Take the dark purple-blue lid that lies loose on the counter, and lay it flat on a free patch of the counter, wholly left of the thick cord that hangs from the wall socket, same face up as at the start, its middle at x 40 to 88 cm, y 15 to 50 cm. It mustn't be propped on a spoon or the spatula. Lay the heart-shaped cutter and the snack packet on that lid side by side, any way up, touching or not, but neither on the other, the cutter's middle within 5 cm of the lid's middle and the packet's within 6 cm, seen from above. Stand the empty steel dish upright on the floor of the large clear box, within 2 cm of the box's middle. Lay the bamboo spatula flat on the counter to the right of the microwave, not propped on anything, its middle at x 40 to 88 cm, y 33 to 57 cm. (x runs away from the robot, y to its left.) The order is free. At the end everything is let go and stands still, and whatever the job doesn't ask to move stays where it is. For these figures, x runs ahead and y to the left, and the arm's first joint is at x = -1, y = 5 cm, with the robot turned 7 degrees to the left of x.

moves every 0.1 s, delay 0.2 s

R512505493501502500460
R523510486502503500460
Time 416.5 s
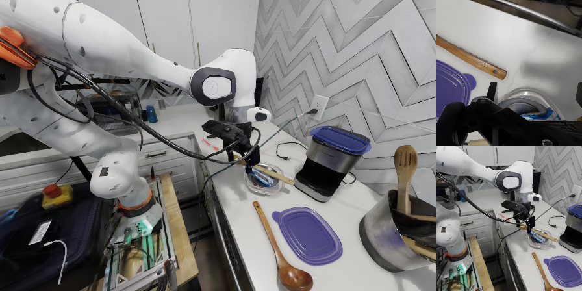C535 R515590334504598483441516579086e396502327

R544520474505507501460
R560527465507511502467
R572535461509513502476
R579540459509514503485
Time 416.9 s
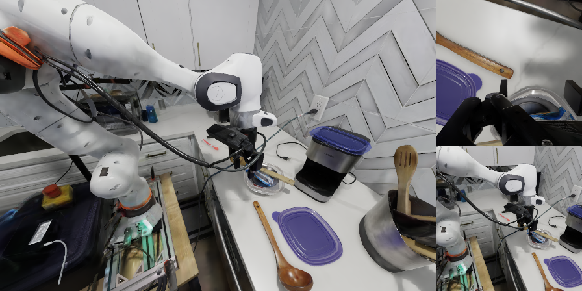C535 R521593330504599485445514582061e402501328

R580547464509513502494
R579552470508513502500
R570552480506509501500
R562549487504506501500
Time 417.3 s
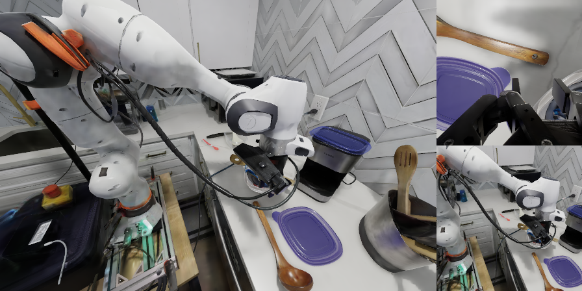C535 R540605319501600495458505591041e425501333

R547537493502503501500
R535526495
R523513497
R515504497
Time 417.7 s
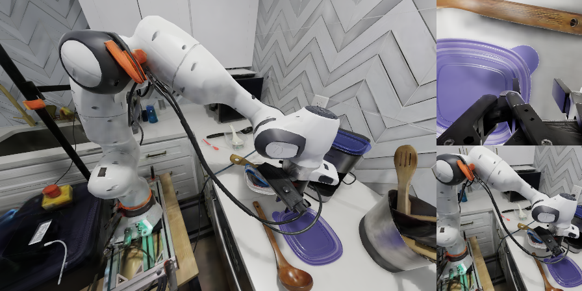C535 R555619316499600499466501594041e445508337

R509498498
R506497498
R505497499
R504498499
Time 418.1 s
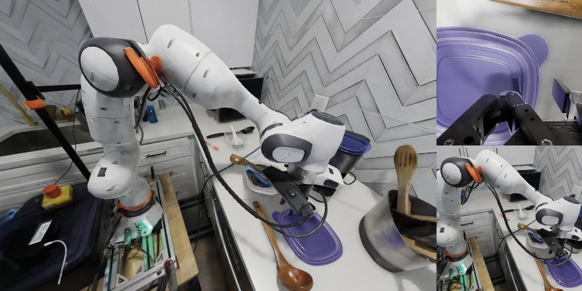C535 R558622315499600498466502594041e450510338

R503499499
R502500500
hold
hold
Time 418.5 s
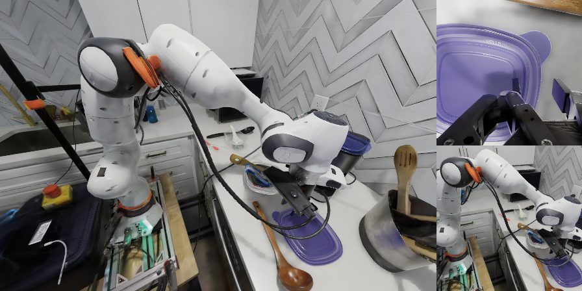C535 R559621315500600499465501594041e450510338

hold
hold
hold
hold
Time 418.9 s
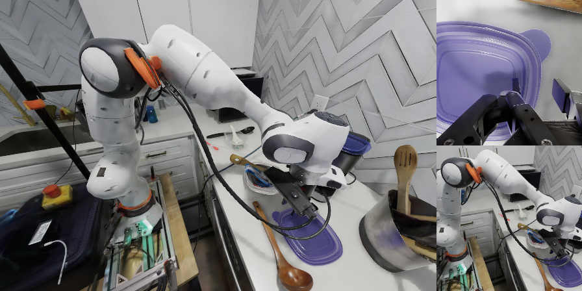C535 R560621315500600500465500594041e451510338

hold
R499507500
R499515500500499500500
R499519500
R500521499
R501518499
R500515499
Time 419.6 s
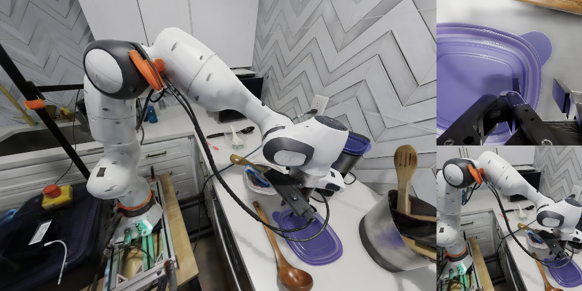C535 R559625315498600500465499594041e452511338

R500510500
R500506500
R499503500
hold
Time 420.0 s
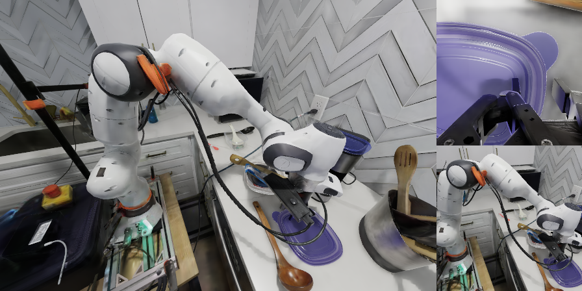C535 R559628315498600500465499593041e454512339

R499502500500500498460
R499502500500500498460
R498502501500500498461
R496502502500500499470
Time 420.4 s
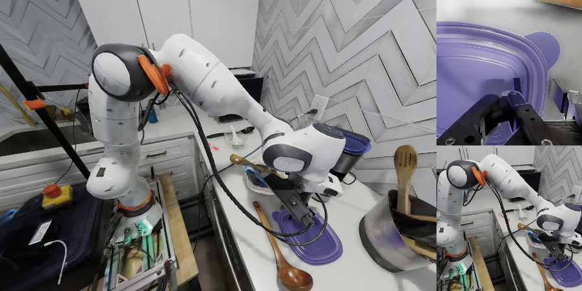C535 R560629315499600500465500594034e454513339

R496503502500500499479
R495503502500500500480
R495503502500500500480
R495503502
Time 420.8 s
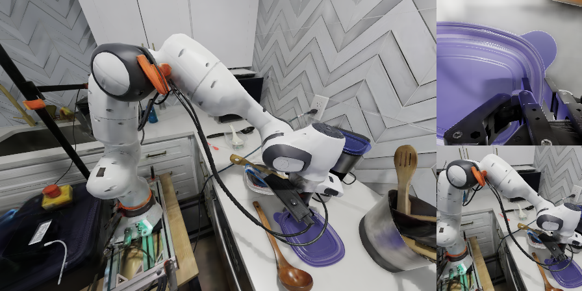C535 R560628315500600500465500594020e454512339

R495503502
R495503502
R495503502
R495494501
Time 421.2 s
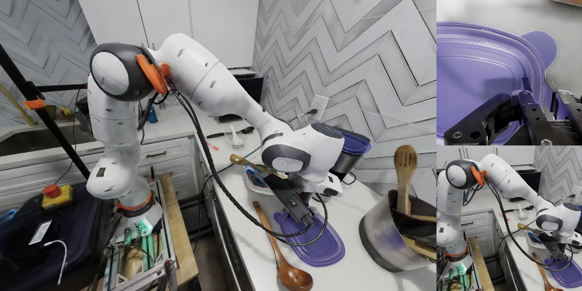C535 R560628315500600500465500594020e454512338

R495484501
R495473498
R495463495
R495462493
R495466491
R496476491
R496485492
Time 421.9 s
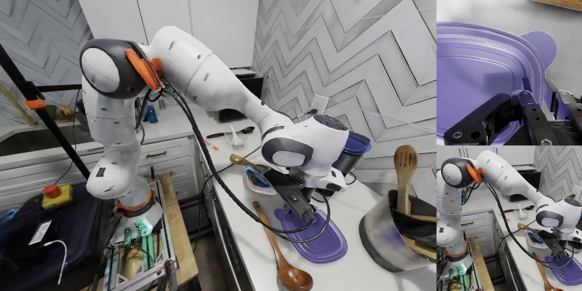C535 R560622315501600502465499594020e451510338

R497490493498499502490
R498492493497499502490
R498492493497499502490
R498492493497499502490
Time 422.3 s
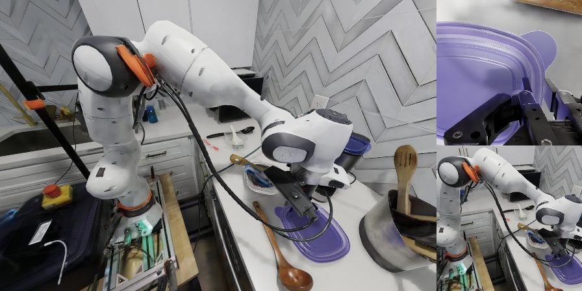C535 R559619315502600502465498594020e449509337

R499492494
R500494496
R500496499
hold
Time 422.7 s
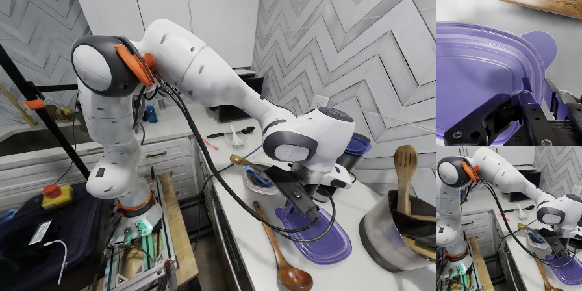C535 R559617313500600500464500593019e449509337

hold
hold
hold
hold
hold
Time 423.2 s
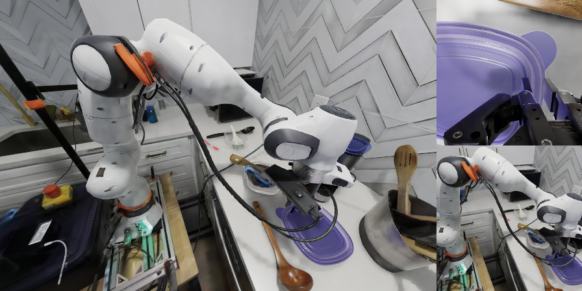C535 R559617313500600500463500593019e449509337

hold
hold
hold
R497488503
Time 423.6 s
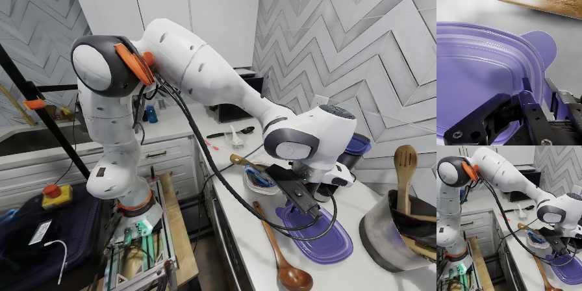C535 R559617313500600500464500593019e449509337

R494475507
R483461524
R473451539501498500490
R464453555501496499490
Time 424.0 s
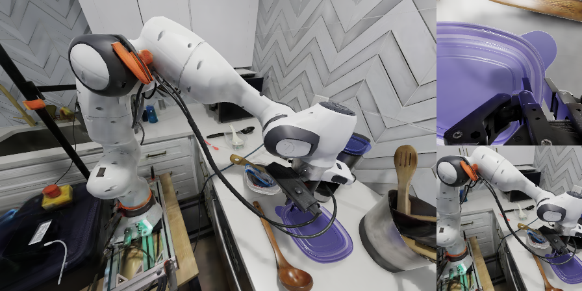C535 R558614314499600499464501593019e446508337

R457459565501493499490
R454469571501491499490
R454475573501490499490
R457480574501490499490
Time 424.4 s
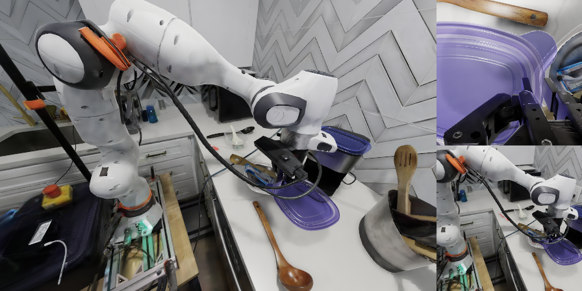C535 R550600329499600499460501592019e435504337

R460483574501489499490
R464485575501488499490
R467487576500488499490
R472489576500488499490
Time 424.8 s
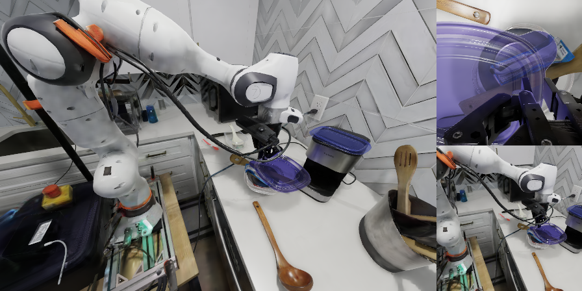C535 R539593353499600500451500587019e423501336

R476491577500488500490
R482493578500488500490
R488493580500488500490
R496494583501488500490
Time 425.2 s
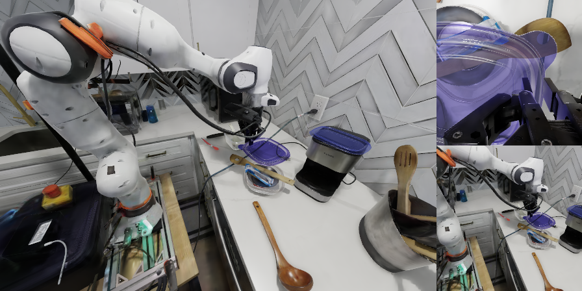C535 R530589378500600499440501580019e419500337

R502497586501488501490
R510502587501489502490
R516506589501490503490
R524512589501491503490
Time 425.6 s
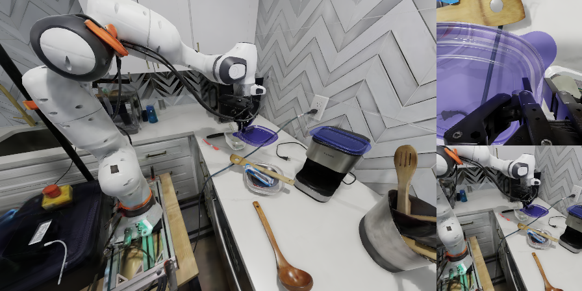C535 R526586401502600499430502571019e422501342

R530517589501492503490
R539526584501495503490
R546533579501497503490
R551546565501498503490
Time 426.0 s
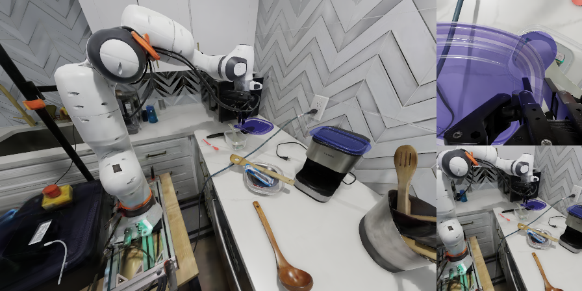C535 R530588425503600499423503564019e434506353

R554556553501499503490
R546559535
R538558524
R529545515
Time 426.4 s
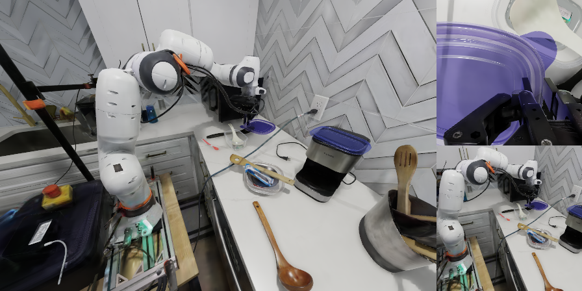C535 R542601442501600499422501563019e448516366

R522532510
R515517507
R510510505
R508509505
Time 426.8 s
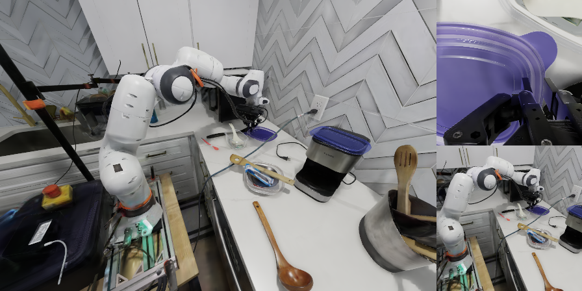C535 R548613445500600498423501563020e456524372

R507509505
R507509505
R507509505
R506508504
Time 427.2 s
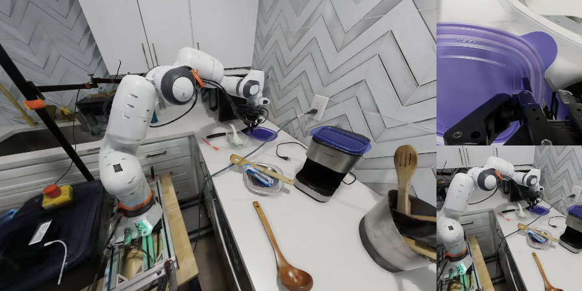C535 R549613445500600498423501564020e457525372

R504507503
R501504503
R499500503
R498497503
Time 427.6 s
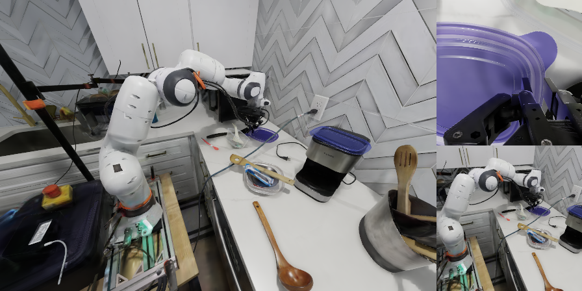C535 R551616446500600499422501563019e458526373

R498496502
R498497501
R498497499
R498498499
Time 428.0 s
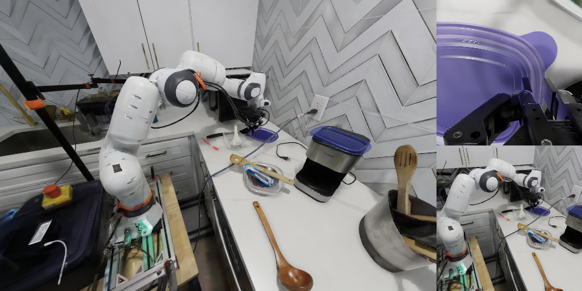C535 R551616447500600500422500562019e458527373

R498498498
R498498498
R498498498
R498498498
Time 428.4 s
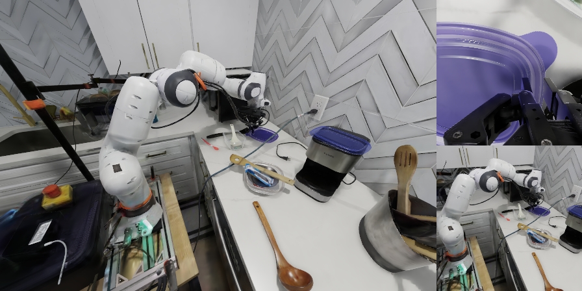C535 R551616447500600500422500563019e459527373

R498499498
R498499498
R498500498
R498500498
R498500498
R498500498
R498500498
hold
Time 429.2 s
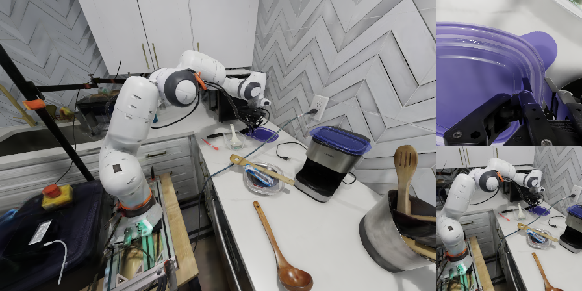C535 R551615447500600500422500563019e458527373

hold
hold
hold
hold
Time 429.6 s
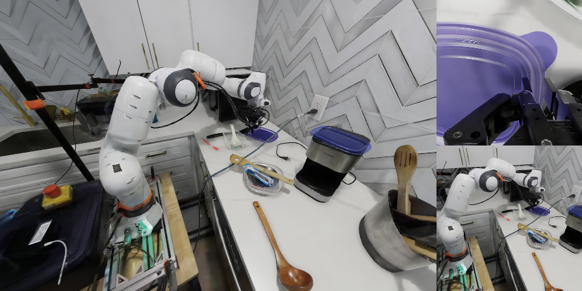C535 R550615447500600500422500563019e458526372

hold
R499510500
R498520499
R498525499
R500527501
R502523502
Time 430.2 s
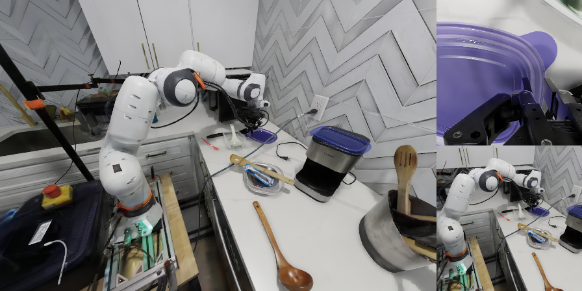C535 R549618446499600499422499562019e458526372

R504520504
R505518505
R506517505
R507513506
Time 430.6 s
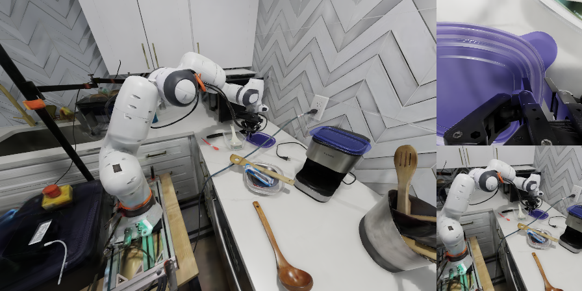C535 R548624445498600499422499562019e458526372

R507510506
R507507506501500498514
R507506506501500498512
R507506506501500498512
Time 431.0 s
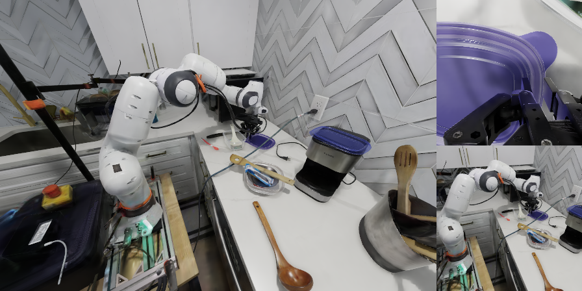C535 R547626444498600499422499562019e458527373

R507506506501500498506
R506505505
R505504504
R504502503
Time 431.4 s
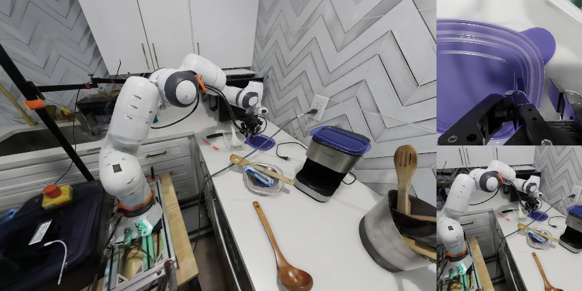C535 R548627445499600500422499562032e459527373

R503500502
R502498502
R502498501
hold
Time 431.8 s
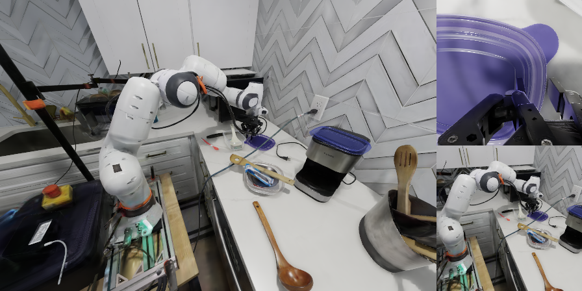C535 R549628446500600500422499562032e459528373

hold
hold
hold
hold
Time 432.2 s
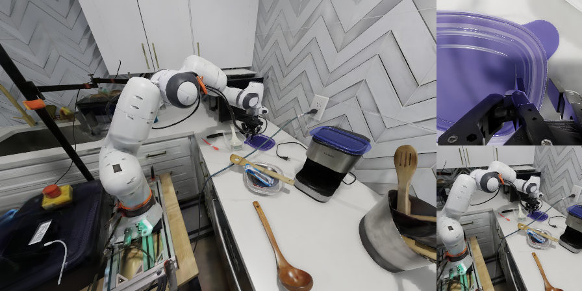C535 R549628446500600501422500562032e459528373

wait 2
R499487497
R499474495
R498458483
R496447470500501500500
R493443451501510499500
R489445437503518498500
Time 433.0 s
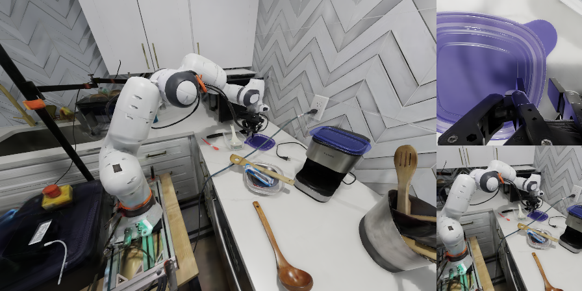C535 R550622445500600500422500563032e458526372

R484453424505528496512
R479460418507535495512
R477468416508540493509
R477475416508544492500
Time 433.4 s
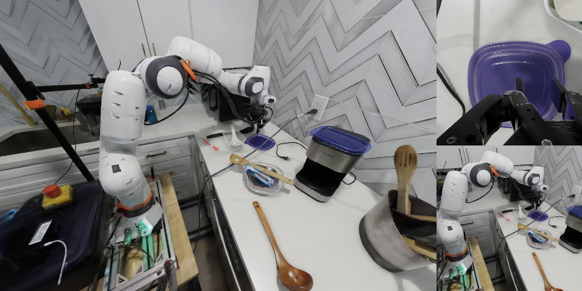C535 R553605428504600500435503576039e451517363

R482485414508547490500
R488492412506548489500
R496501411504549488500
R502506413502549487500
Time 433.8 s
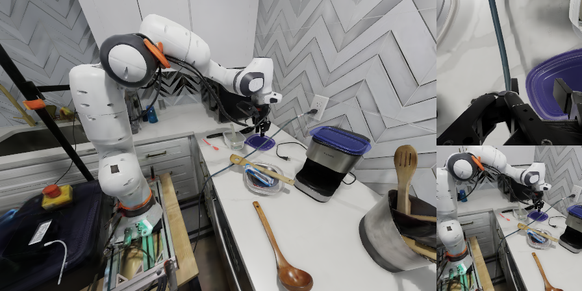C535 R552597407512599502468502595044e439507352

R506510415500547488500
R509511417500545488500
R510510419499540489500
R510509420499536490500
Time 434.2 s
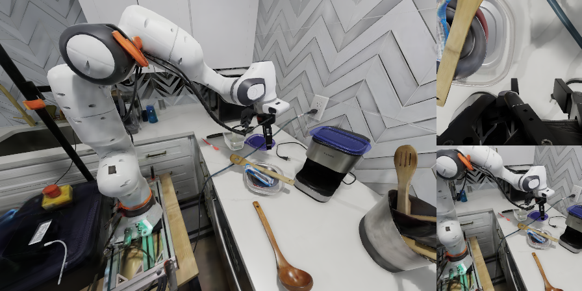C535 R557598375523597491524503597044e432503344

R507508430500525493500
R506508440500515495500
R504509458501507496500
R503509472501503497500
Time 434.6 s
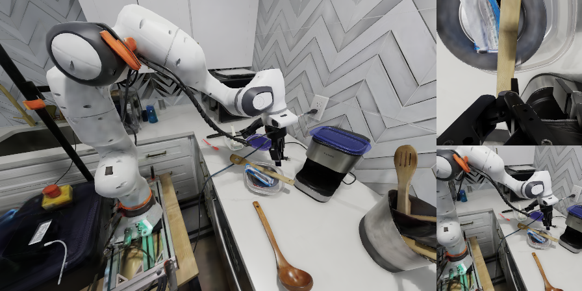C535 R561600351526595480556502583044e433503341

R500508487
R498506495
R497505499
R497504500
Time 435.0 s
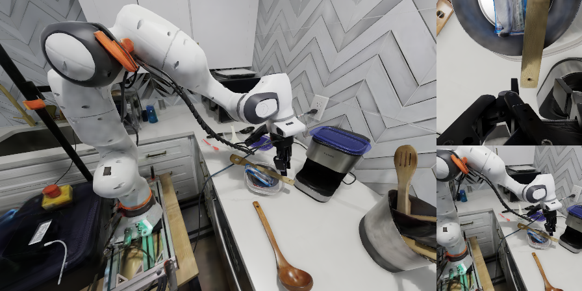C535 R563601341526594479560501580044e433503340

R497504500
R497503500
R497503500
R497501500
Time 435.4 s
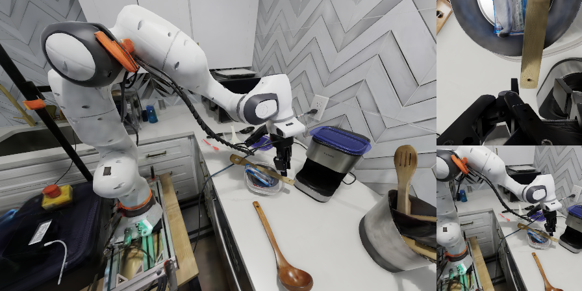C535 R563602341527594479560501580044e433503340

R497499500
R497498501
R497497500
R498497500
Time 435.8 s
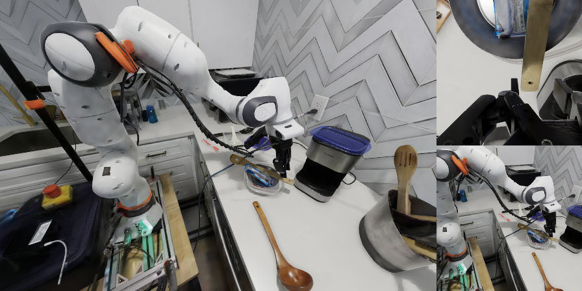C535 R563603341527594479560500580044e433503339

R499498500
hold
hold
hold
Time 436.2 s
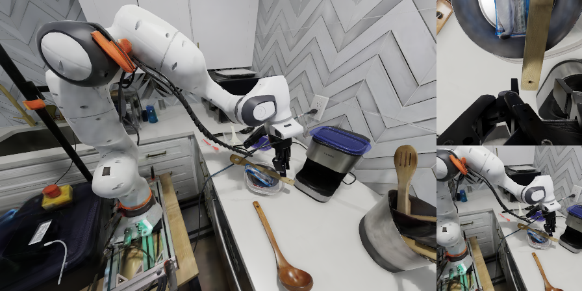C535 R562602341528594480559500581044e432503339

hold
R502510498
R504519497
R507525495
R510528495
R511525495
R511521496
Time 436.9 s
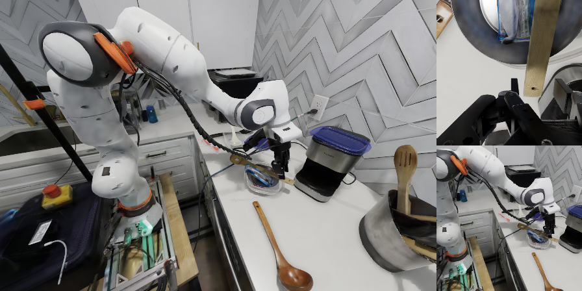C535 R562606341527594480559500581044e433503339

R510513497
R508508498
R507504499
R507502499
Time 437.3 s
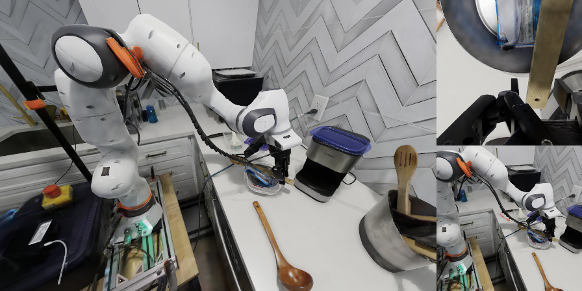C535 R563611340527594480559500581044e437504340

R507502499500501500460
R507502499500501500460
R507502499500501500460
R506502499500501500468
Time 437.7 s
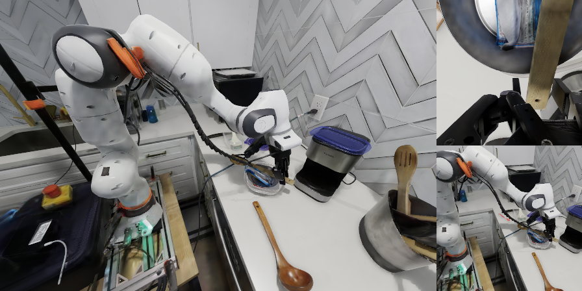C535 R563612340527594480559500581036e437504340

R505502500500501500474
R503502501500501500475
R501501502500500500475
R499501502
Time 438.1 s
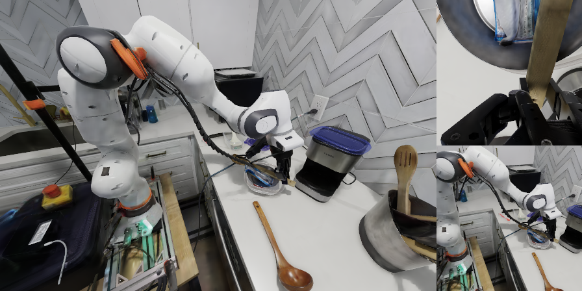C535 R564612339527594479559501581025e438505341

R498501502
R498501502
R498501502
R498496502501506500490
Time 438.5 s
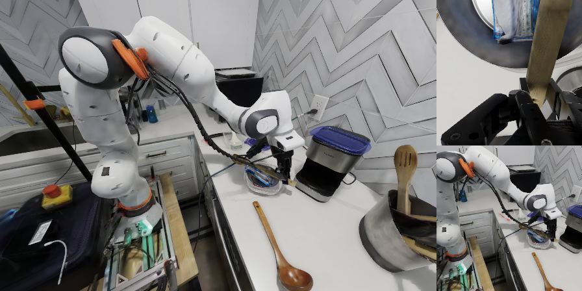C535 R565612339527594479559501581025e439505341

R498491501501511500490
R494477504500511500490
R490464506500508501490
R489460506499505500490
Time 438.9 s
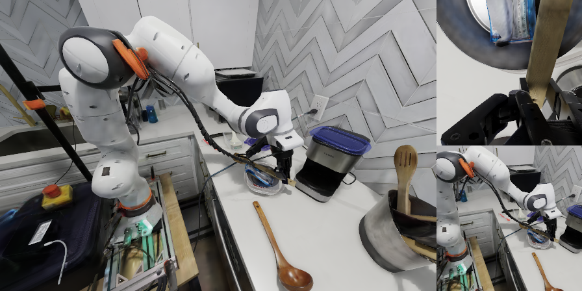C535 R565611340527594479563500578025e438505341

R487461504499504500490
R487471500
R489481498
R491488497
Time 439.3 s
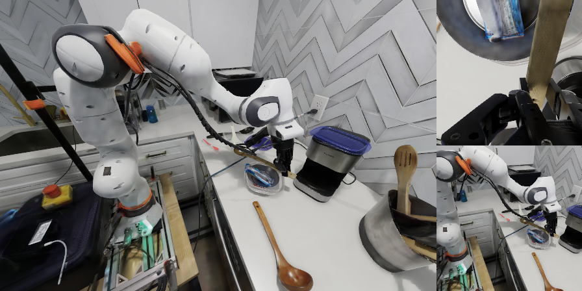C535 R564604342526594478566499575025e436504341

R492492497
R493492497
R494492497
R495493498
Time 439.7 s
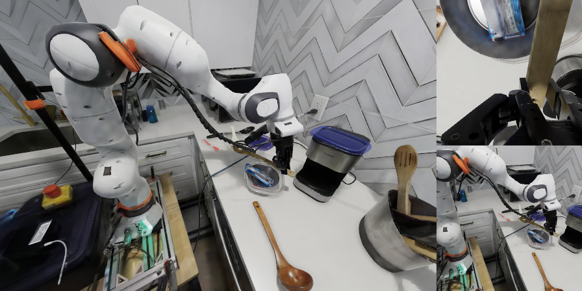C535 R563602342525594478567499574025e434503340

R497496498
R498499498
R499502498
R499503499
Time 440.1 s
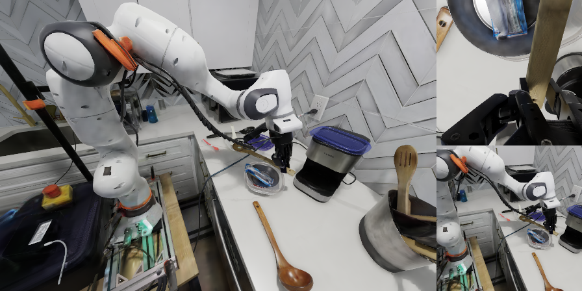C535 R562599342525594476568500573025e433503340

R500503499
hold
hold
hold
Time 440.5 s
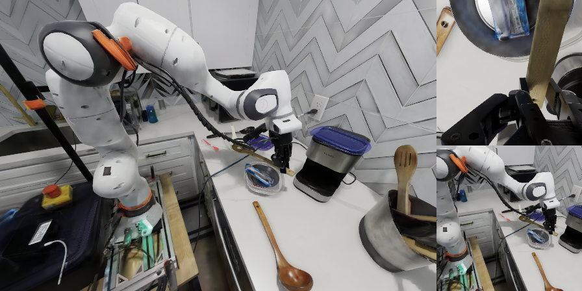C535 R561600341525594476568501573025e432503340

hold
R498497514
R494495527
R489492549501494500490
R484490566500488500490
R481490577500482501490
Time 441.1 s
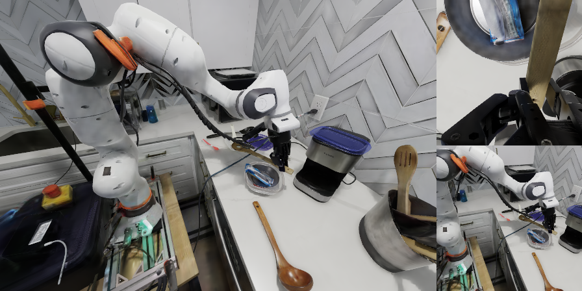C535 R561599346526594477567500574025e432503340

R479490580500478501490
R479491580499474502490
R480492578499471502490
R482493579499469502490
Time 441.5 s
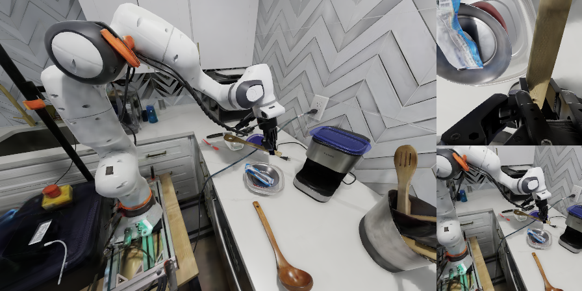C535 R557596370530594482553499585025e429502342

R485493581500467502490
R487494583501466502490
R489494585502466502490
R492496586502467502490
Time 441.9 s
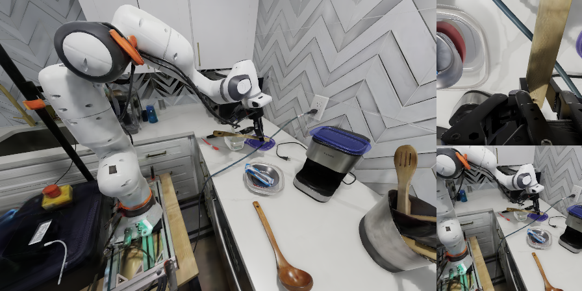C535 R551594394534593490525501597025e428502345

R494499588501468502490
R495502590501471502490
R496504591501473502490
R496506592501479502490
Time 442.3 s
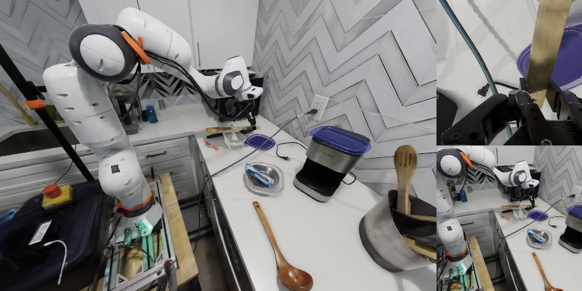C535 R545592418536593502493501600025e429503349

R497508593501484502490
R496512592501490503490
R496515590500494503490
R496518583499498503490
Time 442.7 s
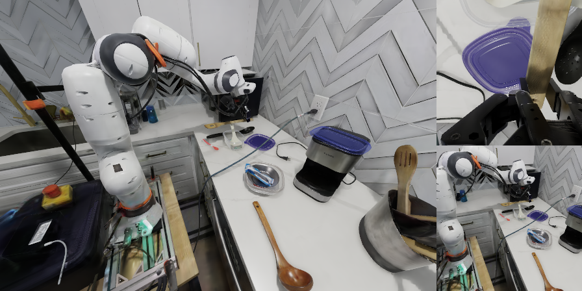C535 R541592443535593510473500596025e434506357

R497520577
R499523569
R499525562
R500530553
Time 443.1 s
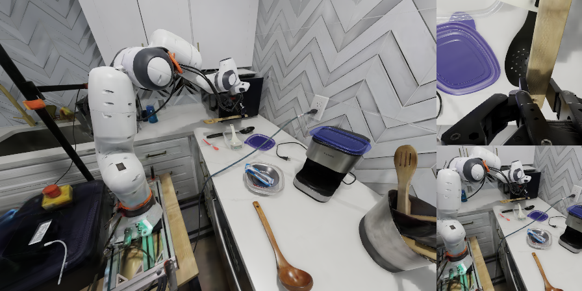C535 R537596466533594512469499595025e441513367

R500534547
R501539535
R502543525
R504545516
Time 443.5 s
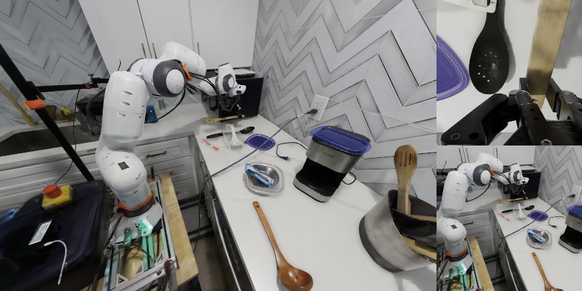C535 R535604481532594512469499595025e446521377

R505545512
R505540509
R504535508
R503528506
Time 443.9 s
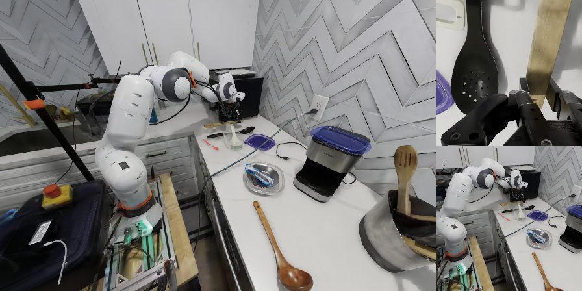C535 R535616484531594510469500595025e449526381

R502523505
R501519505
R500518504
R500514504
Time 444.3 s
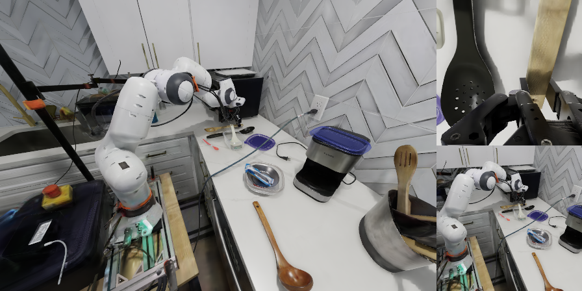C535 R536623485531594511470499595025e451529383

R500511503
R500508503499500498514
R500507503499500498513
R500507503499500498513
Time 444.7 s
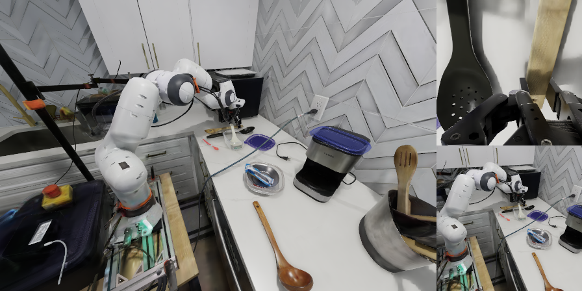C535 R536626485531594511470499595025e451530384

R500507503499499499507
R500507502
R500506502
R501503501
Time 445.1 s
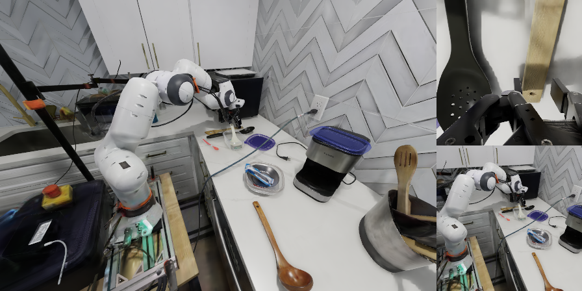C535 R536626485532594510469500595038e451530384

hold
hold
hold
hold
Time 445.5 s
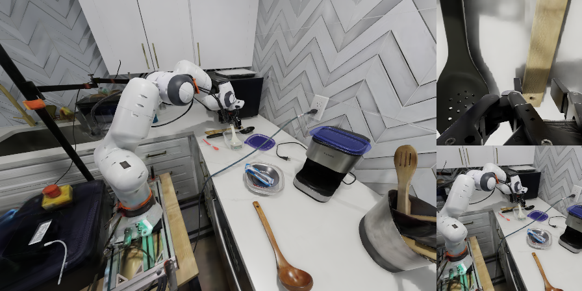C535 R536628485532594510469501595038e451531385

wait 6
R499487500
R499473500
R498458499
R496447496
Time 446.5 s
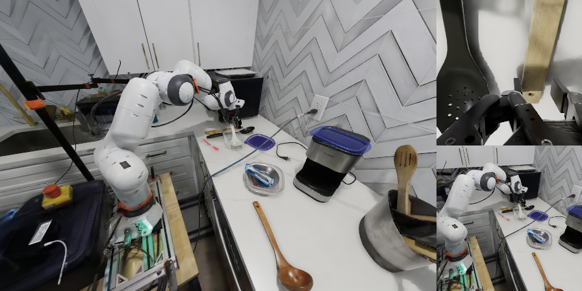C535 R536626486533594510469500595038e450530385

R495449480
R496456464
R498469440
R499479420
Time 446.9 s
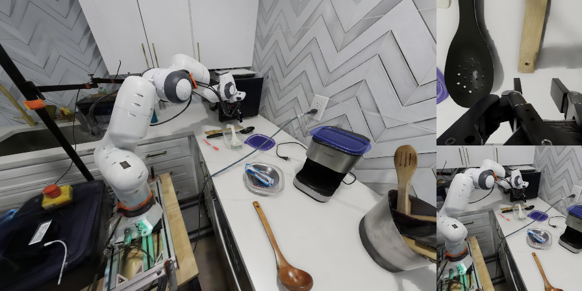C535 R538612486534593511469500595038e449527382

R498486406499502503500
R496489400500503504500
R493491399499507507500
R491492399499511509500
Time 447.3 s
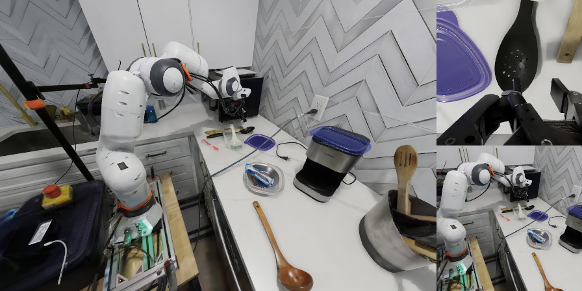C535 R542606470533594509470501595038e446519374

R491491401499515512524
R490491402498518515524
R490489404499520517521
R491487406499522517512
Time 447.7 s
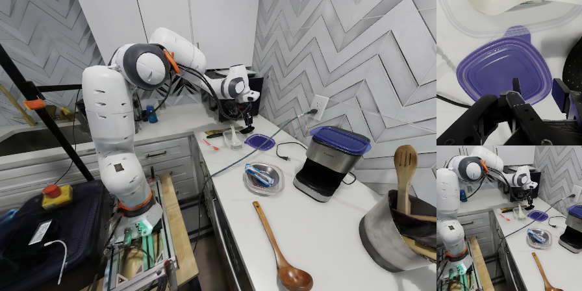C535 R545603438525597504483500599045e440510360

R492486408501523518500
R492484410502523518500
R491484412503523518500
R491483414504523518500
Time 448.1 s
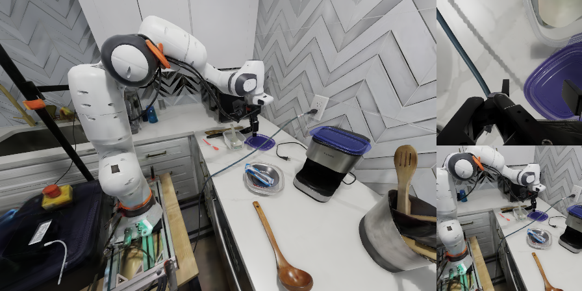C535 R545600409508600499507501600061e438507353

R492486415505522517500
R493489416506521516500
R493496417506519514500
R493502418506518512500
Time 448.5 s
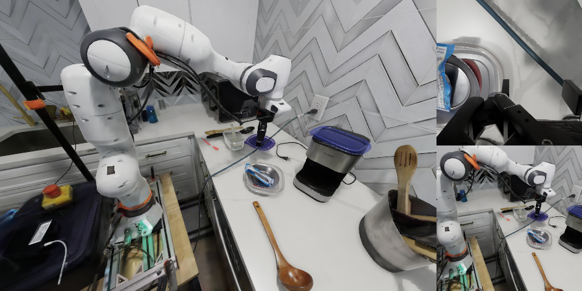C535 R545596382490600502530501595061e438505346

R493509430505513509500
R493515441503508506500
R493518461502504504500
R492518476501502503500
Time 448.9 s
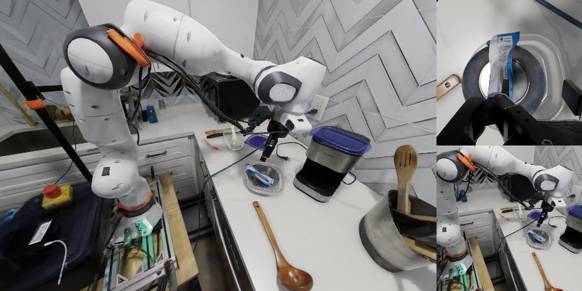C535 R544596356481598510546500589061e440505341

R493513490
R495508496
R497505498
R497503498
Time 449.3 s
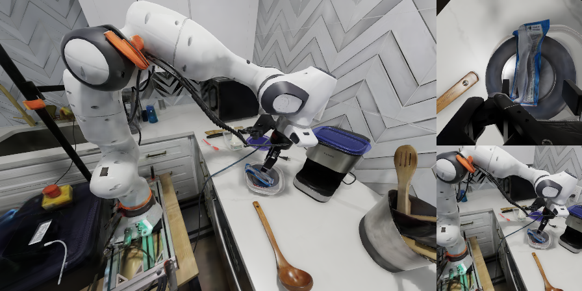C535 R543600348478597511547501588061e441506340

R497503498
R498503498
R498501499
hold
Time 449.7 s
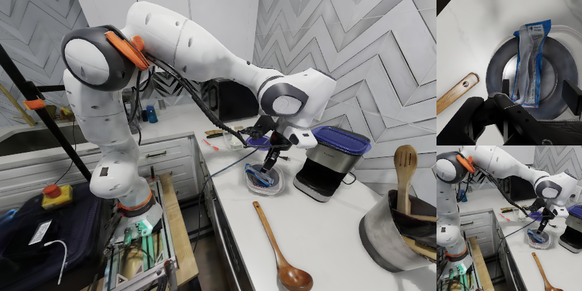C535 R543601348478597511548501588061e441506340

R498498501
R498498501
R498498501
R499498501
hold
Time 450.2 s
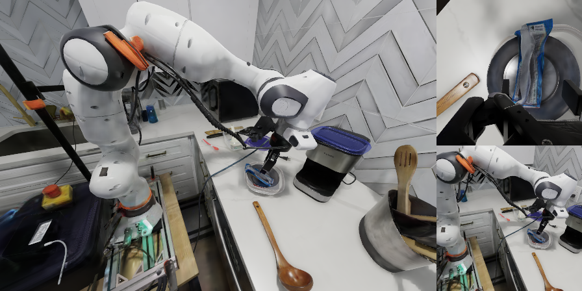C535 R543601348478597511548500588061e441506340

hold
hold
hold
hold
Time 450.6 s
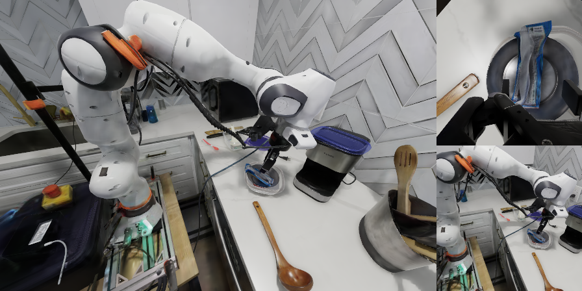C535 R542601348479597512548500588061e440506340

R497514501
R495528501
R493535502
R492536503
R495529503
R497522503
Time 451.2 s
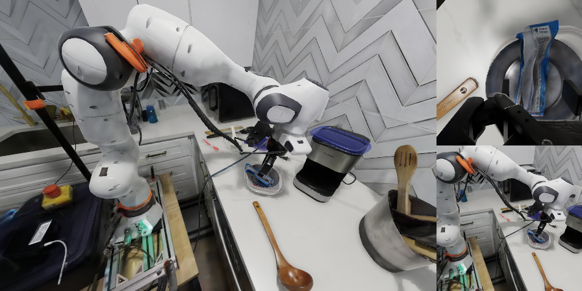C535 R541607348479597511548500588061e440506340

R500513502
R502507502
R503504501
R503503501
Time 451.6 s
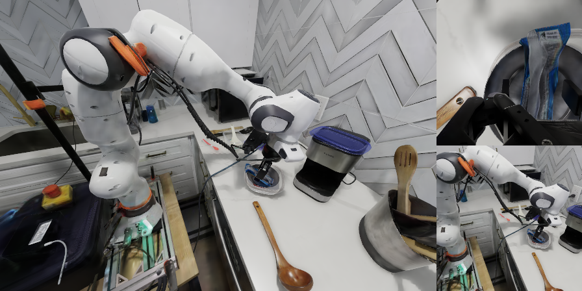C535 R539613349479597511549500587061e440506340

R503503501
R503502501
R503501500500500500460
R503500500500500500460
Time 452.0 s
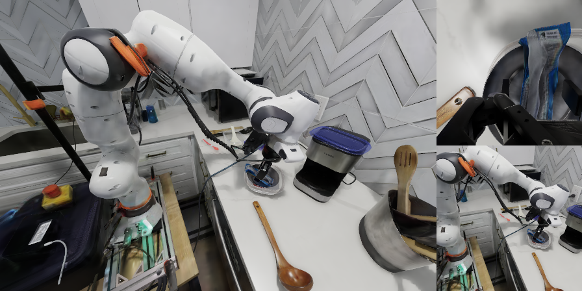C535 R539614349479597512548500588061e441506340

R502499500500500500460
R502499500500500500460
R501499500500500500460
R501499500500500500463
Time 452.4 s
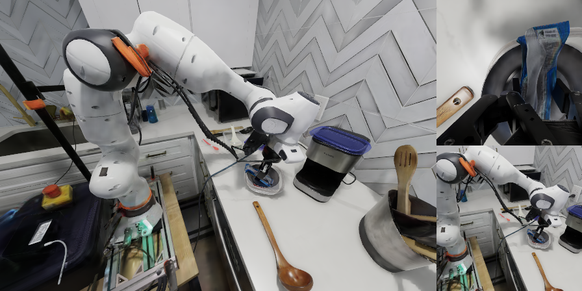C535 R539614349479597512548500588038e441506340

R500499500500500500464
R500499500500500500465
R499500500500500500465
hold
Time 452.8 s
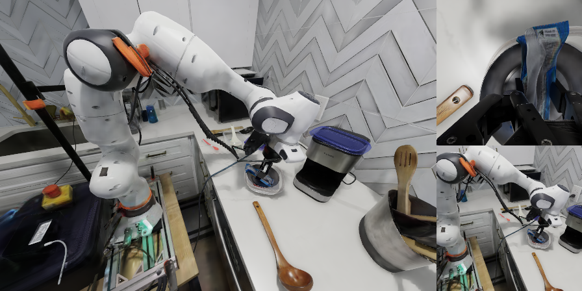C535 R540614349479597512548500588034e441506340

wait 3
R499489500
R499478500
R499466500
R497458499
R495461499
R494469498
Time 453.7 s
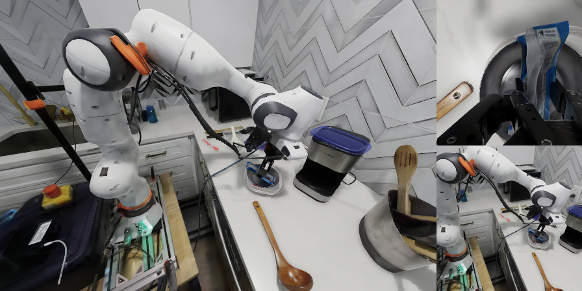C535 R541610349479597512548499588034e441506340

R494481498
R494490497
R494495497498501502490
R494496497497501502490
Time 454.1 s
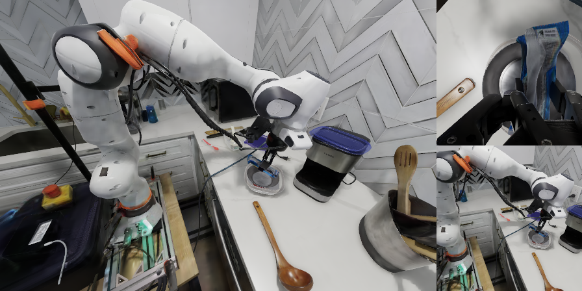C535 R541602350480597513547498588034e438505339

R495496497497501501490
R496496497497502501490
R497497497
R498497498
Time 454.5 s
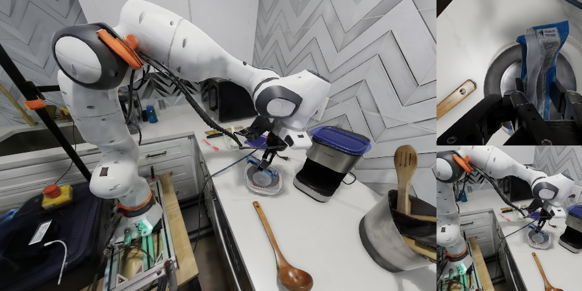C535 R540601350479597513548499588034e438505339

R499498499
hold
hold
hold
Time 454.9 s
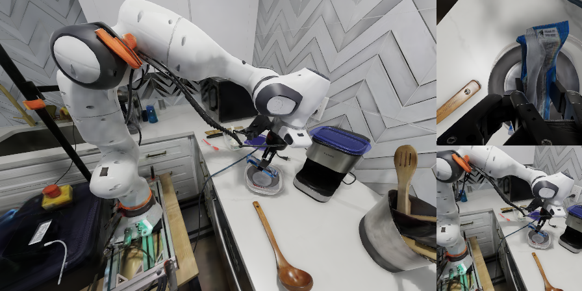C535 R540600349478597511549500587034e438505339

hold
R500496513500500499490
R501491526500501498490
R503485549499504497490
R504481565498506495490
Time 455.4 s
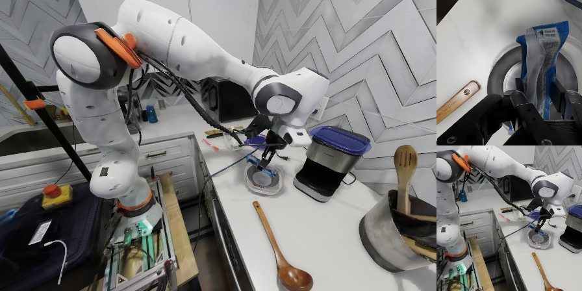C535 R539600350479597511549501587034e437504340

R504481577497508494490
R505483581497509493490
R508488580496510492490
R510491579496510492490
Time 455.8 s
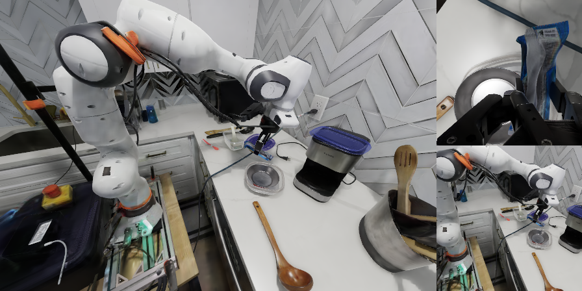C535 R539594370483598510554501584034e436504342

R515496578495511492490
R521500579495511492490
R531507579495510493490
R538513579495510494490
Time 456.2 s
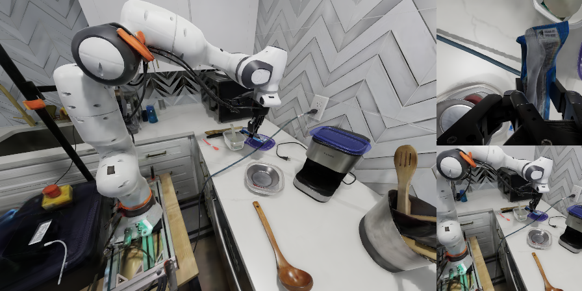C535 R539589395491599506562501578034e436505347

R548522576496509495490
R556528574496508496490
R563537568498505497490
R566543562498503499490
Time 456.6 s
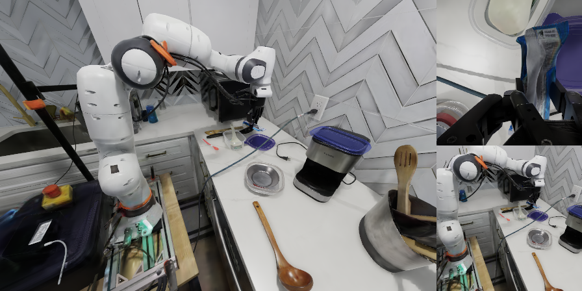C535 R546590418498600502569500572034e444511357

R564551552
R562555544
R552558534
R543559526
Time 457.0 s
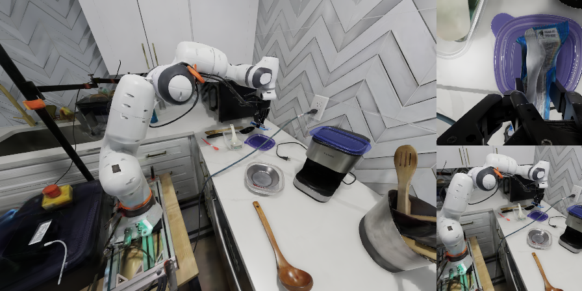C535 R561601435500600500572500569034e460526369

R531552516
R522545510
R514533505
R510524504
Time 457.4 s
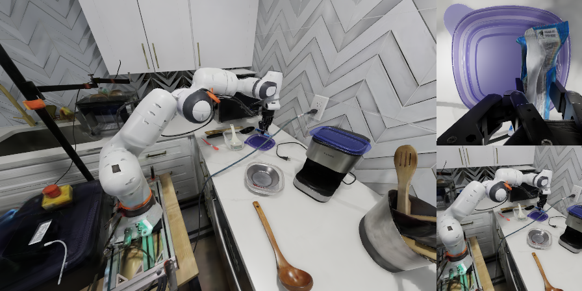C535 R571617442500600498572501569034e471545377

R508519504
R507518503
R507516503
R506515503
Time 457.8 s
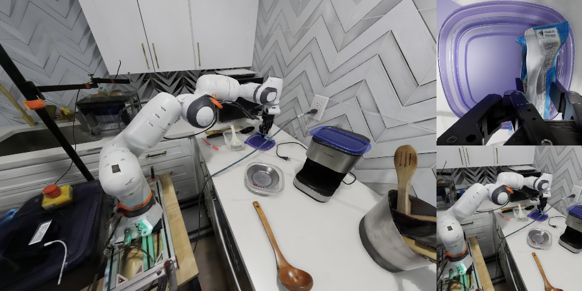C535 R572622442499600498572502569034e473549378

R506513502
R505511502
R505511502502500500514
R505510502502500500511
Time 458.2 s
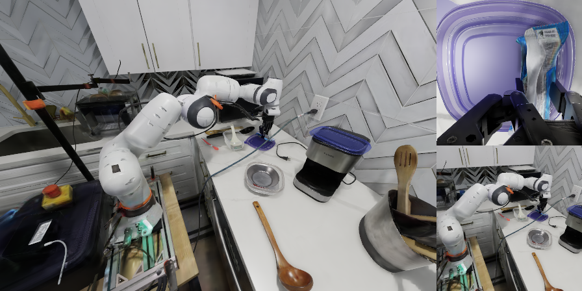C535 R573623442500600498572502569034e473550378

R504510502502500500511
R503507502502500500506
R501503502
R499500502
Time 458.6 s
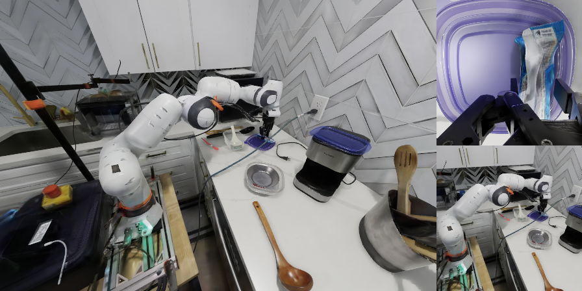C535 R574626442500600498572501569045e473551378

R498499502
R499499501
hold
hold
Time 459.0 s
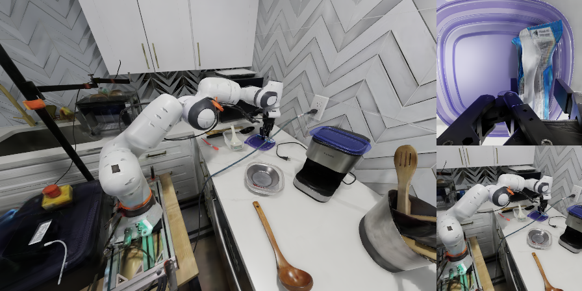C535 R574626443500600499573500569045e474551378

hold
hold
hold
hold
hold
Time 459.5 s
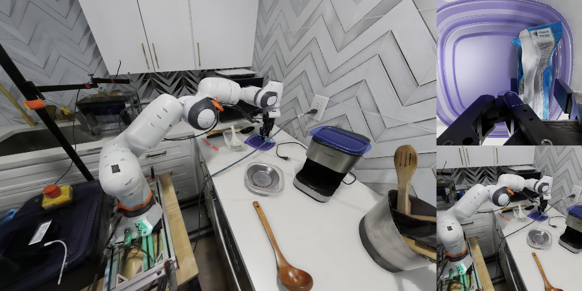C535 R574626443500600500573500569045e474551378

R499488500
R499477500
R493467492
R485460483
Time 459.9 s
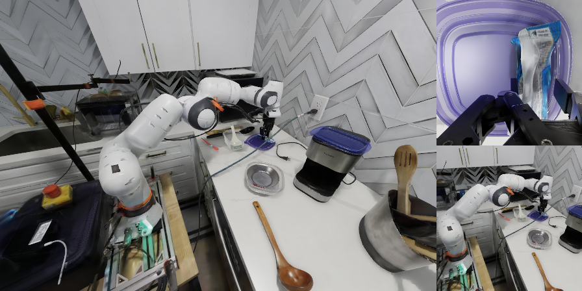C535 R575625443501600500572499569045e473551378

R474460468500499501500
R470470466
R459471453500498501500
R452471442503495498500
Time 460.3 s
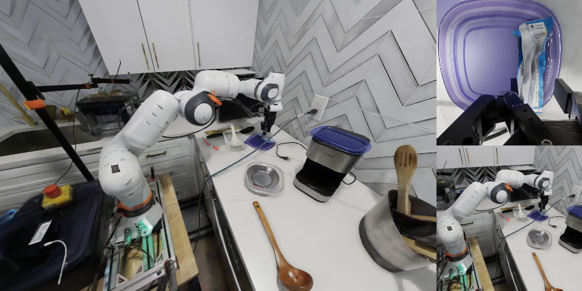C535 R574615441502600502572497570045e471543375

R445468432505493495500
R438469420508491495474
R425483410508490497474
R419507402507488499477
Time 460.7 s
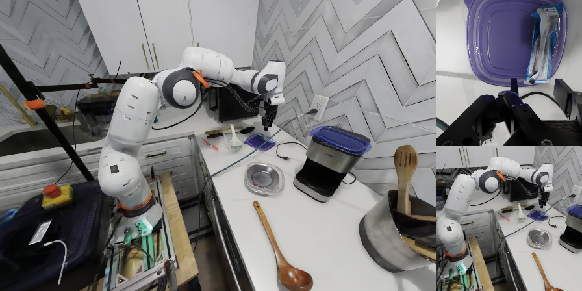C535 R572598430511599508567486573043e459524365

R416526399507487500486
R420537400508486499495
R430531404510486497500
R445515409513486493500
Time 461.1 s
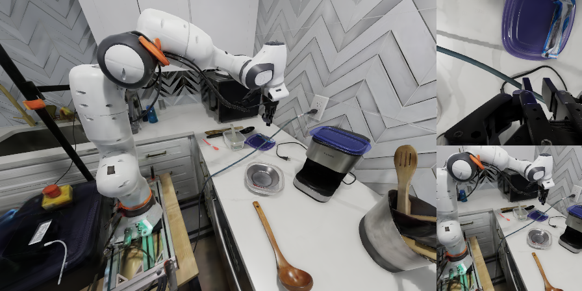C535 R561585406518596522556472578018e439506349

R456501414515486491500
R463499417516486490500
R468503420516487491500
R472510423515487492500
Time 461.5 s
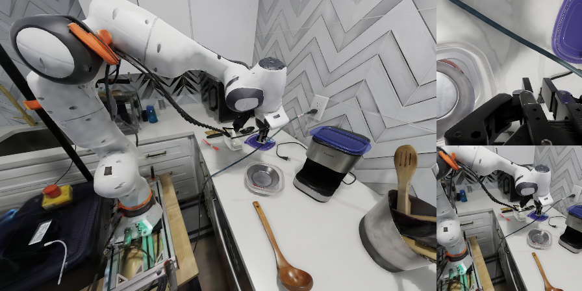C535 R548591377518591537543459580018e422501336

R474516425514487494500
R478521429513488495500
R482524431512489496500
R487528441508492498500
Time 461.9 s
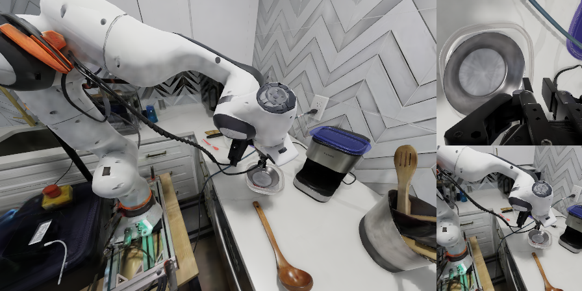C535 R541593351521582553530443577018e416500329

R492531450503495499500
R498526467500497501500
R501521480499497502500
R502513491500497502500
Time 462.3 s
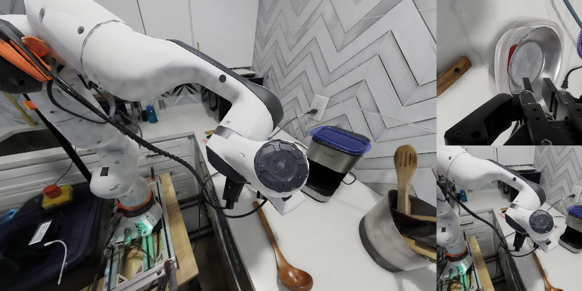C535 R536601331521576562522435573018e419501326

R502507495
R501503497
R500501498
R500500498
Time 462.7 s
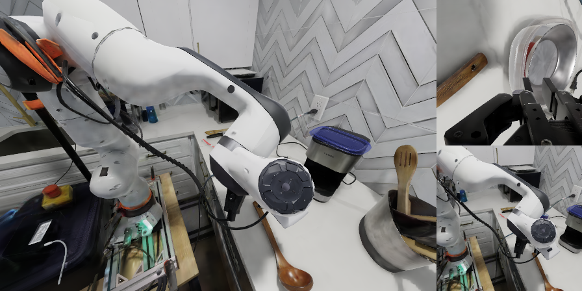C535 R537605328520576562521435573018e423501327

R499500498
R499501498
R500502498
R500502499
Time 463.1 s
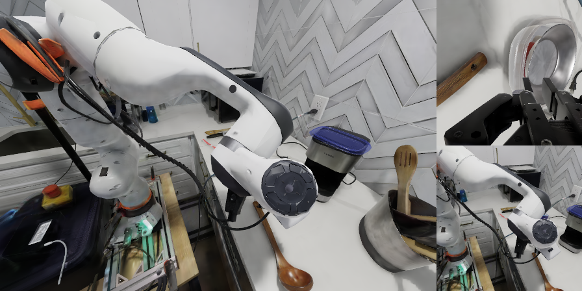C535 R537604328519576562521435573018e424501328

hold
hold
hold
hold
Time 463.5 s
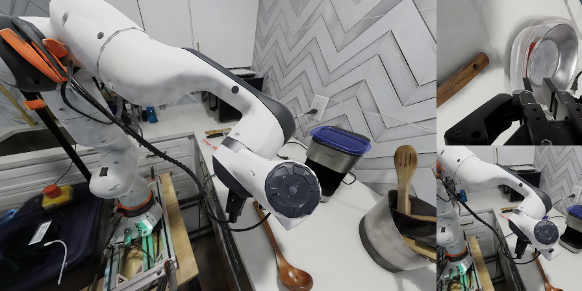C535 R537605328518576562521435573018e426502328

hold
R501509506
R503518513
R504523517
R505526520
R505523517
R505519514
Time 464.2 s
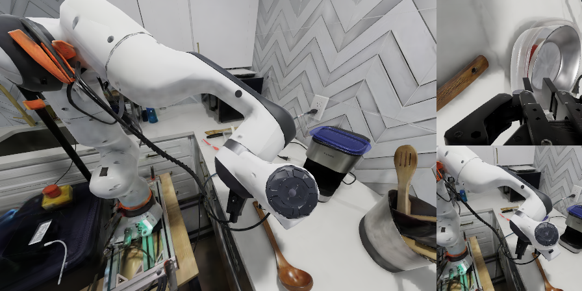C535 R537608330517576563521435573018e428502329

R504512509
R503507506499502498500
R502504504499502498500
R501503504499502498500
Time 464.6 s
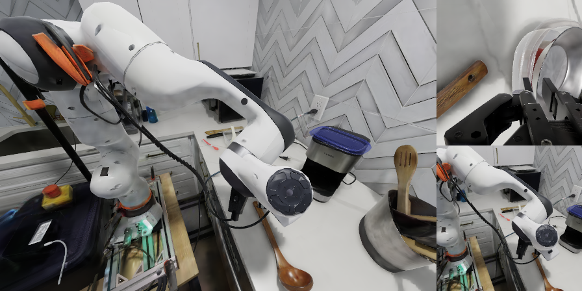C535 R538613333516576563521435573018e431503330

R501503504
R501503504
R500502504499502499481
R499500504500501499481
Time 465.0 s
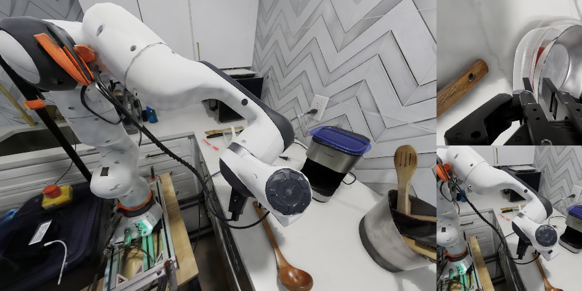C535 R539613333517576562521436573018e431503330

R499498503500501499484
R498497501500501500493
R498499499
R498500499
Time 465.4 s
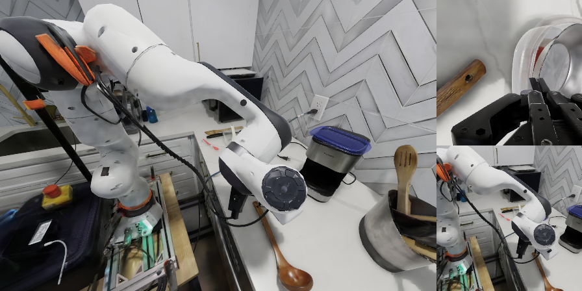C535 R539614334518577562521436574004e431502331

hold
hold
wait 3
R500486499
R500473499
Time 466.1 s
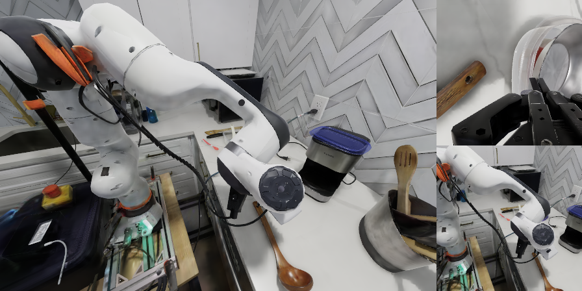C535 R539614334519576562522436573003e430502330

R500467500
R501464501
R500473502
R499484502
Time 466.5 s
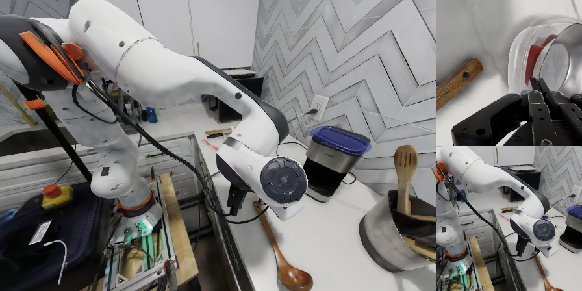C535 R539609334519577560523437574003e427502329

R499492501
R499496501
R499497501
R499497501
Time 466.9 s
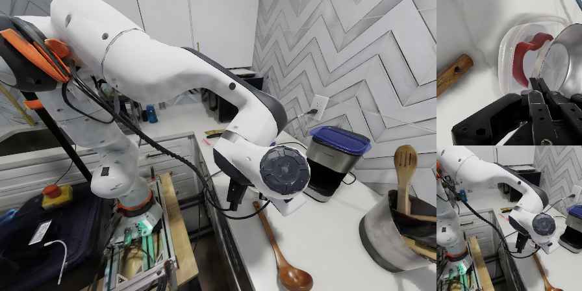C535 R539605334520577561522436574003e423501328

R500497500
R501497499
R501498498
R501500498
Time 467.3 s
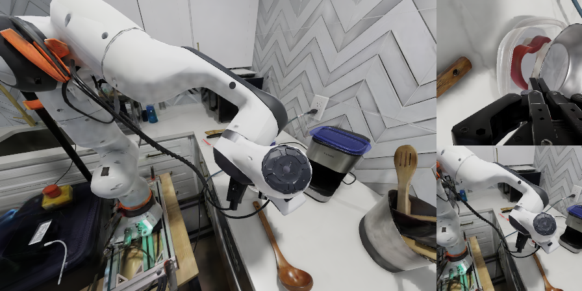C535 R538604335519577561522436574003e423501328

R501501499
R501502499
R501502500
R501502500
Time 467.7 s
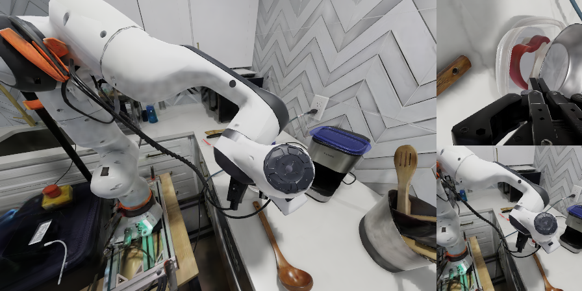C535 R538603334518577562522436573003e423501328

R501502500
hold
hold
hold
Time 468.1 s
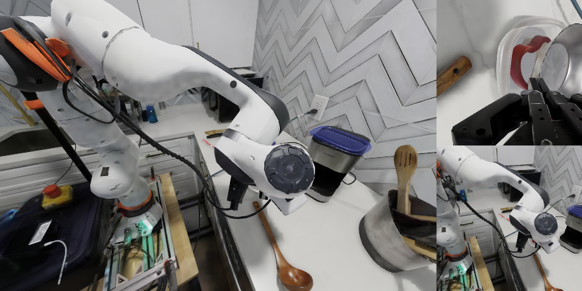C535 R539604334518577561522436574003e424501328

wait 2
R509499490
R518499480
R533498464501501499496
R545500452501502499496
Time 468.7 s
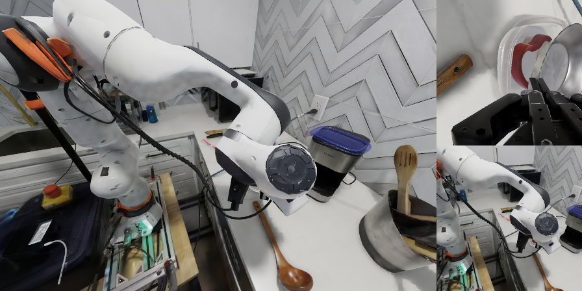C535 R539604333518577561523436574003e426502329

R554501444
R559503441500501499496
R561505442
R562506444499500499496
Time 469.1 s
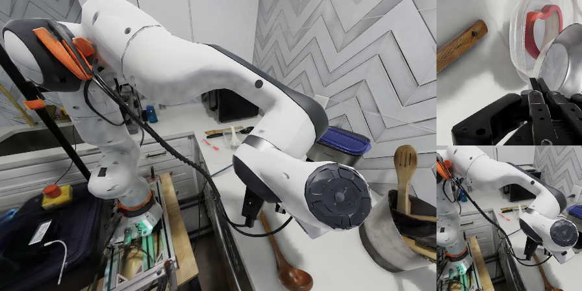C535 R549601320520576561525436572003e437505330

R552519456
R542531467
R527541483
R517546495
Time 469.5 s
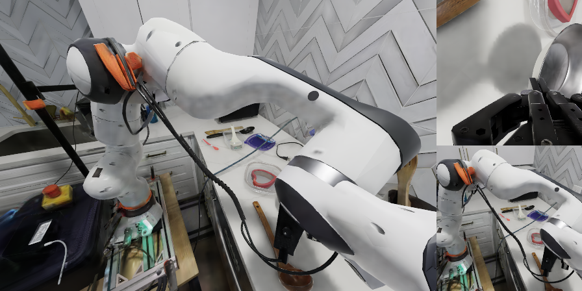C535 R563604304521577560528436572003e456514329

R511540501500499497496
R509532502500500496496
R509522500500500495496
R508515499500500495496
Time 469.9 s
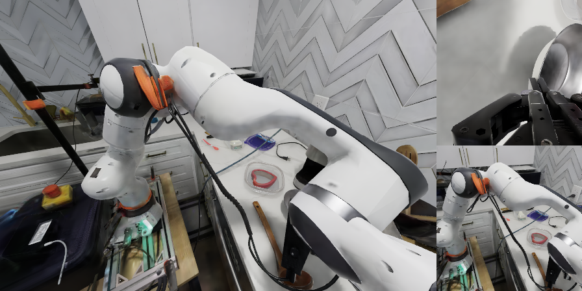C535 R567618301518577561528437572003e465521328

R507512498500501495496
R507510498500501495496
R506507499500501495496
R506504500499501495496
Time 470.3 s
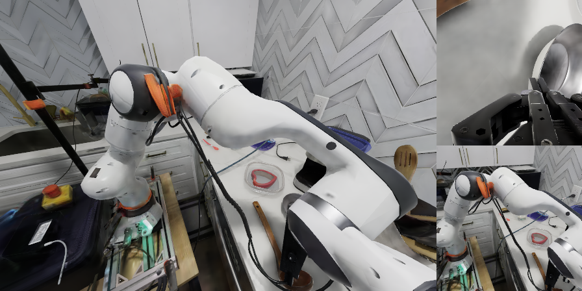C535 R567623301518577561528437572003e468523328

R506501500499501496520
R506500500499501496520
R505500500499501496519
R505500500499501496510
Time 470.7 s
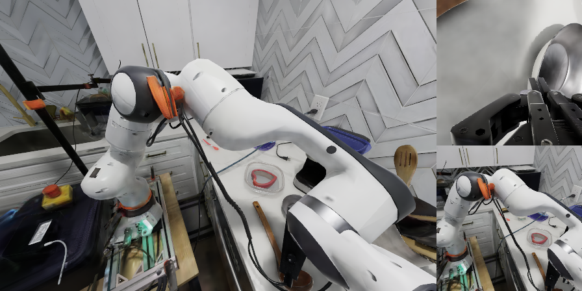C535 R567625301518577561528436572009e468524328

R503500501500500496500
R501500501
hold
hold
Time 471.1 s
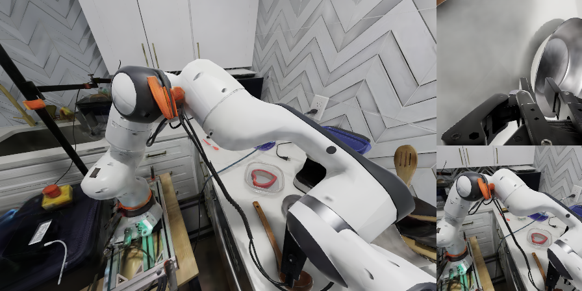C535 R569625301520577561526436572024e468524328

R499499501
R499498501
R499498501
R499498501
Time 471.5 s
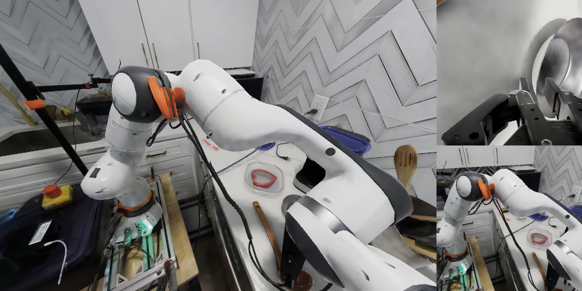C535 R569625301521576561525436572024e468524328

hold
hold
hold
hold
hold
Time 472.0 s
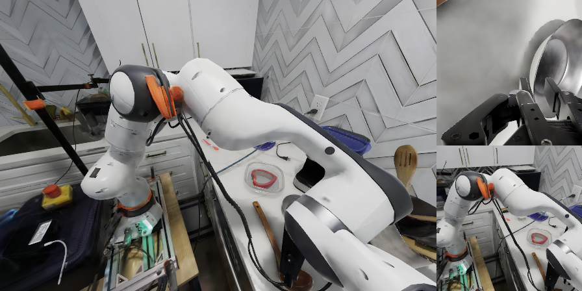C535 R569624301522576561525435572024e468523328

R498492493
R495484486
R493473490499500501500
R489466496498500502500
R485461524491502506500
R480460549485505509500
R478465571478509512507
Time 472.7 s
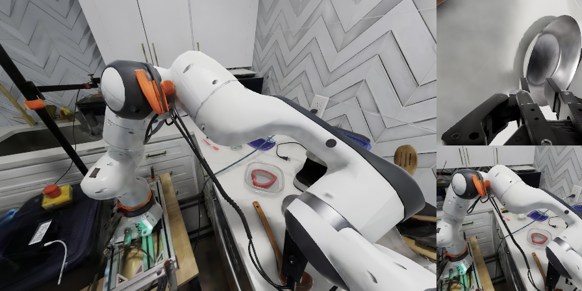C535 R568618299524577560524436573024e464520328

R475469584474511513508
R470477586472512514506
R467484582471514515500
R466493575473514514500
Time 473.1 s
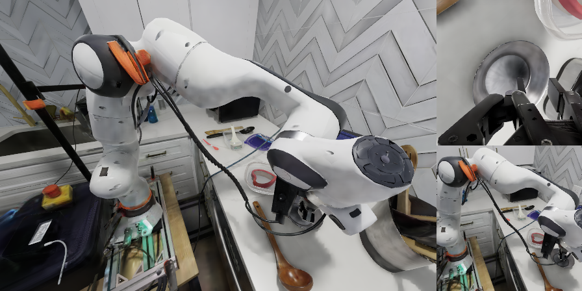C535 R566609315518589542534454582031e451511336

R468500571474514514500
R474503559479512511500
R479503548484510509500
R485503529489507506500
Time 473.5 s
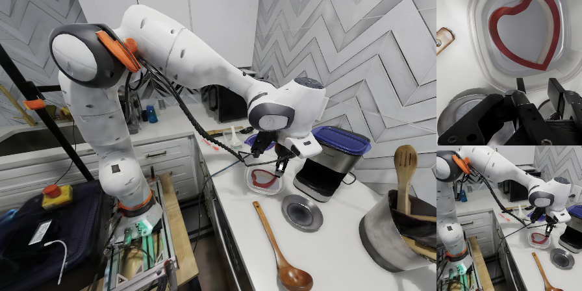C535 R556605347506599512548487587032e437504341

R489501514493506504500
R494500500495505503500
R496499493496504503500
R497499490496503503500
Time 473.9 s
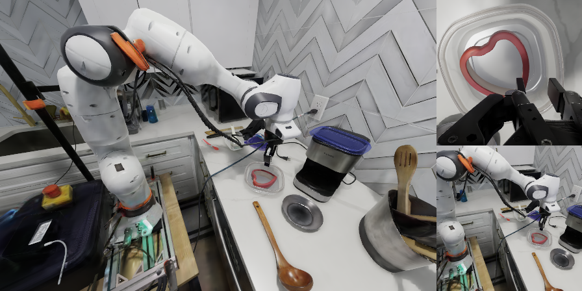C535 R551607361502600503552496585032e436504344

R497499490496503503500
R498499490496503503500
R498498491496503502500
R500498492497503502500
R501497495
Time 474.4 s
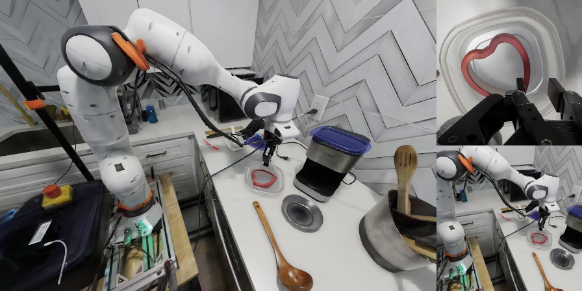C535 R550607361501600502553498585032e436504344

R502497497
R502499499
R502501501
R502502501
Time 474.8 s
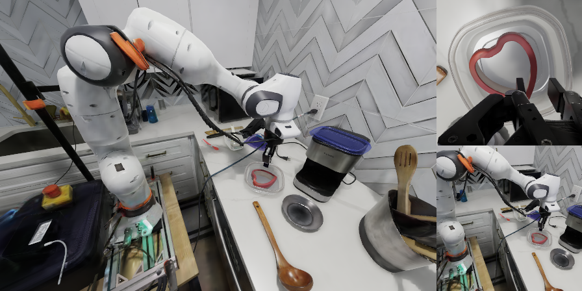C535 R550606359500600500555500584032e436504343

R502502501
R502502501
R501502500
hold
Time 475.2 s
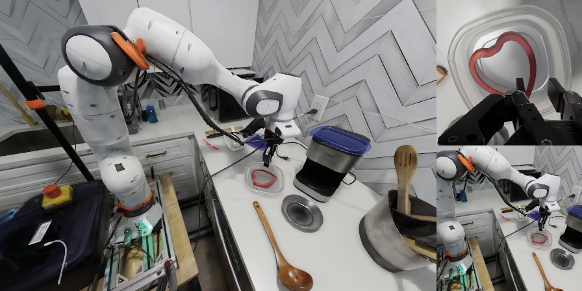C535 R550606359500600500555500584032e437505344

hold
hold
hold
hold
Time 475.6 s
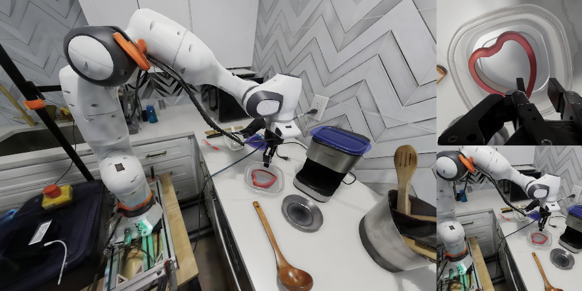C535 R550607359499600499555501584032e437505344

R500512503500498500500
R501525505
R501536505
R501542505
R500537505502498499500
R500530505503498499500
R499518505504498498500
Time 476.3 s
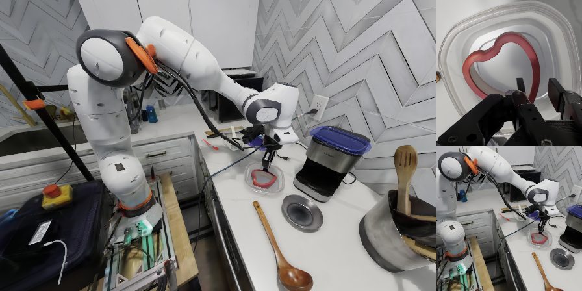C535 R551615359499600497555503584032e440506347

R499509504504498498500
R498504504504498499500
R498502505504498499500
R498502505504498499468
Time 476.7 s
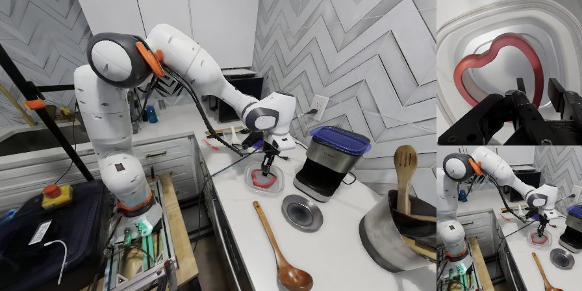C535 R551620359499600496555504584032e442507349

R498502505504498499468
R498502503504498499471
R498501501503499499480
R497500500502499500487
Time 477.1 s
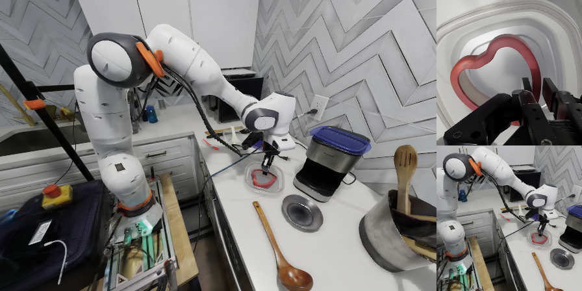C535 R551621360499600497554503584019e442507349

R497500500501500500487
R497500500500500500487
R498501500
hold
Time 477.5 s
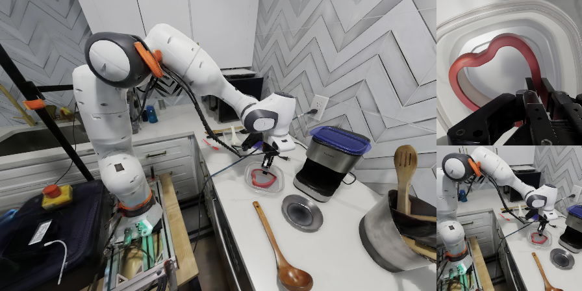C535 R551621360500600500553500585012e442507348

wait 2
R500487499
R500473499
R500458499
R500445498
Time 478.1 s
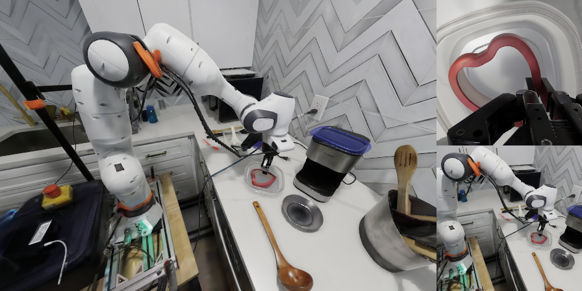C535 R551620360500600500553500585012e441507347

R501449497
R501457497
R501473496497502501490
R502485496497502501490
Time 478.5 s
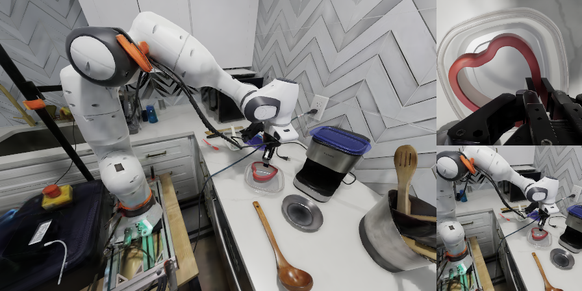C535 R550609361501600503552497586012e437505344

R503492495496502501490
R503494495496502501490
R503495495496502501490
R503494495496502501490
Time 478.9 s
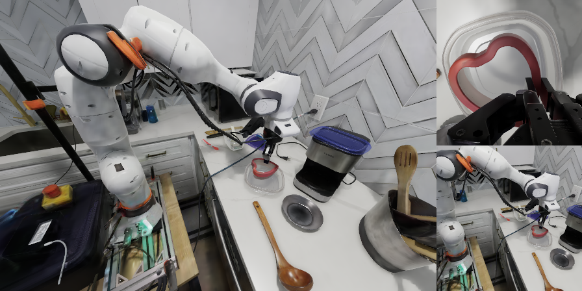C535 R550605361501600503552497586012e435504343

R504495497497501501490
R504496498
R503499499
R503501500
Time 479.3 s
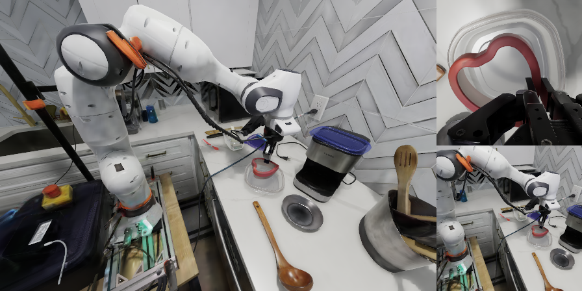C535 R550603360500600501553499585012e436504343

R502503500
R501502500
hold
hold
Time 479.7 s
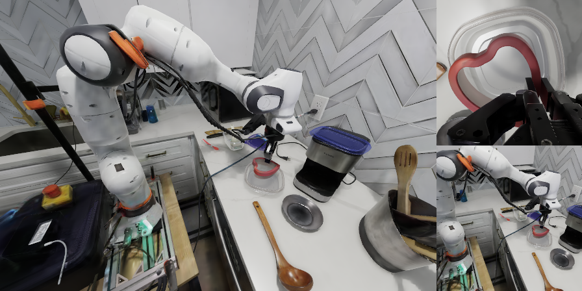C535 R551603360500600500553500585012e436504343

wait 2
R499490511500496500490
R498481522500492500490
R495470544500477500490
R491464560500464500490
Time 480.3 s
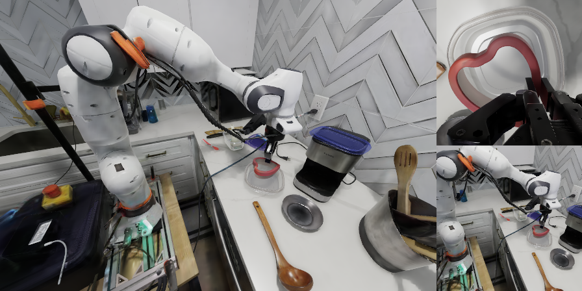C535 R551603361500600500552500585012e436504344

R487463568501452500490
R485466568501446500490
R485470564501443500490
R485474561500442500490
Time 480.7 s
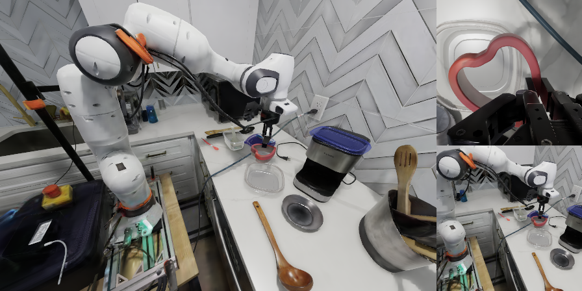C535 R549593379499600500520500598012e436504346

R488479562500442500490
R490483565500442499490
R498491571500442500490
R504498576499442500490
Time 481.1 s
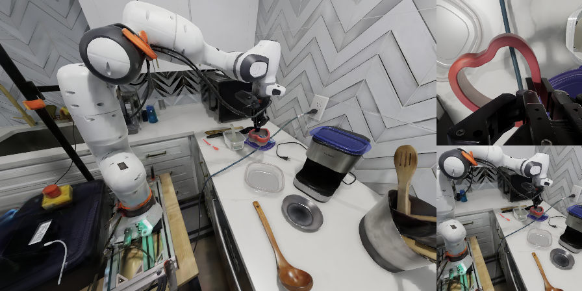C535 R543585399500600500463500593012e435505350

R515514577500452500490
R524528578500462501490
R528543564501476502490
R529552552501486502490
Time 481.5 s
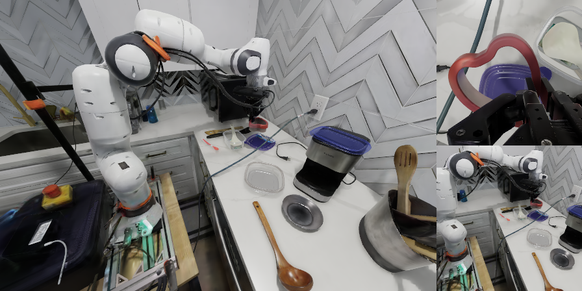C535 R543584420501600499421502562012e439509358

R524554536502492501490
R520552526503495500490
R512547517504497500490
R507542511504498500490
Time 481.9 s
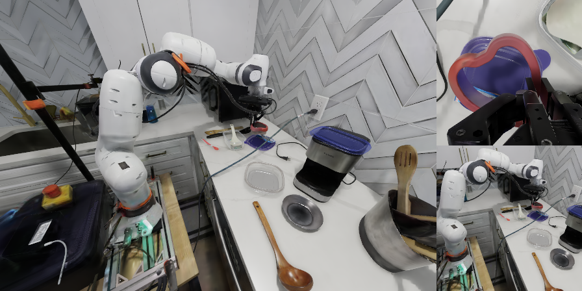C535 R548599434500600496413502550012e449518369

R503535508505498500490
R500531505505498500490
R498525504505498500490
R498520504505498500490
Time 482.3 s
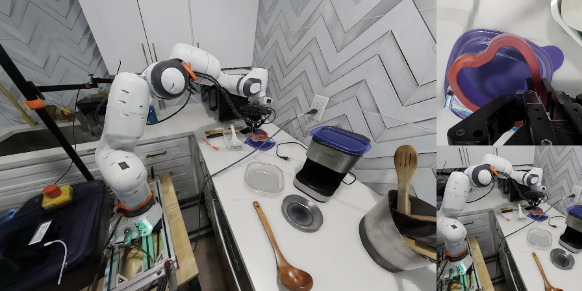C535 R551611436500600495413502549012e452522373

R498517504505498501490
R499515505505498501490
R500512505505498500490
R500508505505498500490
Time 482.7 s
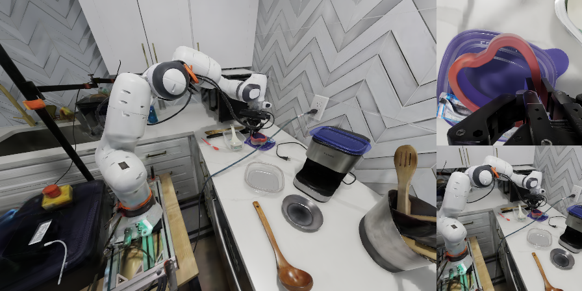C535 R550617436500600496413502549012e452523374

R500506504505498500490
R499504504505498500490
R499503504505498500514
R499503504504498501513
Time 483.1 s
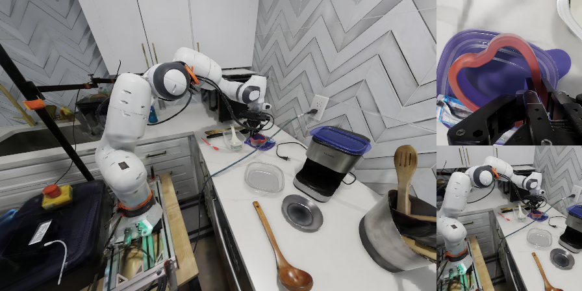C535 R550619436500600496413502549012e453523374

R498502502503498501513
R498501501502499500506
hold
R498499500
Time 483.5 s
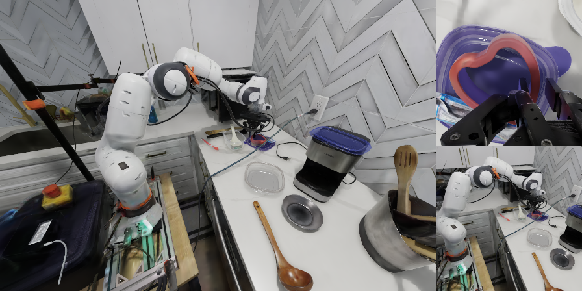C535 R551620437500600499412501548025e453523374

R497498500
R498497499
R499498499
hold
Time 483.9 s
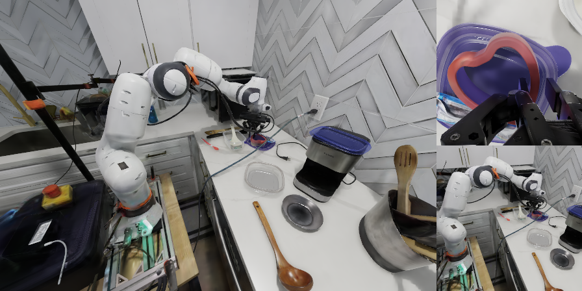C535 R550620437500600500412500548026e453523373

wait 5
R501490500
R501479500
R500464493
R499453486
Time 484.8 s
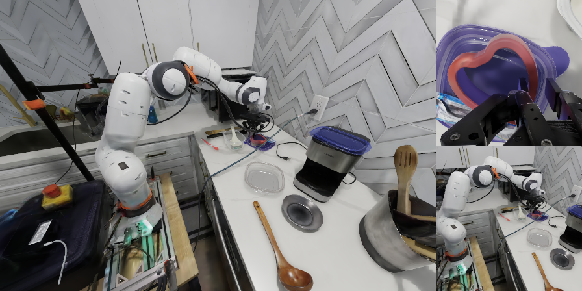C535 R550619437500600500412500548026e452522373

R499447466499501501500
R499446448499502502500
R494456430500507504500
R488467419501511506500
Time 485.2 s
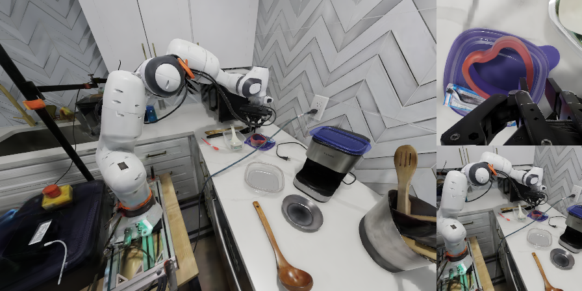C535 R550606433500600502413499548026e449518369

R482480415503516508500
R478488415505519510500
R480493417508523511500
R484493417509525511500
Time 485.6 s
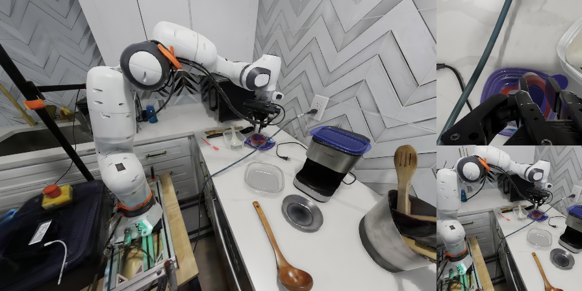C535 R549596410496600504419494559026e444511358

R489492418511528510500
R493491419512529510500
R496492421513531510500
R500494422514532509500
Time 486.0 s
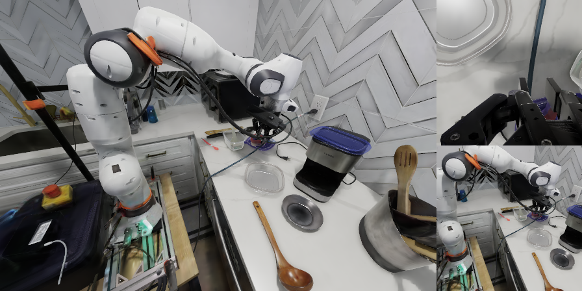C535 R547594387489598514434482573026e440506348

R504498423514532508500
R508501424514532508500
R512506425514531507500
R516509425515531506500
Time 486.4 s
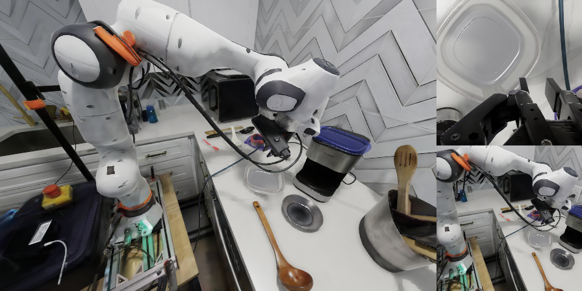C535 R548593358489593534465464586026e438505339

R521516426514529504500
R524522425513527503500
R527528426512525502500
R529532427512523502500
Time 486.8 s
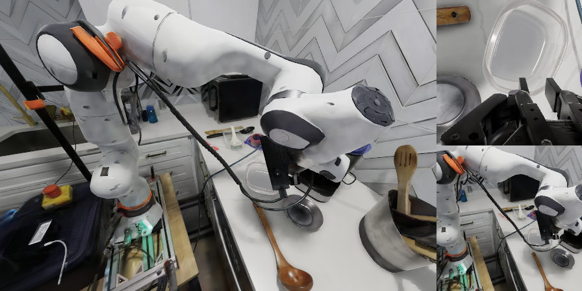C535 R551595334500586551495449586026e441506334

R531535429510519501500
R532537430508515501500
R531537439504509502500
R529536448502503502500
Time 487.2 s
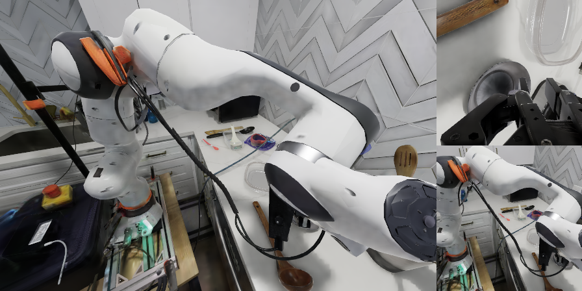C535 R557604311515578561516437576026e450511330

R525529464
R521522476499498502500
R516513488499497502500
R512505495500497502500
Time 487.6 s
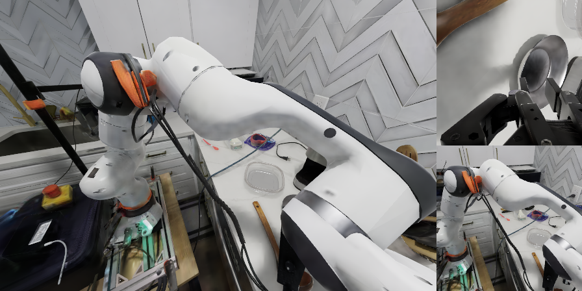C535 R562614296520576562521435573026e461518325

R509501498
R508500498
R507500498
R506501498
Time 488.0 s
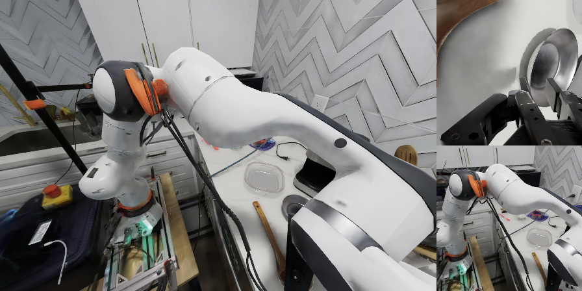C535 R564616294518577562521436574026e465522324

R505502498
R504502499
R503501499
hold
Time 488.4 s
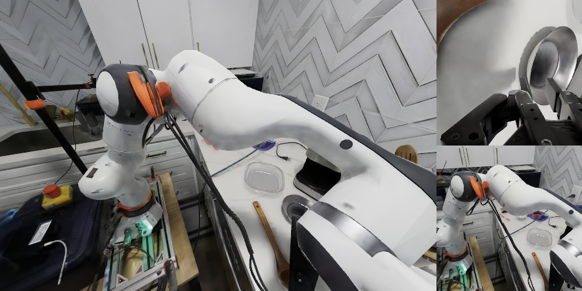C535 R565616294517576562520435574026e466523323

hold
R499498501
R499498501
R499499501
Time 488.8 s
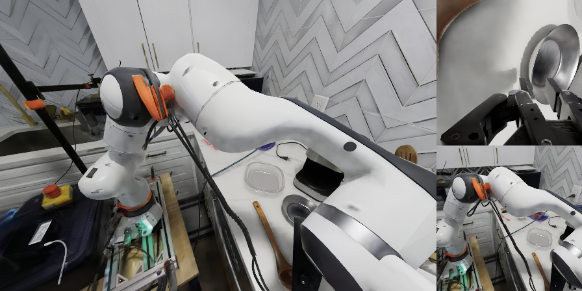C535 R566616293516577562520436574026e467524323

R499499501
R499499501
R499499501
R499499501
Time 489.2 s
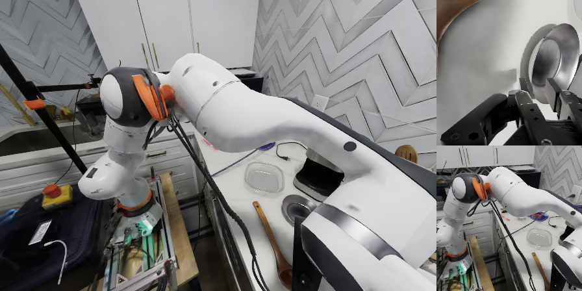C535 R566616293516576562520436574026e467524323

R499499501
R499499501
R499499501
R499499501
R499499501
R499499501
R498499501
hold
R498500501
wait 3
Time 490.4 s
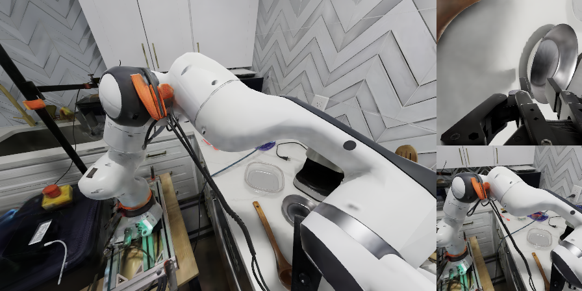C535 R566616294517576562520435574026e467524323

hold
hold
R503510507
R505518514
R506523517
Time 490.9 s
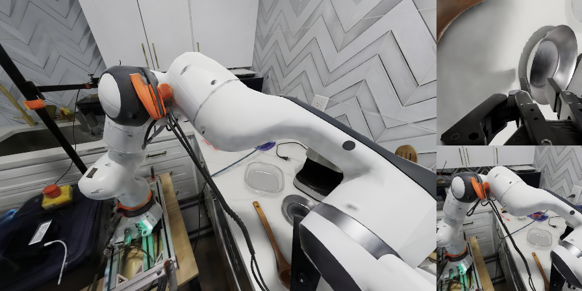C535 R565616294517576563520435573026e467523323

R507524517
R507521513
R507517508
R506513502
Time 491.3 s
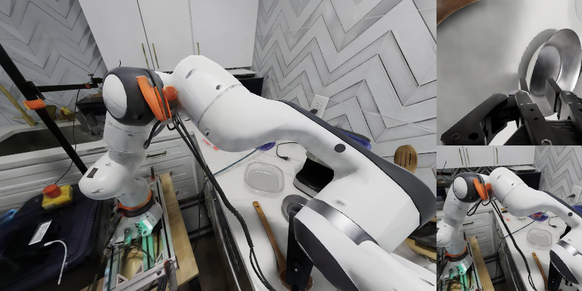C535 R566621300516576563521435573026e467524324

R506509499
R505507497
R506507496
R505506496
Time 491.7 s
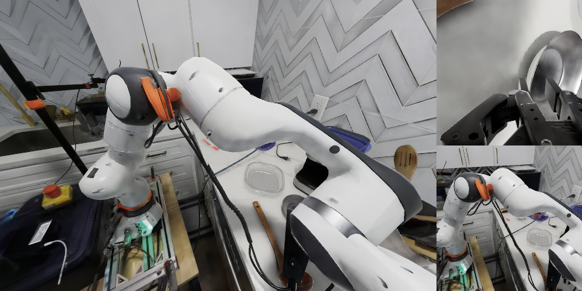C535 R566623302516576563521435573026e468524325

R505506496
R505506497498500498474
R503505497499500499474
R502504498499499499477
R501502499499499500486
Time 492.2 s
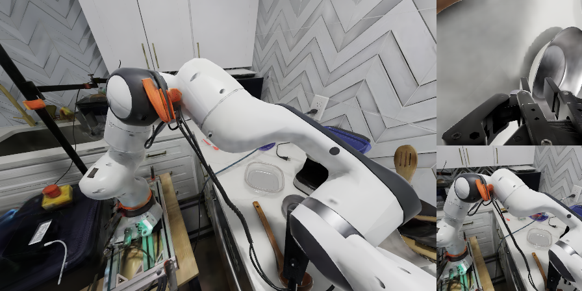C535 R567624301517576562521435573018e468524325

R501500498499500500495
hold
hold
hold
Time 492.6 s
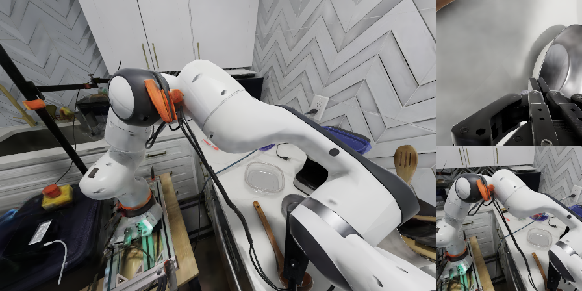C535 R568625301517576562521436574003e468524326

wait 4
R500491500
R500482500
R500473500
R498465502
R495466504
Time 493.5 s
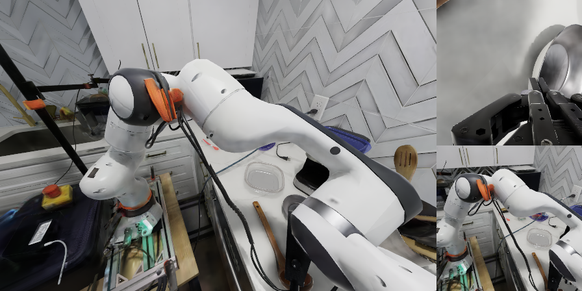C535 R568623300518577561520436574003e468524326

R492468506502499502496
R490476507502499503496
R490483506502500503496
R490488506502500503496
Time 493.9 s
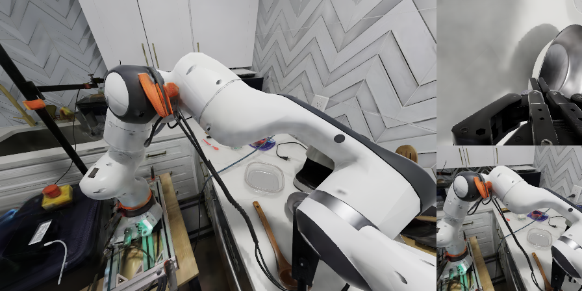C535 R570617299519577561519437575003e467523326

R490489506502500503496
R490489506502500503496
R490489506502500503496
R491490505502500503496
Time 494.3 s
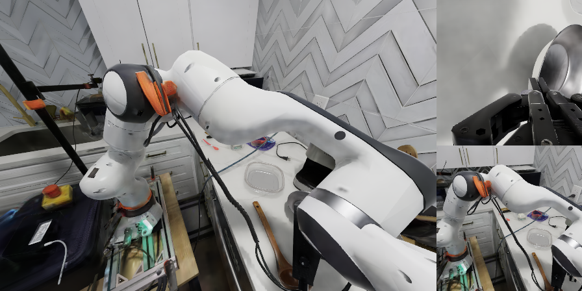C535 R570616299519577561519436575003e466523326

R493492504
R496496503
R497499501
R498502501
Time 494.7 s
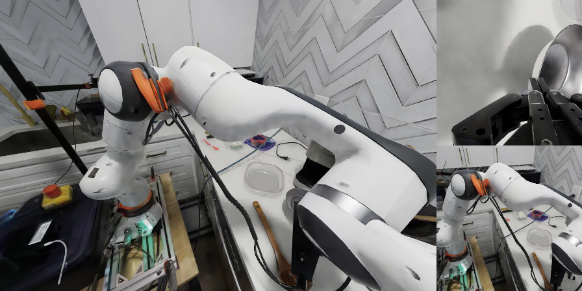C535 R568613301517577562520436574003e465522326

R499502501
hold
hold
hold
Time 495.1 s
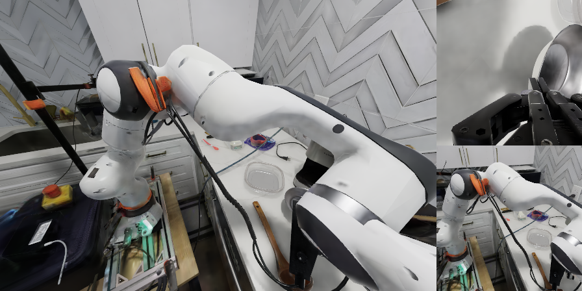C535 R567613301516577562521436574003e465521326

hold
hold
hold
hold
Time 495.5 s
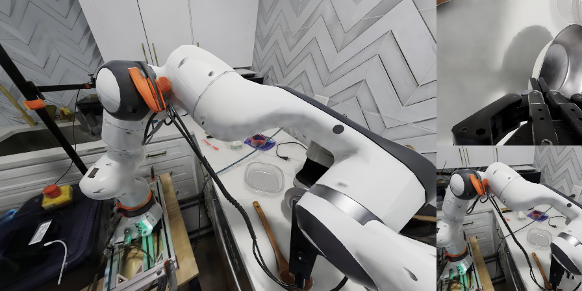C535 R567613301516576562521435573003e464521326

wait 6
R496490505
R492479511
R482467526498495500496
R473459540497491500496
R468464555493479501496
R465473565489468502496
R468488570486459501496
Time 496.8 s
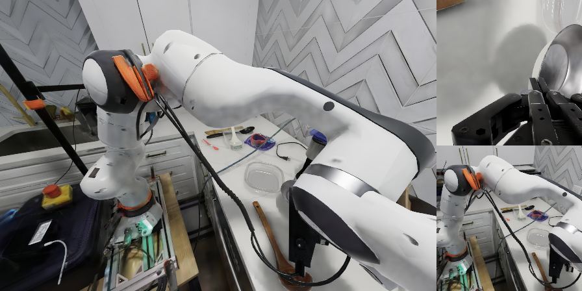C535 R564605307513579561515438577003e459516328

R473501571485453499496
R481509563487457498496
R487511555489463498496
R492509537494475498496
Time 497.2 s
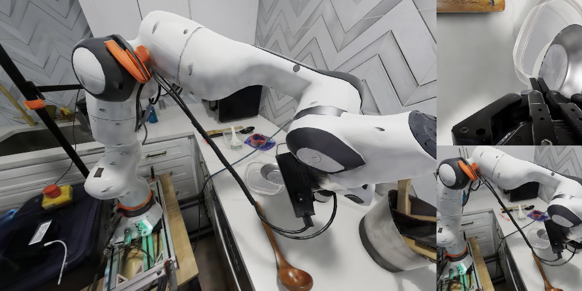C535 R556599325493586551487449585003e453511333

R497506523496485498496
R500503508499493498496
R500502500500496499496
R500501497
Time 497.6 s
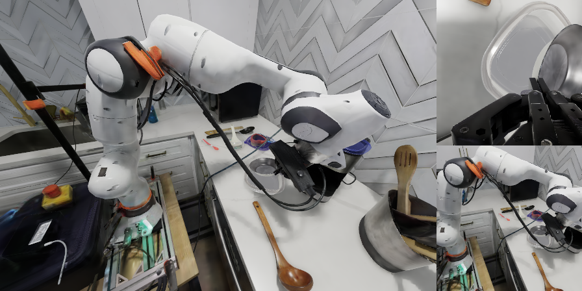C535 R553602342480590538460457581003e452511339

R500501497
R500501497
R500501497
R500501498
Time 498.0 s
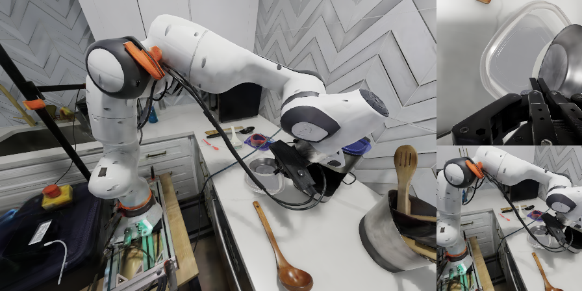C535 R553602342480591537458458580003e452511339

hold
hold
hold
R500501502
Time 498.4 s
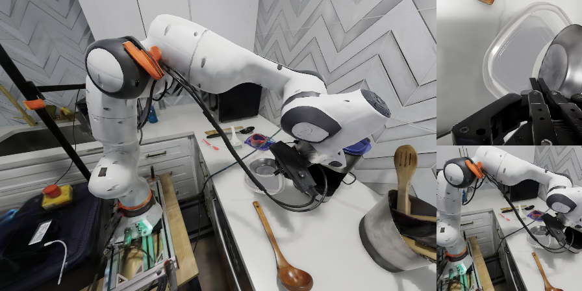C535 R553602341480591537457458580003e452511339

R500501502
hold
hold
hold
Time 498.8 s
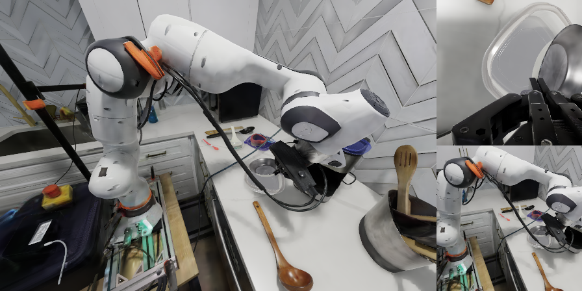C535 R553603341480591537457458580003e452511339

hold
hold
hold
R501509501
R501520501
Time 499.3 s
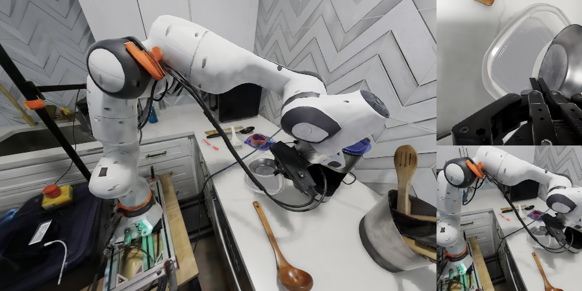C535 R553603341480591537457458580003e453512339

R501530501
R501537501
R501534502
R501529503
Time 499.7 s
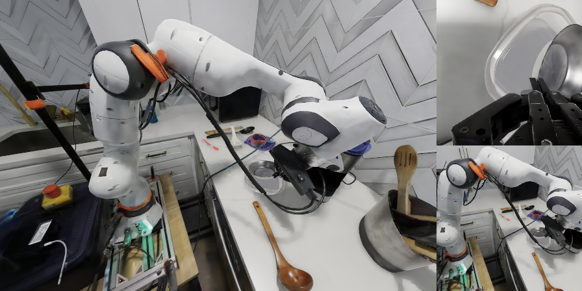C535 R553607341478590536457457580003e454513340

R501521503
R501516504501501497496
R501511504501501497496
R500507504501502497496
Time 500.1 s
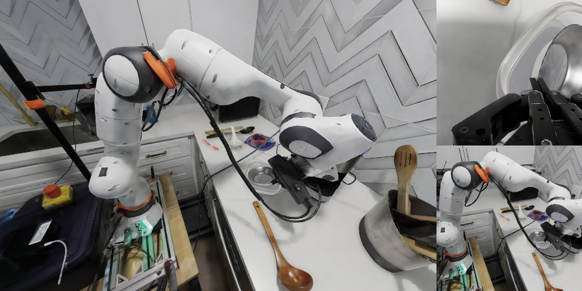C535 R553616340477590536457457580003e457515341

R500504504501502498514
R500503504501501498510
R500502505501501498509
R500502505
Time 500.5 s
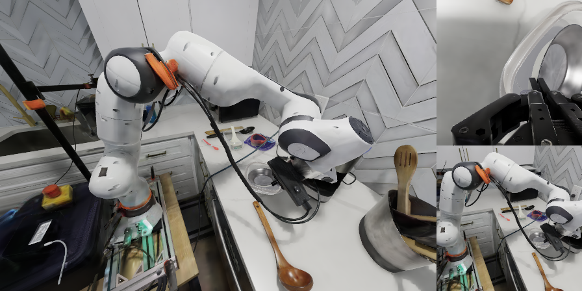C535 R553617340478591536457458580004e458515341

R499502504
R498501503
R497499501
R498497500
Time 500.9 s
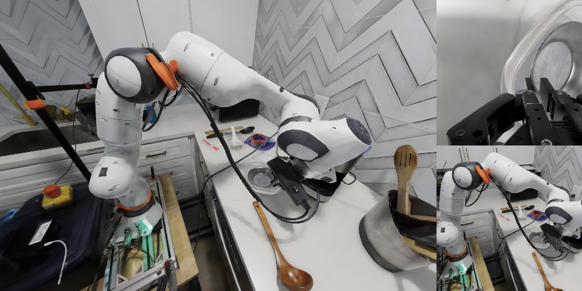C535 R554618341479591536457458580013e458515341

R498497499
R499498499
hold
hold
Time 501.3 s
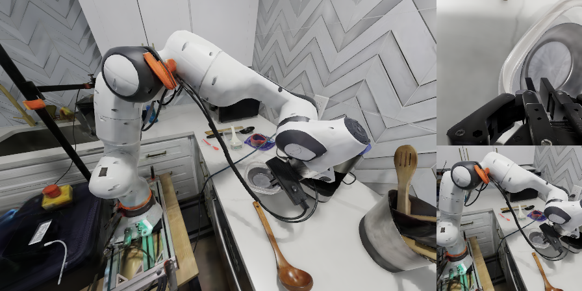C535 R553618342480591537457458580013e457514341

hold
hold
hold
R502496497
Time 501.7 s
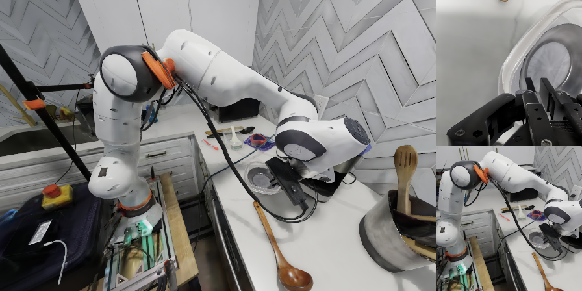C535 R553617342480591537457458580013e456514340

R503491495
R505484493
R506478491
R504462487496500499540
R501449484491499497540
R495437483482500493540
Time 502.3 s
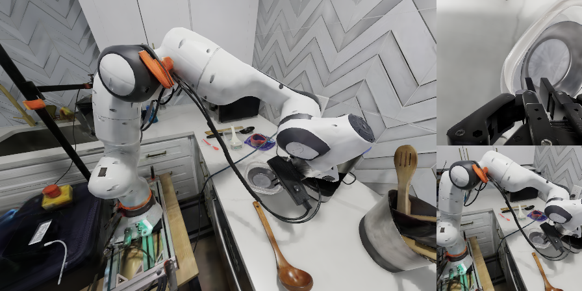C535 R555614340482591537457458580015e455513340

R488429484475501490540
R485431489474501489540
R483439493475502488540
R485458494481502491537
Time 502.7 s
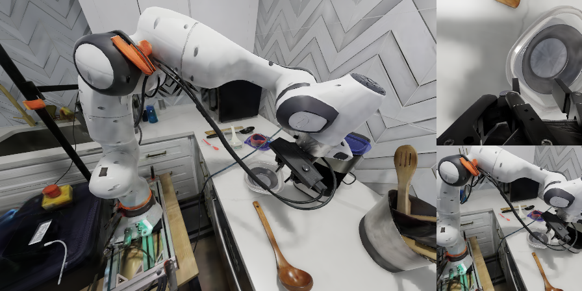C535 R556600335487596525453472584041e448509339

R487474493486502493528
R492489494491502496520
R495498494494502499511
R498502495496502500500
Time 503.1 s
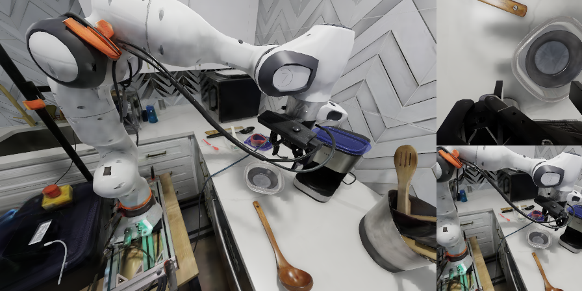C535 R552582334499600504451496587079e433503336

R499503496497502500500
R500502496497502500500
R500501496497502500500
R500500498497501500500
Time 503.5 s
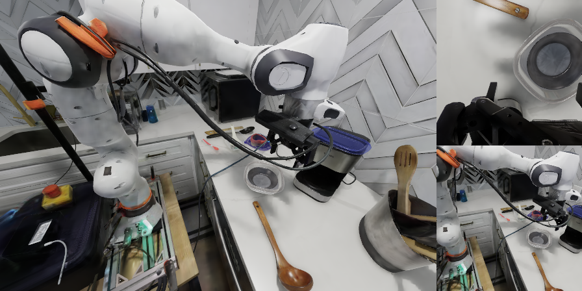C535 R551582333500600503451498587086e431502336

hold
hold
hold
hold
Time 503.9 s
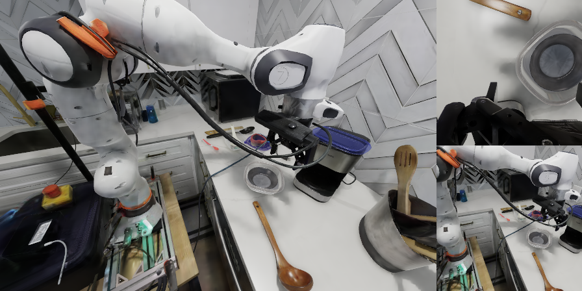C535 R551582333500600500452500588086e431502336

hold
hold
hold
hold
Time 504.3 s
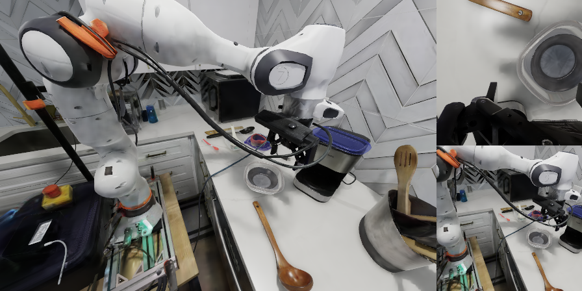C535 R551582333500600500453500588086e431502336

hold
hold
hold
hold
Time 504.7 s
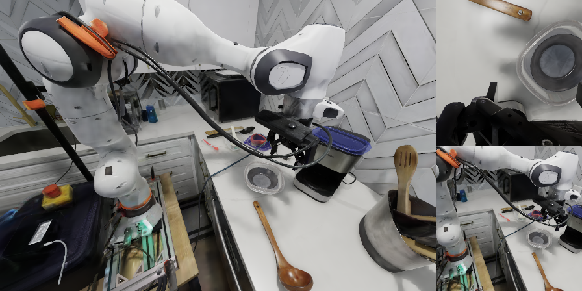C535 R551582333500600500452500588086e431502336

hold
hold
hold
hold
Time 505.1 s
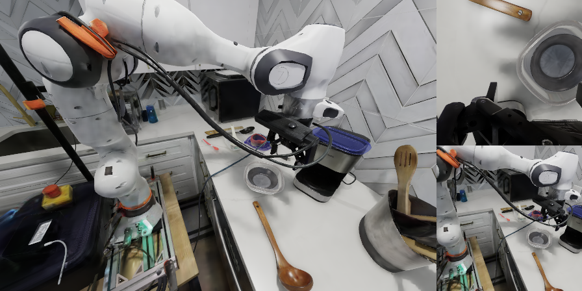C535 R551582333500600500452500588086e431502336

hold
hold
hold
hold
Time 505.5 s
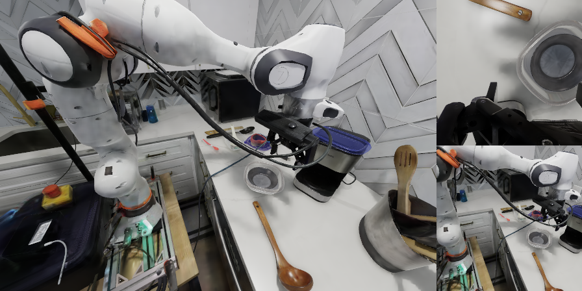C535 R551582333500600500452500588086e431502336

done
